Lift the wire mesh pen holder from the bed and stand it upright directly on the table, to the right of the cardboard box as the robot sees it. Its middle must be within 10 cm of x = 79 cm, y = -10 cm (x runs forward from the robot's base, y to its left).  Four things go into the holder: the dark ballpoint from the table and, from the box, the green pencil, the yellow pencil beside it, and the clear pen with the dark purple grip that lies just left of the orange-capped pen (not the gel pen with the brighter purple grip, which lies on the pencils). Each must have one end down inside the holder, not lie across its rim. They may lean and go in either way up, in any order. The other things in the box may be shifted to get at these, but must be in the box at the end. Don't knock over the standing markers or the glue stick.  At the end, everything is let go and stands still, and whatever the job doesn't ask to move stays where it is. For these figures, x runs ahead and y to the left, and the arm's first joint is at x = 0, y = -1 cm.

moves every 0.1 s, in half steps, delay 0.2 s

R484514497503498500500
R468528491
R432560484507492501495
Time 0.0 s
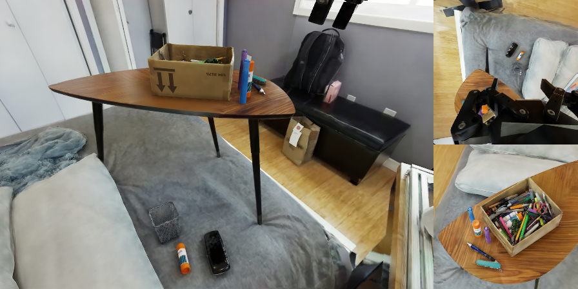C538 R544517342480598500427485434083e666454292

R403586478510490501495
R375612471514488499492
R360626468514486499500
R351634471515484497493
R347638473515484497500
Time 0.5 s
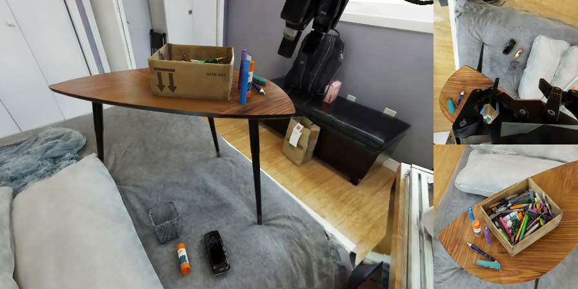C538 R529531338479598504432489428074e654451297

R348640482515484497492
R349644490514484499500
R356652504512490502492
R362662514509496505500
R376670526507508511493
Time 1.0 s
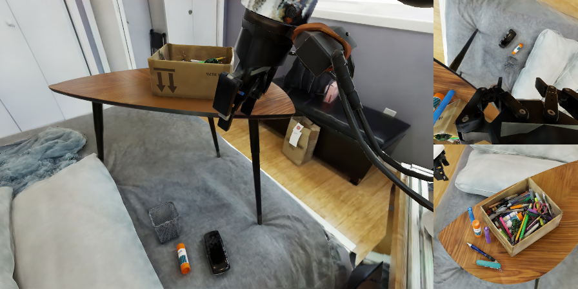C538 R508556333480597513439498421065e631449308

R386678532503516515500
R401682542500522518495
R413686550499524517500
R424686556500524518495
R427686559503522518500
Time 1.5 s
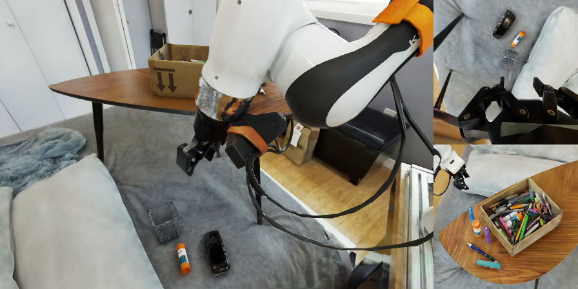C538 R491588337474595518435497424057e602459324

R430686561503522518495
R430686561504522519500
R430684561504520519495
R428682560506520521500
R431664554506516518495
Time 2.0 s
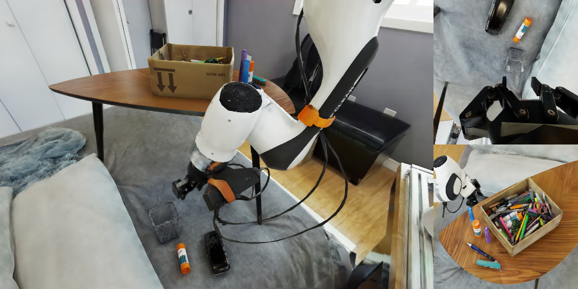C538 R484622348469592523424490435050e578481327

R432646547506512518500
R439614535506508515500
R444588529504506514500
R454554521504502511500
R459530515502502510500
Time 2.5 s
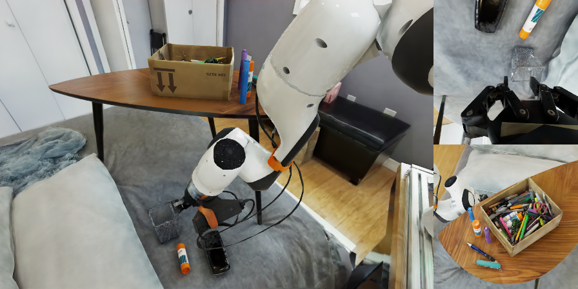C538 R478652357465589529418486444045e563509319

R467510511501500508500
R472500508499500507500
R479496506500500506500
R482494506
R483496504
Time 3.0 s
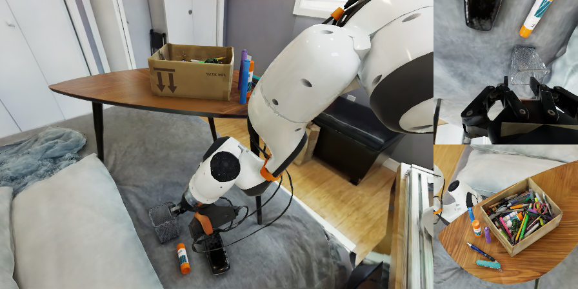C538 R475657358463588530418485444045e561517318

R485496503
R487498502
R493500502
hold
hold
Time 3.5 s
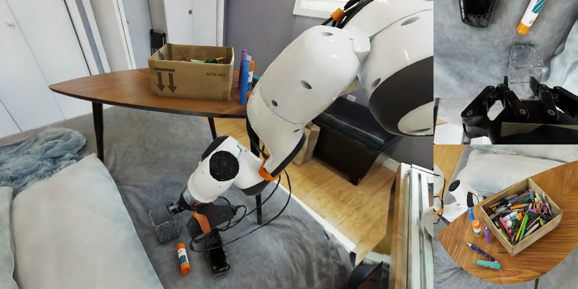C538 R473656359462587530419483444045e561518317

hold
hold
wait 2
R494514510501506498500
R488530521503512497500
R480550533504516495500
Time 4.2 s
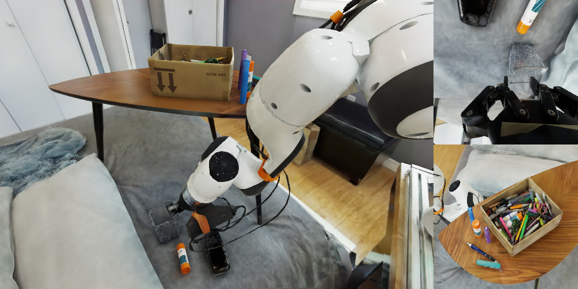C538 R473656359461587530418483445045e561520318

R475566539504518493500
R472570539504512493500
R471566538502506494500
R470562532
R470560529
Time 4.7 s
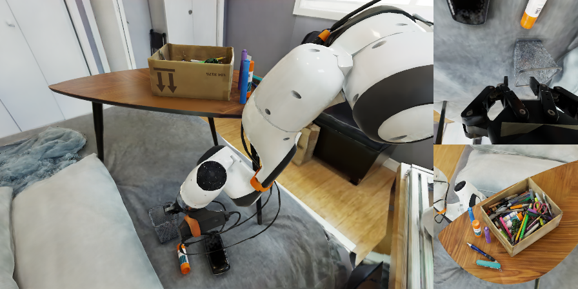C538 R470665364467587536413486453045e561525323

R474552525
R475544521
R479530516500500497460
R483516511500500497460
R488506508500500497460
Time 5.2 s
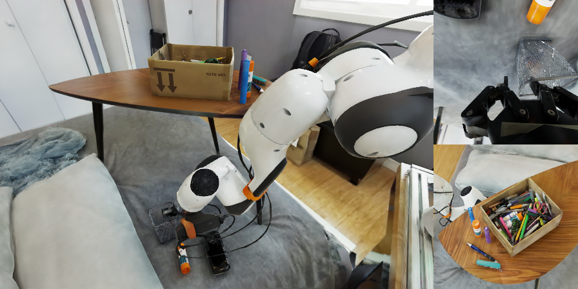C538 R467675368467587536413486453042e562537328

R492500506501498498467
R495500506501498496476
R498500506501498496485
R499502504500500497494
R499502504
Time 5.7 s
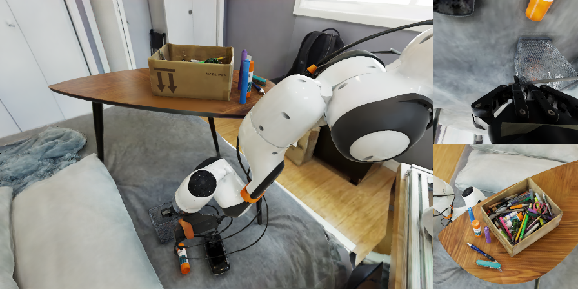C538 R466675369467587536413487453004e563540330

R501476496
R502450488
R502418479
R509390471
R517392470
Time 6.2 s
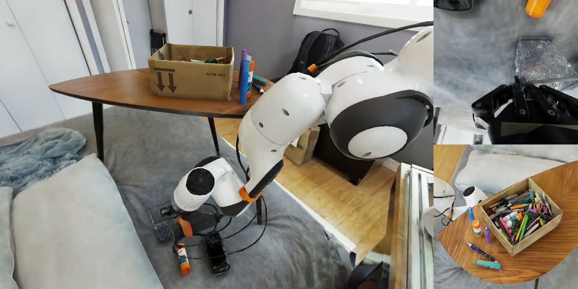C538 R464674369467587536413486453004e563538330

R526402472
R534432482
R539458488
R538474495
R534482497
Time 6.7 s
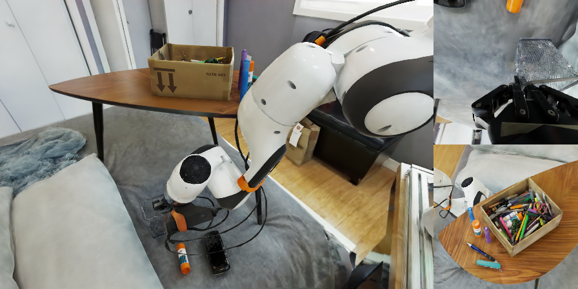C538 R462661366466587535413485453004e562527328

R528482498
R523478498
R521480497
R524488497
R525502495
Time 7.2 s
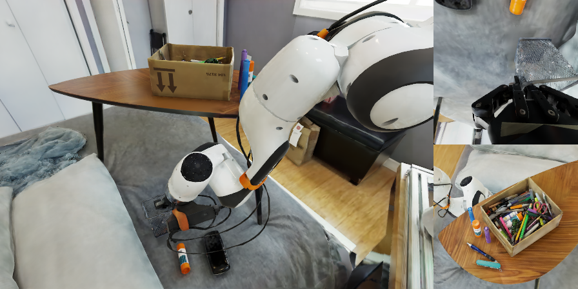C538 R463659365467587536413486453004e562524327

R521510497
R513514500
R504510501
R496506502
R492502501
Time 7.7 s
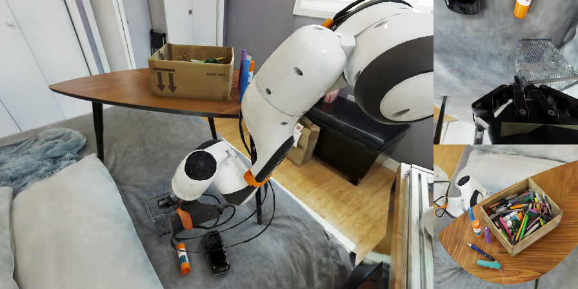C538 R467657365468588536412487454004e562520326

R492502501
R492502501
R492502501
R492502501
R492502501
R493504502
R496504502
R496506502
R499506502
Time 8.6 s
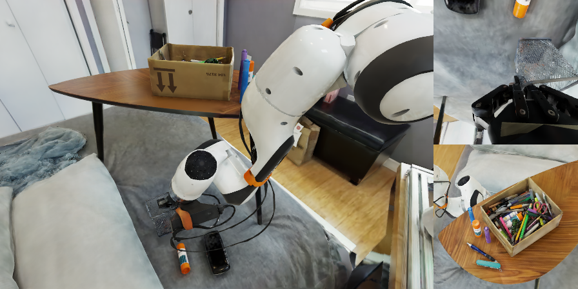C538 R466657365468588536412487454004e562520326

R499506502
R500504503
hold
hold
hold
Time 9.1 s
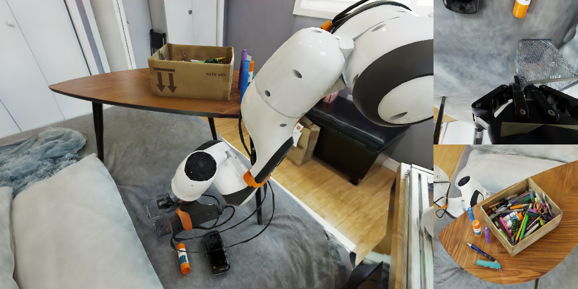C538 R466658365468588536413487453004e562521326

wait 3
R502480486501496498496
R504460474500494500496
R506418450500490500496
R513380429500486500496
R525340411501484498496
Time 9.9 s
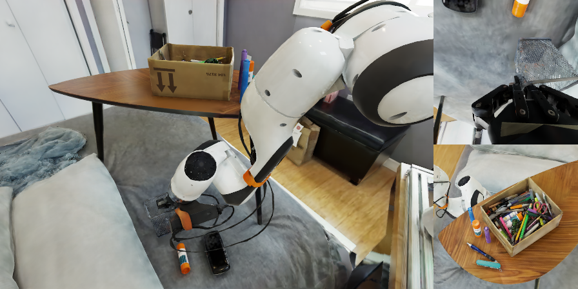C538 R464656363466587535414486451004e562517325

R537316400503482497496
R550300404501482496496
R561294413502480494496
R571292432504478493496
R575294443504478493496
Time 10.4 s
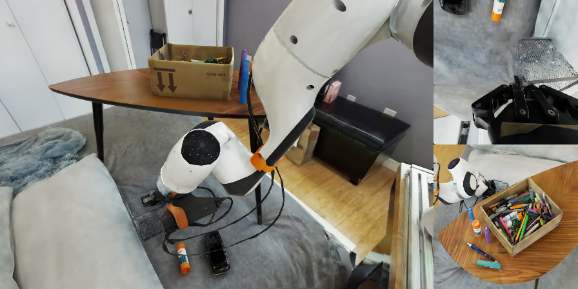C538 R460631348459586532420483442004e566500319

R577294458505476494496
R578294469504476495496
R579296481504476495496
R577298486502476494496
R576302488502476494496
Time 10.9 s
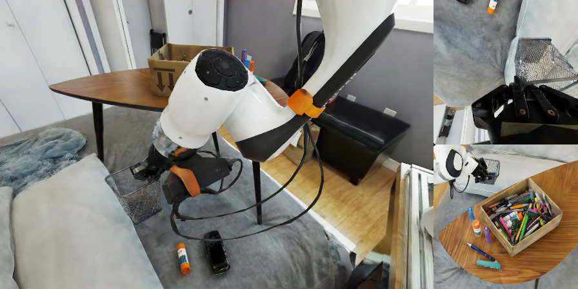C538 R463589340452583527432484429004e585472318

R574304487504476495496
R575308485505474494496
R573312485507474495496
R574316497505472497496
R573320509505472497496
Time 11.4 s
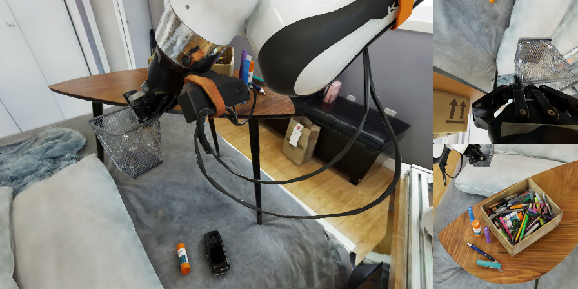C538 R467554339447582522442484420004e606456319

R576336546504472498496
R576350575504472498496
R575384616503476500496
R569414645503480500496
R562450665501482498496
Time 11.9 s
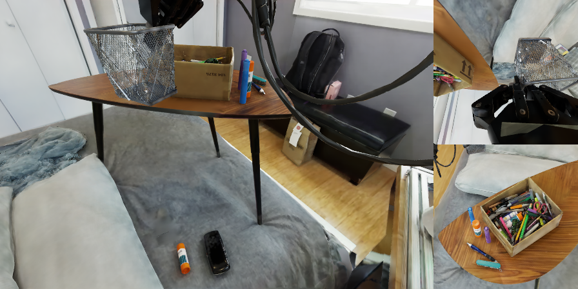C538 R475520347443580516457487411004e625449314

R554476671500484500496
R548490672499484502496
R541494671499484502496
R534496673499484502496
R529496676499484502496
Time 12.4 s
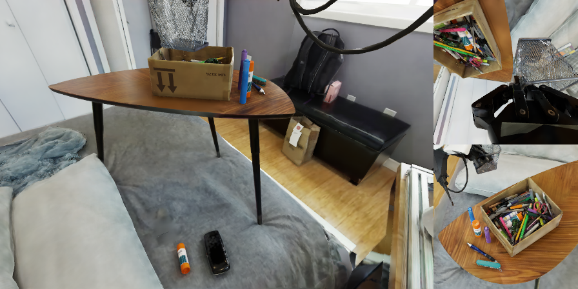C538 R488509380441579514465490407004e630449317

R525494678497484503496
R522494681499484504496
R519492681499484504496
R517490684499484504496
R514490685499484507496
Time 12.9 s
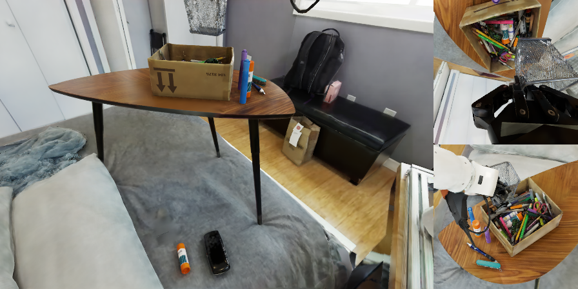C538 R499508419439579511472491404004e622452328

R513488689499484507496
R510498686501484508496
R507508687502482507496
R494546652500484506496
R482578621500486506496
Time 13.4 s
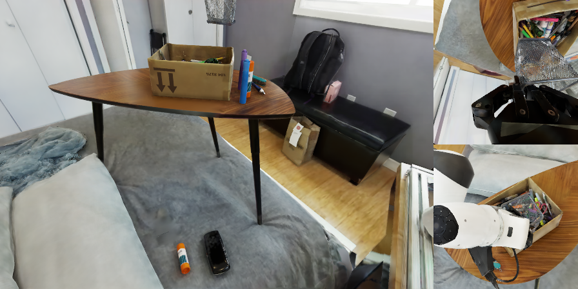C538 R508507453438578507478492403004e612461345

R468610569500490506496
R457626529500492506496
R458614504499494507496
R464598493501496508496
R477568491501498508496
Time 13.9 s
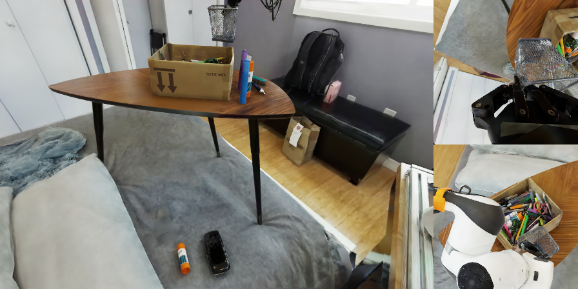C538 R508525468438578505483492402004e605473359

R486546488501498508496
R489520488499500507496
R492504488499500507496
R492496488499500507496
R492494488499500507496
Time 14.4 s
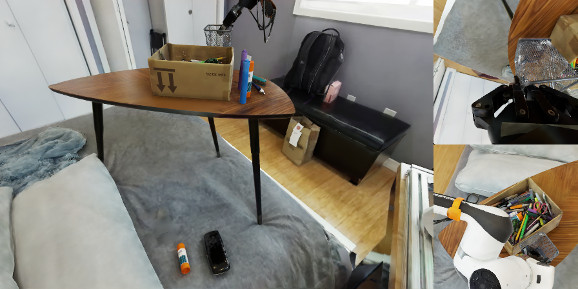C538 R505538469438578504484492402004e602476361

R492494488499500507496
R492496488499500507496
R493496489499500507496
R496498489
R501496490
R502496491
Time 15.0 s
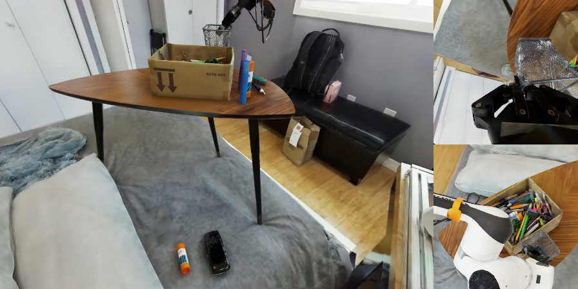C538 R504538468436577504484492402004e603476361

R502494494
R503496497
hold
hold
R500504503
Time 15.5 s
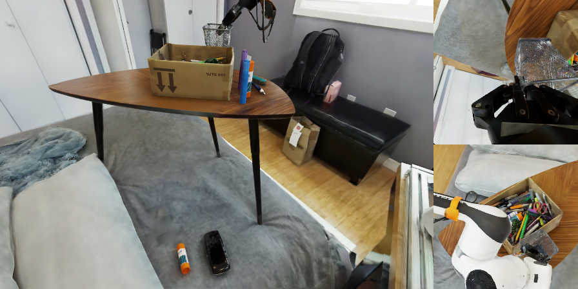C538 R504537467435576504484491402004e603475359

R497504503
R497502503
R497502503
R497502503
R499502504
R499502504
R499502504
R499502504
R499502504
R497502503
R499520504
R500540503
R500554503
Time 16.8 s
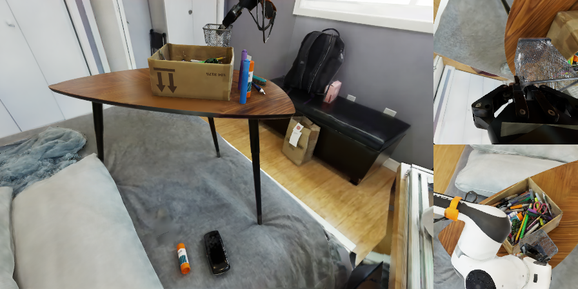C538 R504537467435576504484491402004e603475360

R500560500
R501554498
R501542498
R501532498
R503526497
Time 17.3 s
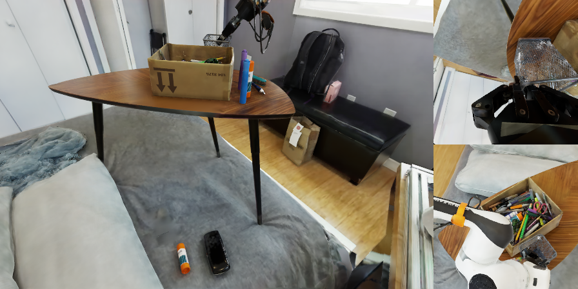C538 R504547468436576504484492402004e602477361

R501516496
R501508496
R503504497
R503504497
R503504497500498500527
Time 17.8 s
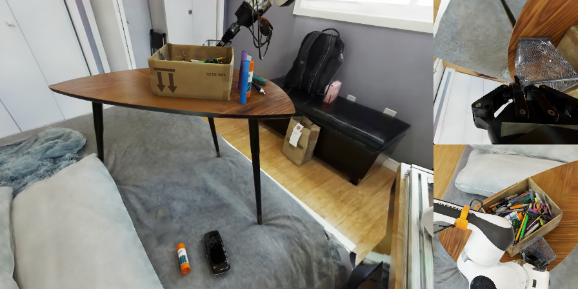C538 R504551468435576504484492402004e601478361

R503504497500498500527
R503502497500498500526
R501500498500500500517
R501498498500500500508
hold
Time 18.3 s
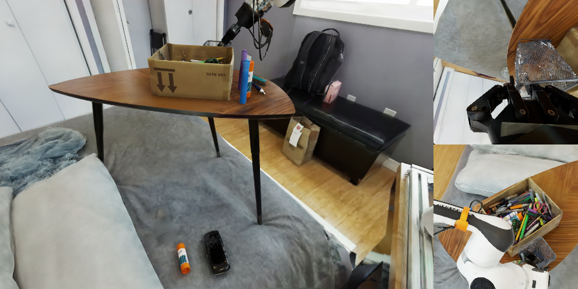C538 R504551467435576504484491402026e602478362

hold
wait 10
R511482499
R521462500
R542430496
R562408492
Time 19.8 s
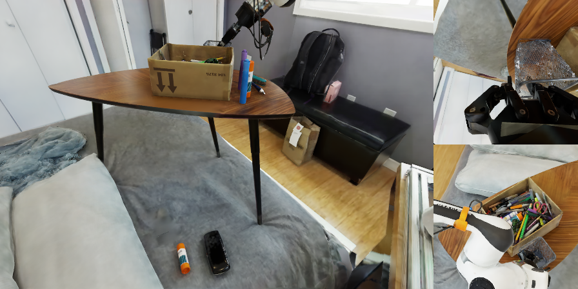C538 R504550467435576504484492402031e602477361

R574418468488512487500
R583436445475526477500
R581472417460544464500
R575500396452556457500
R571518385448564453500
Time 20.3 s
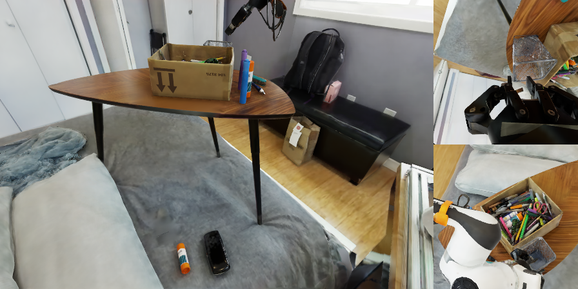C538 R514536465437578505477488403031e608469356

R571526385448566453500
R574526387448568453495
R579524391449570452495
R575526401449572452495
R568528411450572450500
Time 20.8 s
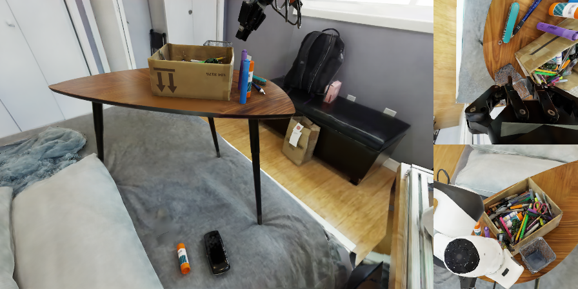C538 R524538445460592496440471426028e611461345

R554550427461560456500
R540570440473548461500
R525584461485536469500
R513588475491528474500
R506572492497522479500
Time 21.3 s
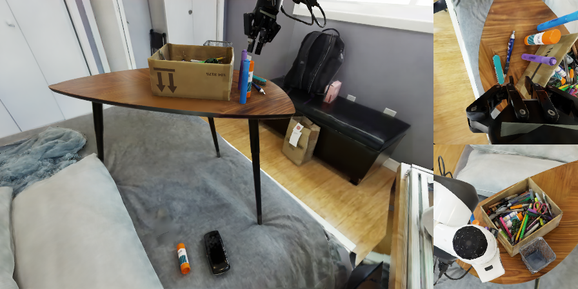C538 R533546428478596481413472459025e611459342

R502556507499518483500
R503534515502514486500
R503518521503510490500
R503508524505508491500
R503504524505508491500
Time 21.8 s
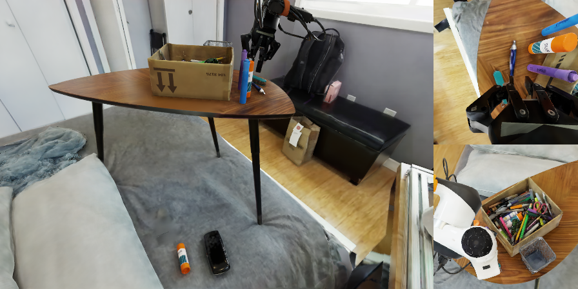C538 R534557422484596477408477468025e609460342

R503504521505508491500
R503504521505506491500
R502502520504504493500
R499502517504502495500
R497502513
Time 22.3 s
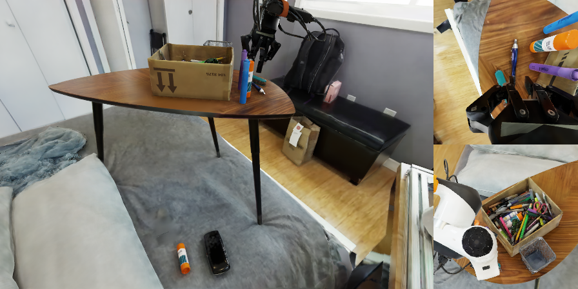C538 R534558423486597478407479470025e608461342

R497500510
R498500506
hold
hold
R501498496
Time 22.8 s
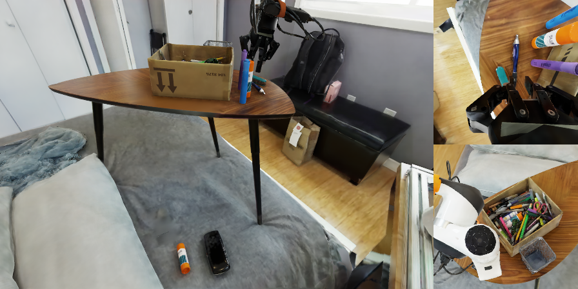C538 R534558425487597480406481471025e607461342

R501498496
R501498496
R501498496
R501498496
R501498496
R501498496
R501498496
R501498496
R501498496
R501498496
R503498497
hold
R501514493
R498528487500502500500
R497544482
R496558481
R492556485
R492550491
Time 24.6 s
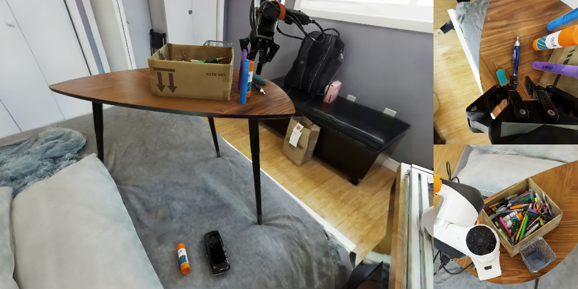C538 R534561424488597479406482471025e607462342

R491540495
R491536498502504504500
R492528501502504504500
R490522502502504504500
R490518502500504506475
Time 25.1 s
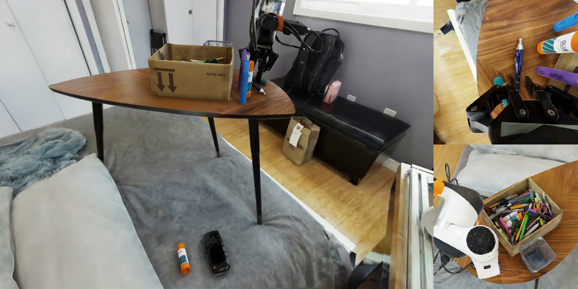C538 R534567422489597479406483471025e606462342

R490516502500504506475
R490516502500504506478
R489516504500504506487
R490516502502504504490
R493516502502504504490
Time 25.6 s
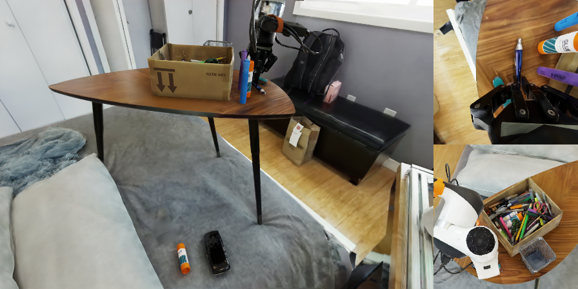C538 R534567422488597479406482471010e606462342

R496496505500502503490
R502478507
R507444514
R512410520
R516392521
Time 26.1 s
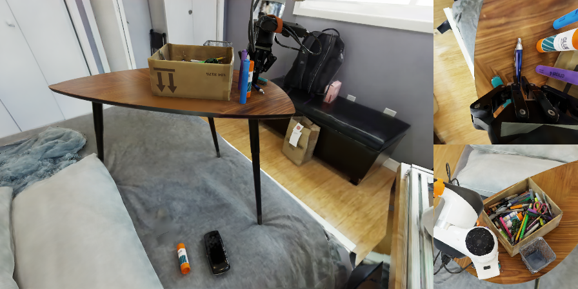C538 R533567422487597479406481472010e606462342

R521386518
R522408514
R522430511
R519458506501500493490
R517474504499500492490
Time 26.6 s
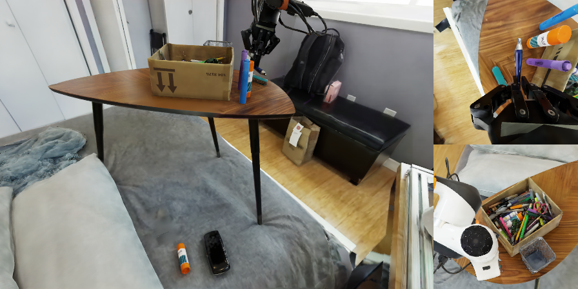C538 R534553426483596479407478472010e609460342

R517482501499500492490
R517484501499500492490
R516484503501500493490
R516484503501500493490
R513484503500500494490
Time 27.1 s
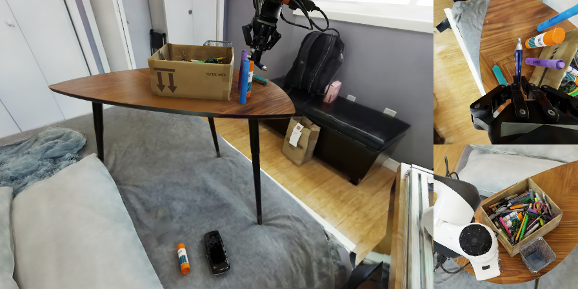C538 R534550426483596479407478472010e610460341

R509486502
R504492501
hold
hold
hold
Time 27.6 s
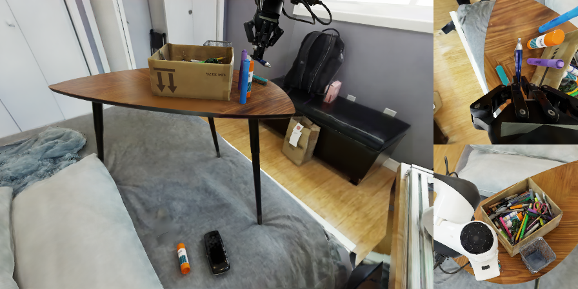C538 R536548426486597479406481472010e610460342

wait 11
R492486504502492507490
R484468510505484512490
R469434521508468525490
R454400529510456537490
R438380539511446549490
R429372547510440553490
R427394549517438554490
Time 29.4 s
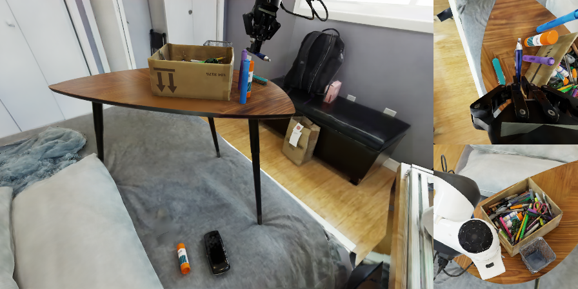C538 R531539430478596481415472455010e611460342

R426420553524438552490
R425448555533438551490
R421464556539440554490
R416470562542442556490
R416470565544442556490
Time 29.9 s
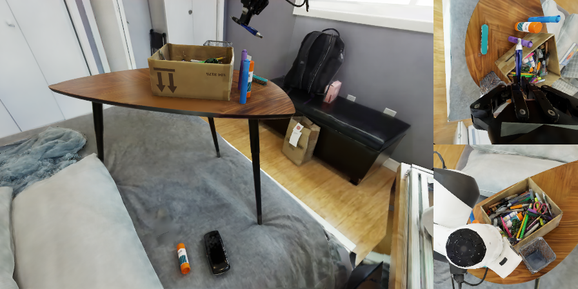C538 R522524436459589481446459427010e612461346

R416470568546442557490
R414468571546444557490
R414472571546444557490
R415474572547444558490
R423494569541450553490
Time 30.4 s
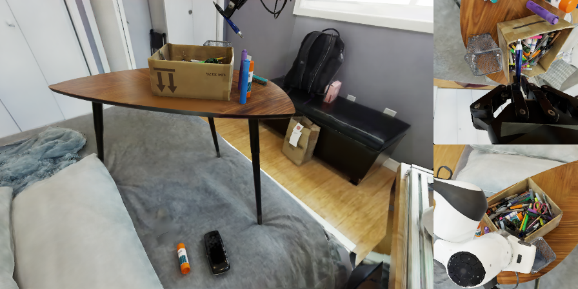C538 R507520444436575482493472404009e610466352

R432512565538456548490
R452542551526472535490
R466564537516482524490
R479576524510492516490
R486580520508496512490
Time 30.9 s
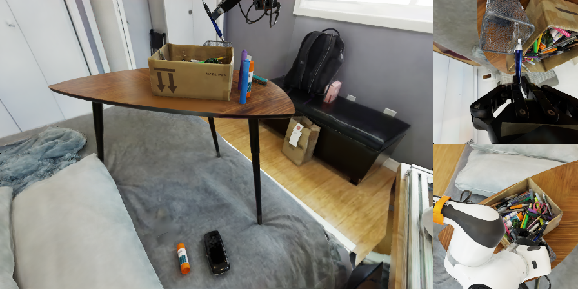C538 R499525451425563478521491403009e607473361

R491578514507500511490
R497578510505502510490
R499560507504502508490
R501544508504502508490
R499518510505502510490
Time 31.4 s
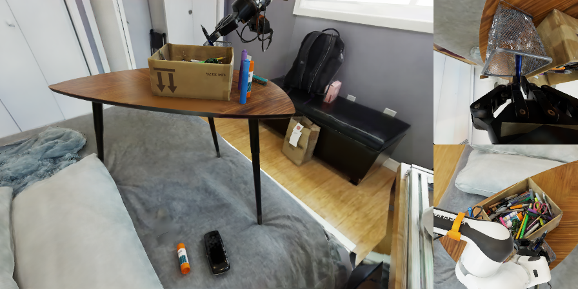C538 R497542452425562477524493403009e605478365

R498502512505502510490
R497492510505502510490
R497490510504502508490
R497490510504502508514
R497490510504502508513
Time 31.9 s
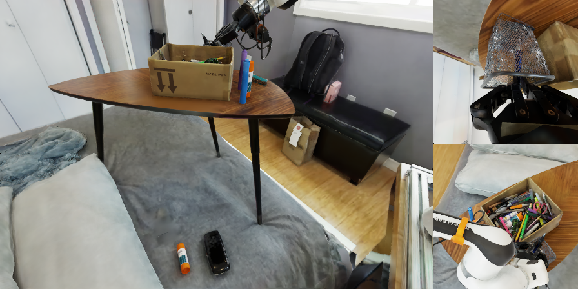C538 R497547452425562476524493403009e605479366

R498492509504502508513
R500496506503502505506
hold
hold
R501498496
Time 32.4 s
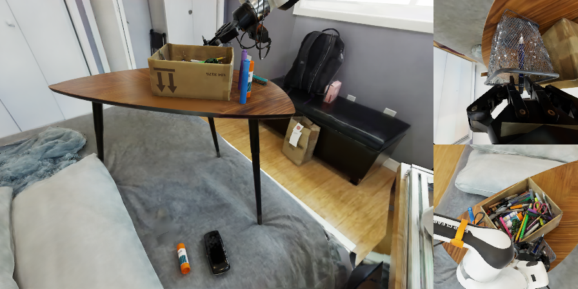C538 R497546454422559478524495403022e606479366

R501498496
R501496496
R503496497
R503498497
hold
hold
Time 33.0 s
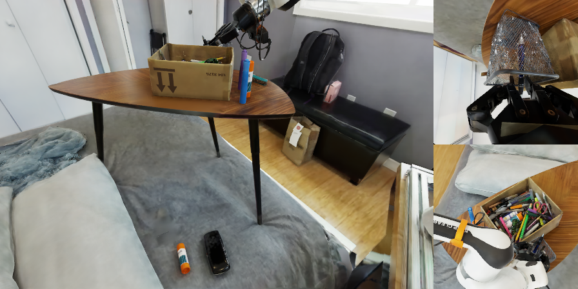C538 R497546453422559479524496403023e606479366

hold
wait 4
R512478505
R526458509
R531432495499502492500
R533416476499502483500
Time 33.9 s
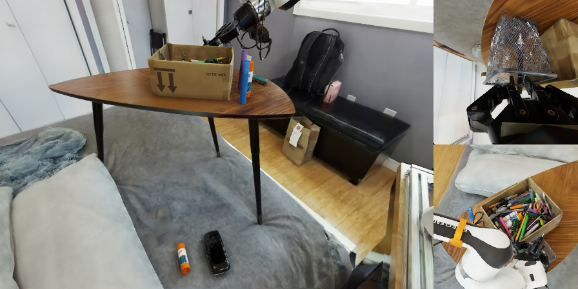C538 R497545453422559479523496403023e606478365

R502436423500506463500
R469464379500510448500
R436488344502514436500
R418502334503518432500
R421514342504520430500
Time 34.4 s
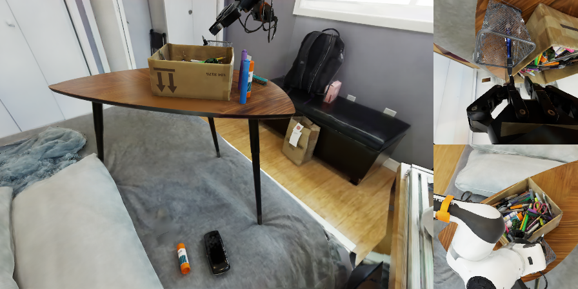C538 R496533444431569481521494402023e607471357

R432522361507522430500
R450544395512524427500
R461558422516522425500
R471568457518520429500
R473574482520518436500
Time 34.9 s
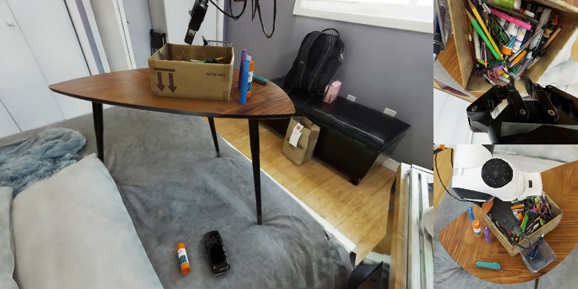C538 R481536410464593488510491401023e597468342

R479564506517516449500
R482550519517514462500
R487528528513512475500
R493512530511510483500
R497500529509510489500
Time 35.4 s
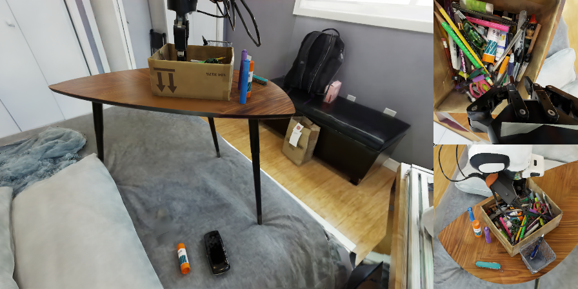C538 R478547401494600495503495400023e584479341

R499496526508508491500
R500498521508508491500
R500502518508508491500
R494500519507506495500
R488494514507504498500
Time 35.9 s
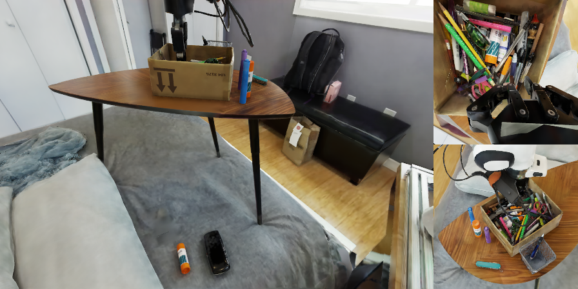C538 R478548403499600496501496400023e581483342

R487482510506502502500
R489476504505500504500
R493476499
R498484499
R503494497
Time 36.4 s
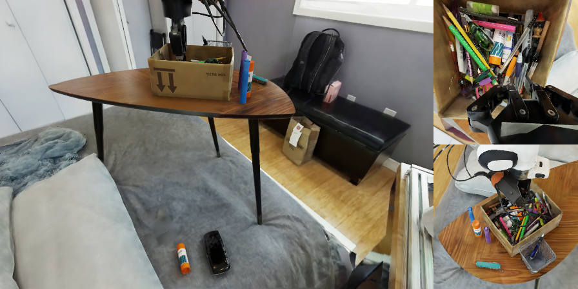C538 R477548405501600500499500400023e579487343

R504500498
R505502497
R505502497
R505502497
R505502497
R505502497
R505500497
R503498497
R501496498
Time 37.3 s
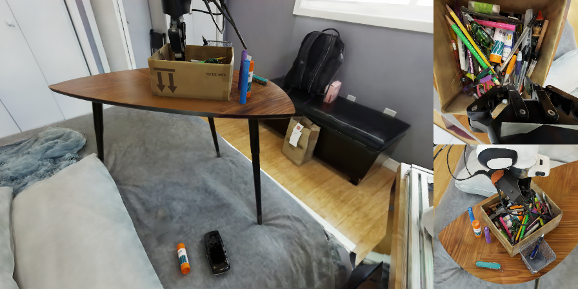C538 R477548405501600500499500400023e579487343

hold
hold
hold
R497502500
R496502502
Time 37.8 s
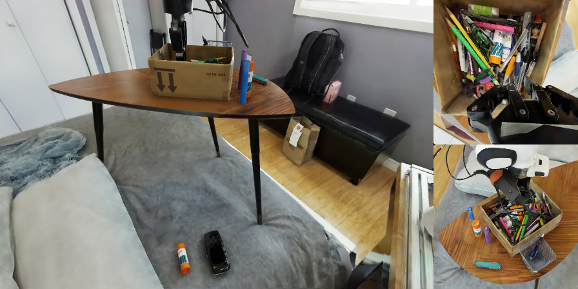C538 R478547405501600499499499400023e580486343

R496502502
hold
hold
hold
hold
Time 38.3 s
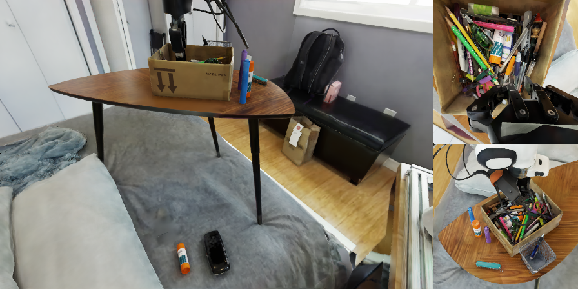C538 R477547405500600500499500400023e580486343

R497518503
R497534503500502500500
R497540503
R497538500
R497532500
R497526500
R497518500
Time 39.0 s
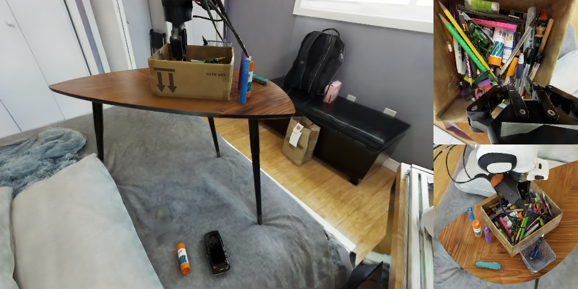C538 R477552405500600500498500400023e579486342

R498516499
R500516500498502499477
R500516500498502499477
R500516500498502499479
R502514501500504500489
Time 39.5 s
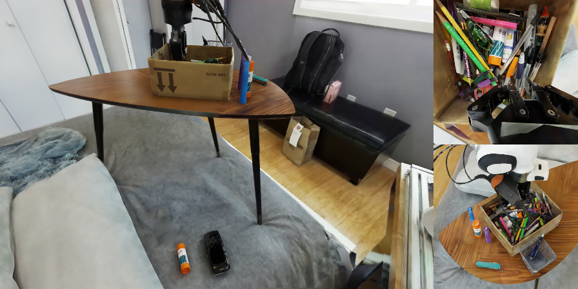C538 R477553405500600500499500400016e579486342

R500514500498504499490
R500514500498502499490
R502502501498502499490
R503488500
R518474500
R533460499
R540432500
R543406499
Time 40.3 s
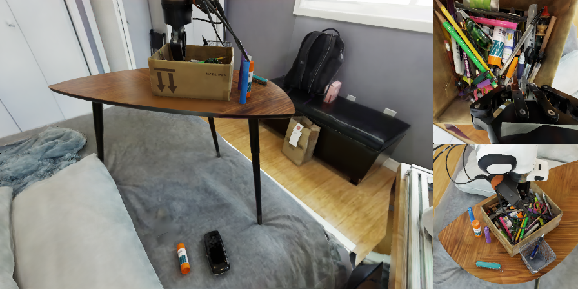C538 R477553405500600500498500400010e580484342

R535386498
R530378499
R520398498
R512422502
R506454502
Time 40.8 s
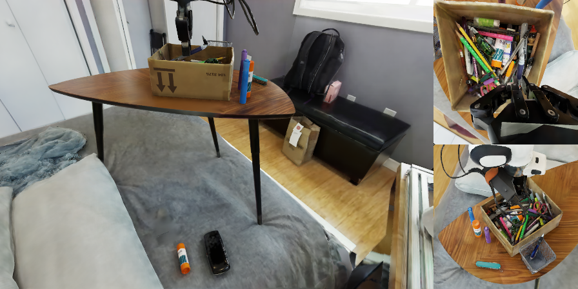C538 R482537405499600500497500400010e583480341

R503474505
R500486506
R500488506
R499490507
R499488507
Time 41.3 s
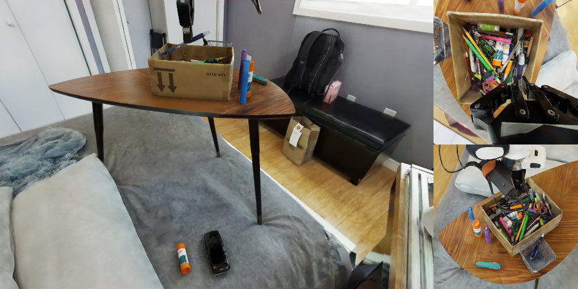C538 R483532404499600499498499400010e584479342

R496488507
R491484508
R489480504
R489480501
R493484499
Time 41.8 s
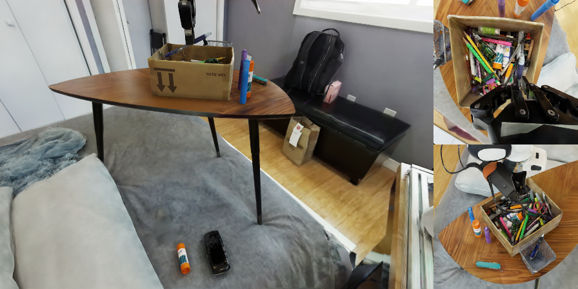C538 R484533405502600499497499400010e583481343

R496492499
R500498500
hold
R503504500
hold
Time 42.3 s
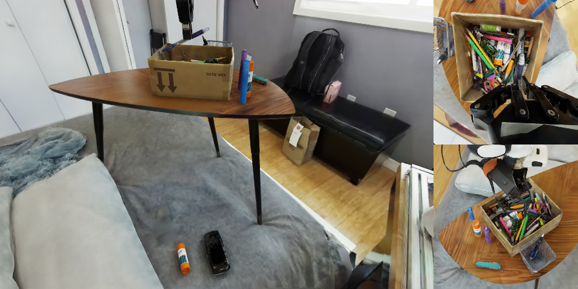C538 R483531405500600500498500400010e583482343

hold
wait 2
R503494505507488501490
R505488512516474500490
R508478522526450501490
R513468524534432500490
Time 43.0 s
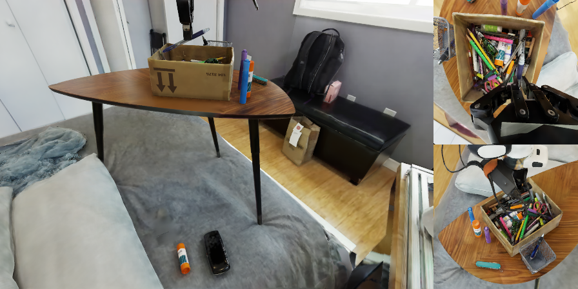C538 R483531406501600501500501400010e583481343

R519462524538420498490
R527460523541414498490
R536462528541412498490
R543468533541412495490
R552476544539414488490
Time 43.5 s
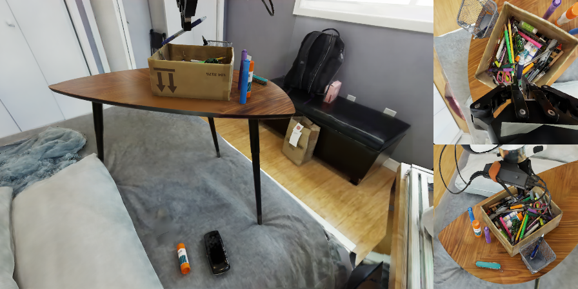C538 R481525415495597525541525412010e588474338

R555480552538414483490
R556486563538416474490
R556488573538418467490
R554490585539420463490
R552492594539420460490
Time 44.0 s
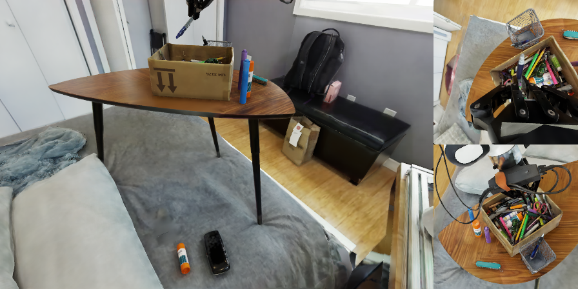C538 R486520427486588545581536454010e598464335

R551492601539422460490
R551492604539422460490
R550492602541422461490
R548494601541422461490
R544512581534434466490
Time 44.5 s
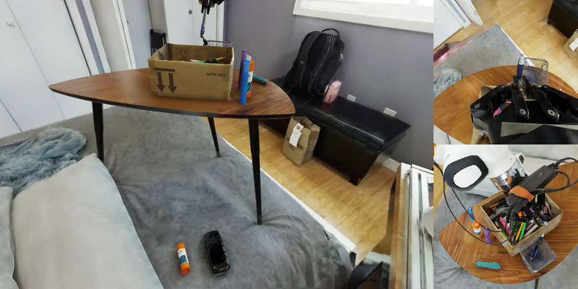C538 R494518448482578560598517507010e602463338

R538528566527444471490
R529558540517464483490
R520580522509478492490
R515598510503490497490
R513604503
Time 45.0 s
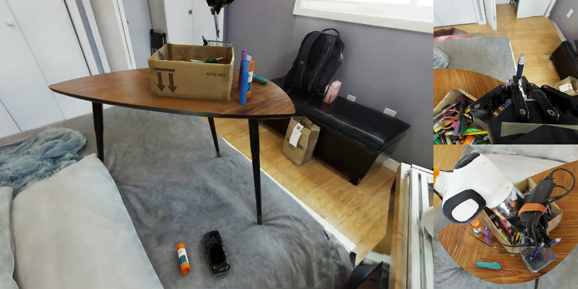C538 R501521463474570567590493542010e604463343

R515600504
R518592507
R518570507
R516552506500502506490
R512526505500502506490
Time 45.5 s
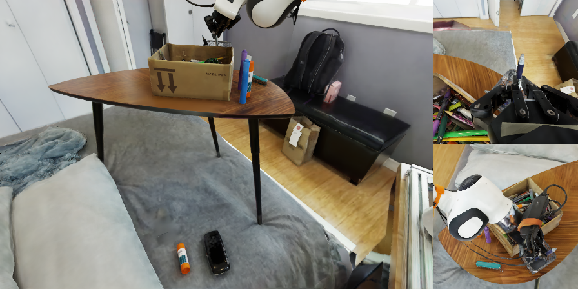C538 R502542464473571565588491547010e602467346

R510510503500502506490
R510500503500504506490
R512496502502504504490
R512498502502504504514
R512498502502504504513
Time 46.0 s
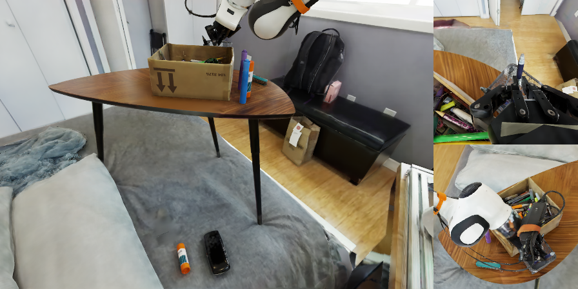C538 R502545464472571565588491547010e601468347

R510498501499502504513
R508500499500502503505
R507500498
R505498497
R501498496
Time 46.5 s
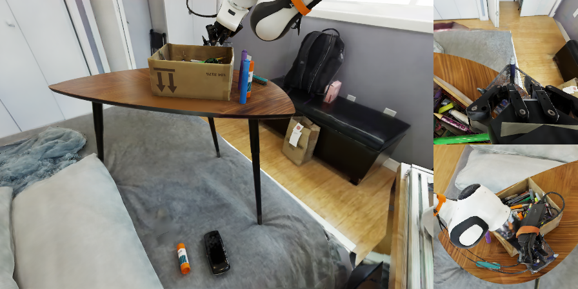C538 R503545465472569566589492545023e600468347

R501496496
R503496497
R503496497
hold
hold
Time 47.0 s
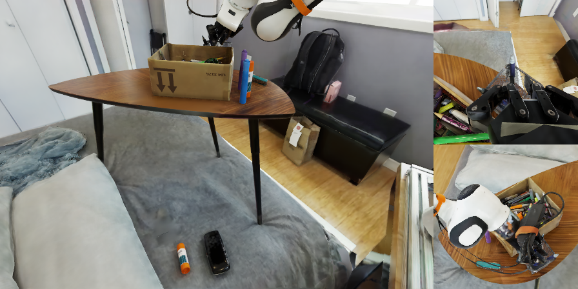C538 R503545464472569566589493545023e600468347

hold
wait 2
R503478490
R510456479
R509434458496504502500
R509420440493510502500
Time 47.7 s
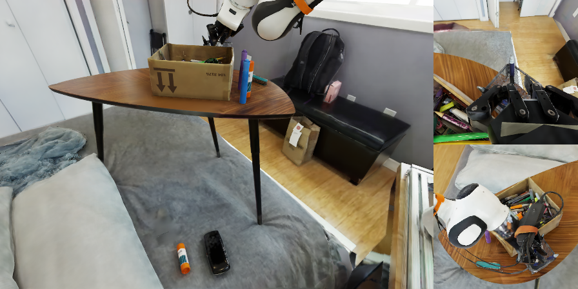C538 R503543464471569567589493546023e602466345

R501436433479528509500
R493460431467544517500
R480486434458556525500
R467502440456562528500
R457508448457564529500
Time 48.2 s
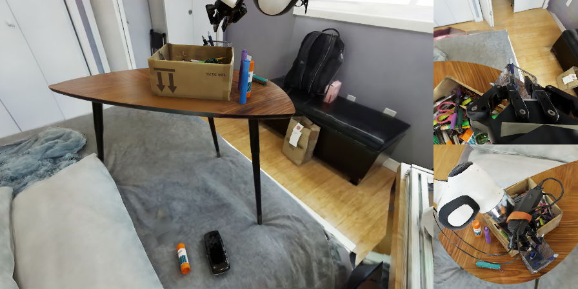C538 R504532455477573564595501532023e606461340

R449508452457564529500
R444510458457566529504
R439514461456566531500
R437518466456566531505
R437522466456564531500
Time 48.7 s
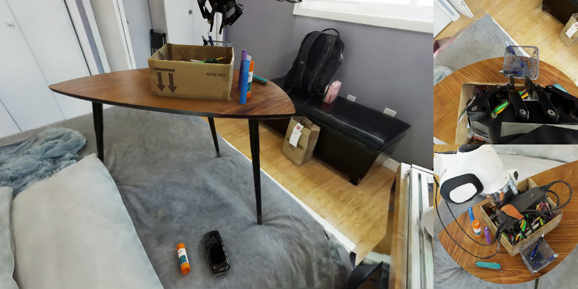C538 R501532442487585551597521489025e604461337

R437526466457564526500
R437530463457562524500
R437544457454562514500
R437558454451562506500
R438566458450558500500
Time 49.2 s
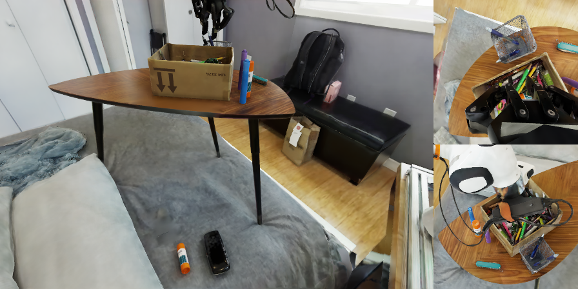C538 R496534434491594533578527444028e598466340

R438568468453552500500
R443558483463540500500
R451548493472528502500
R459530499481516504500
R465516502486506507500
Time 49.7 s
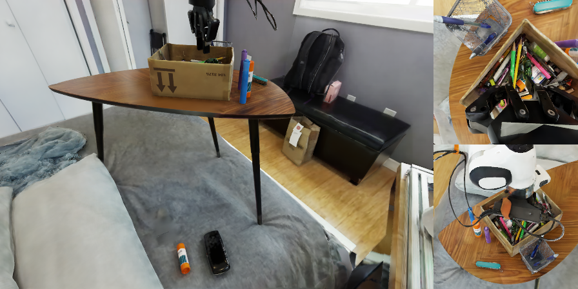C538 R492544425501600510553508416028e588478346

R469506500491502508500
R471504497491500508500
R474504494492498506500
R475506495492498506500
R476506501495498506500
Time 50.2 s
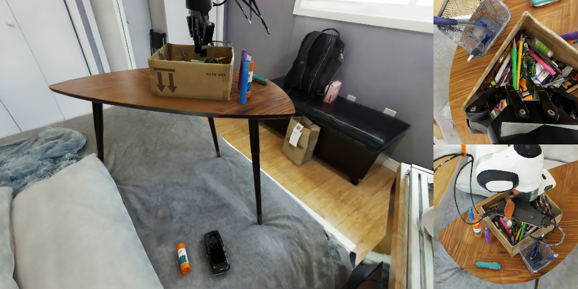C538 R490546425501600505548504412028e585484350

R481498504498498506500
R485490506
R492484504
R497484500
R500490497
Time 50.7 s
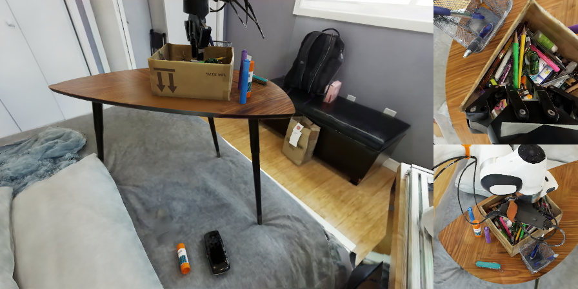C538 R487549426499600502548503412028e584487351

R503498497
R504502498
R504502498
R504502498
R504502498
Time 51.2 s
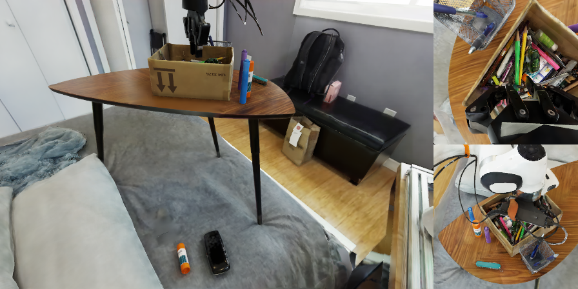C538 R486547426498600503549504413028e584487352

R504502498
R504502498
R504502498
R504502498
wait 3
R500496500
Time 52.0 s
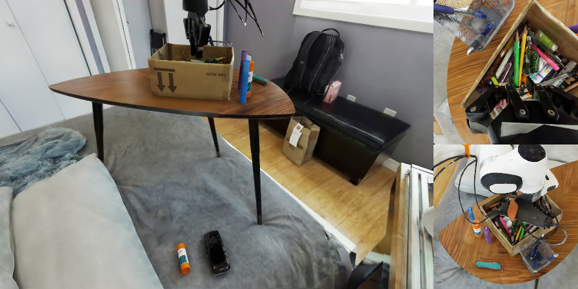C538 R487548425499600502549503413028e584487352

R500496500
hold
hold
hold
hold
hold
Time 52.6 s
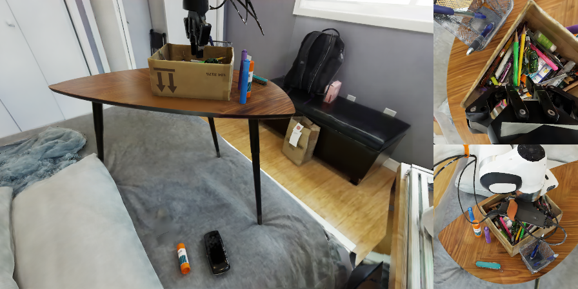C538 R487547425499600502549503413028e584487351

hold
hold
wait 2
R500514500500498500500
R498530499
R500540497
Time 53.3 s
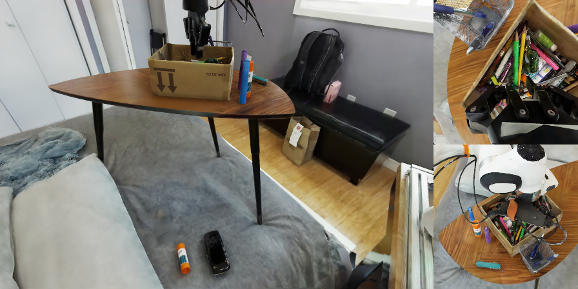C538 R487547425498600503549503413028e584487351

R500544494500496500500
R500534494
R501526496
R503516497
R503514497
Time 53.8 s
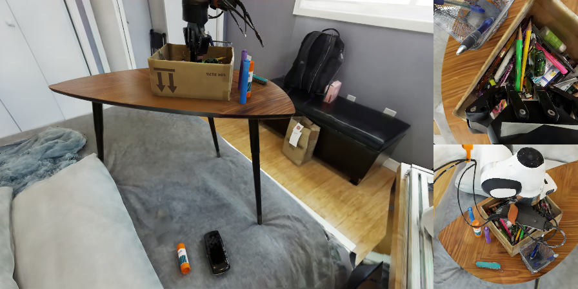C538 R486554425498600503550503413028e584487351

R504510495
R502508494
R502508494498500499472
R502508494498500499472
R502508494497500497474
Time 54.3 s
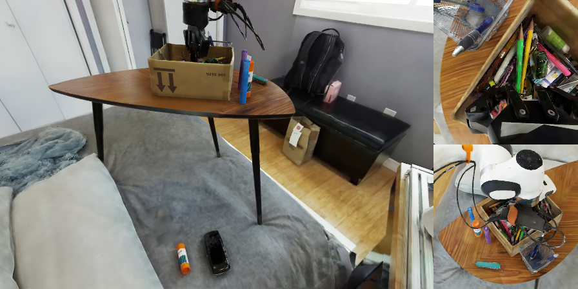C538 R486556426497600504550504414027e584486350

R501510498498500499483
R500510500498500499484
R500510500498500499484
R500500500
R500488500
R504478495498496499490
R505468491497494497490
R511458481495486496490
R517448470494478495490
R520434467494478495490
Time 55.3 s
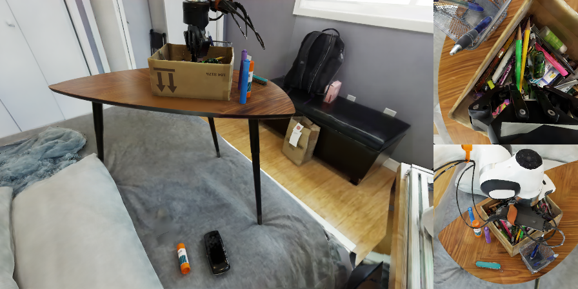C538 R487555425498600503552503414016e584485350

R517420470495480496490
R515408479498486499490
R512398486500492500490
R508410494
R506424500
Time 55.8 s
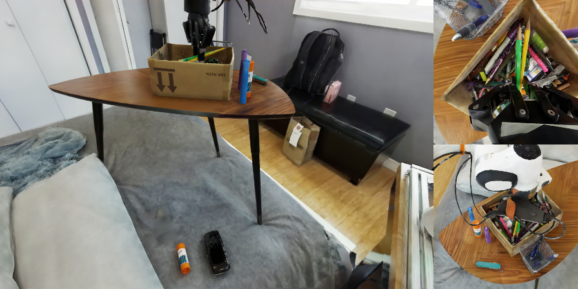C538 R489545419500600499561499421016e586482349

R505448504
R502468507
R502478507
R499482507
R499482507
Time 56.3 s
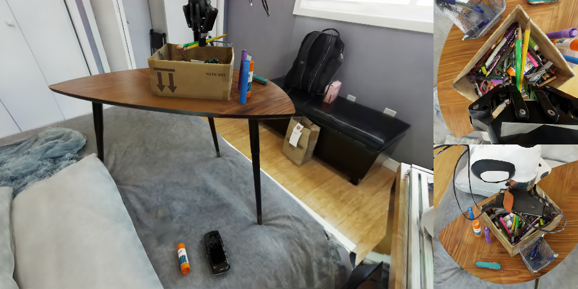C538 R490537418500600499561499421016e587481348

R499482507
R498484509
R496490507
R495496506
R495500503
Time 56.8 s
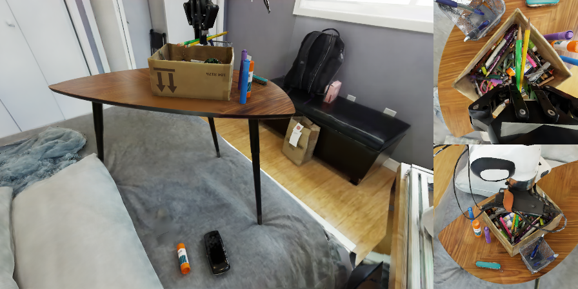C538 R491535418500600500562499421016e587481349

R496502502
hold
hold
hold
hold
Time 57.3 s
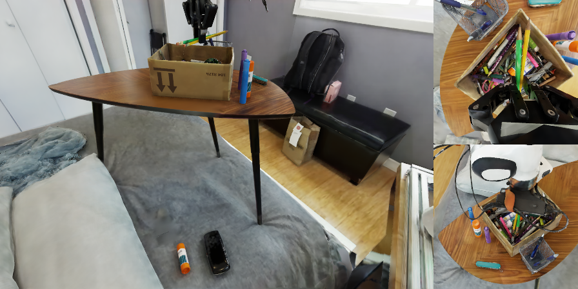C538 R490535419500600500562500421016e587482350

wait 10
R504482508499504510490
R504466517497510519490
R507432538496520539490
R508408549493528557490
R516404558487534568490
R525410560485536571490
R527434552478534573490
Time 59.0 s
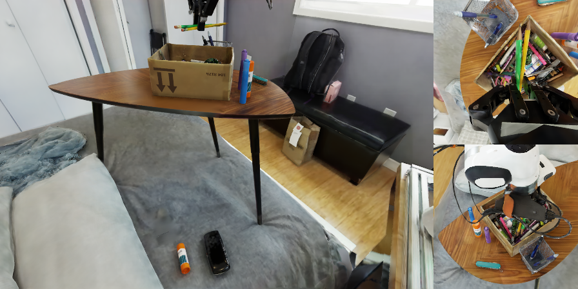C538 R489526427482598502554511417016e592477350

R524458546472532576490
R521476546468532578490
R521484552468532578490
R523488559468532578490
R524486565471532578490
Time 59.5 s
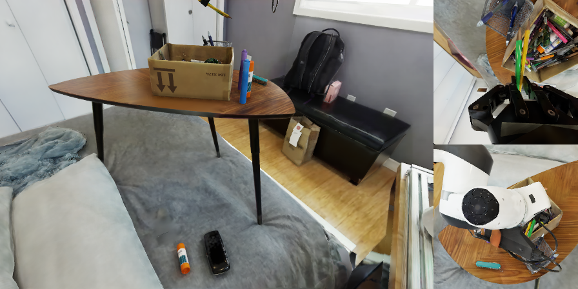C538 R491512440439579495529518406016e607466350

R525490566470534576490
R527496564470534576490
R528522557475530560490
R527550554482524543490
R522582539491516523490
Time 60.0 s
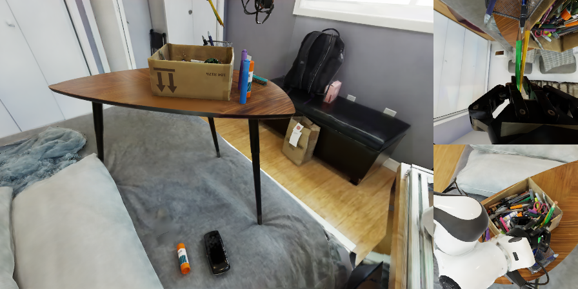C538 R494509451408538496507506400016e614464353

R516600527494512513490
R514608517496508507490
R517612514497508503490
R520608514497506503490
R520604514497506503490
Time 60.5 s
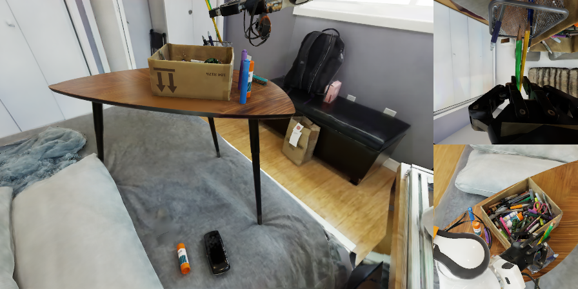C538 R496523456403525500500502400016e615467358

R518582513497506503490
R515564513497506503490
R512536510497506503490
R511518512497506503490
R509510511499506504490
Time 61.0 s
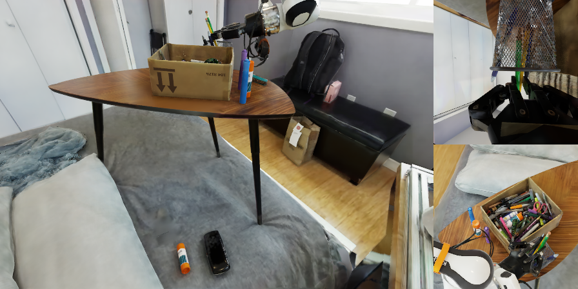C538 R498539456403526501500501400016e614471362

R509508511499506504490
R509508511497506503514
R511508512497506503512
R511510509497504503512
R508510506499504502505
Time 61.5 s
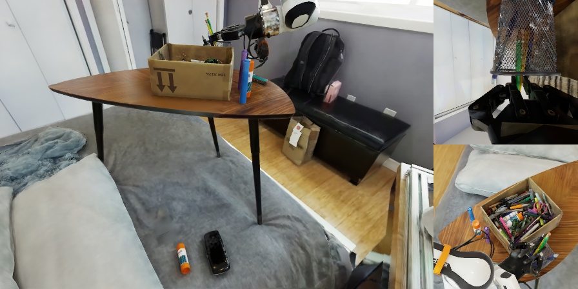C538 R498539456403525501499501400019e614471363

R503508503
hold
hold
hold
hold
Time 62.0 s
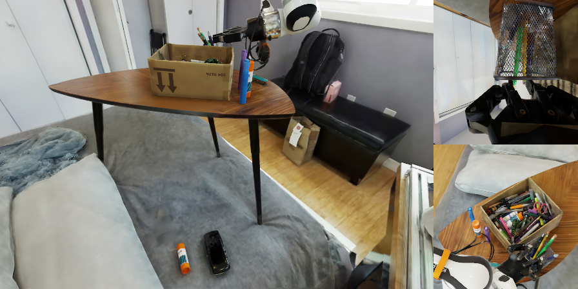C538 R499540457403524503497500400028e615471363

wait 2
R523488501
R544476501
R577456499
R603436490
R609424482
R609422474498494496500
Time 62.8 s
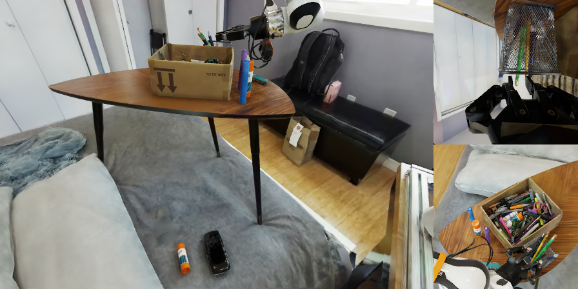C538 R504538460403523505495501400028e617470362

R584436469497494495500
R562454466495494493500
R538476467494494495500
R523492470494494495500
R515500473494494495500
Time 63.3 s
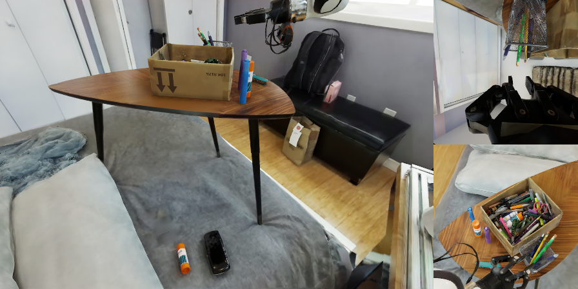C538 R519525460403522506495503400028e623463356

R512504479494496495500
R513502482494496495500
R513498482494496495500
R510496485495496496500
R508496488
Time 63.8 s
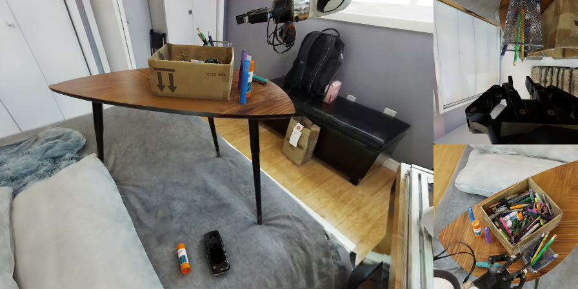C538 R520525458403523505496502400028e624461354

R504498493
hold
R496502499
R496502502
R497502503
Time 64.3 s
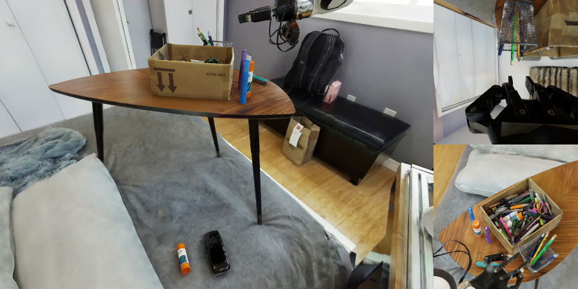C538 R521524456403524503497500400028e625460353

R499502504
R500502506
R499502504
R499502504
R497502503
R497502503
R497502503
R497502503
R497502503
R497502503
R497500503
R497500503
R497500503
R497498503
R499498504
R499498504
R499498504
R499498504
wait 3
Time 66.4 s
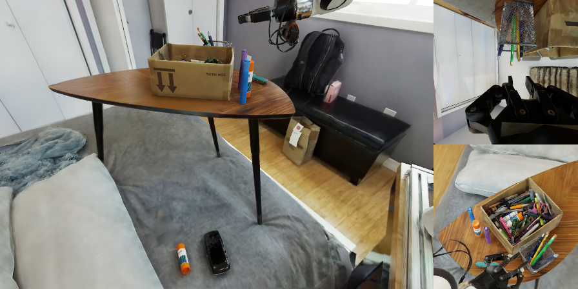C538 R521525456403524503497500400028e625461353

hold
hold
hold
hold
hold
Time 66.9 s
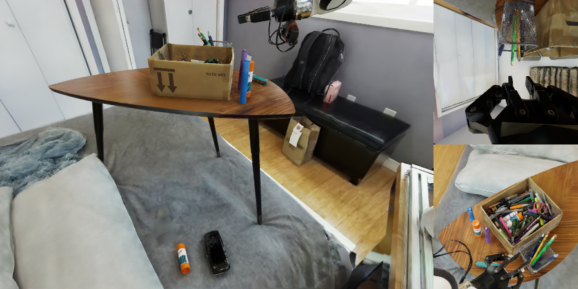C538 R521525457403524503497500400028e624461353

done
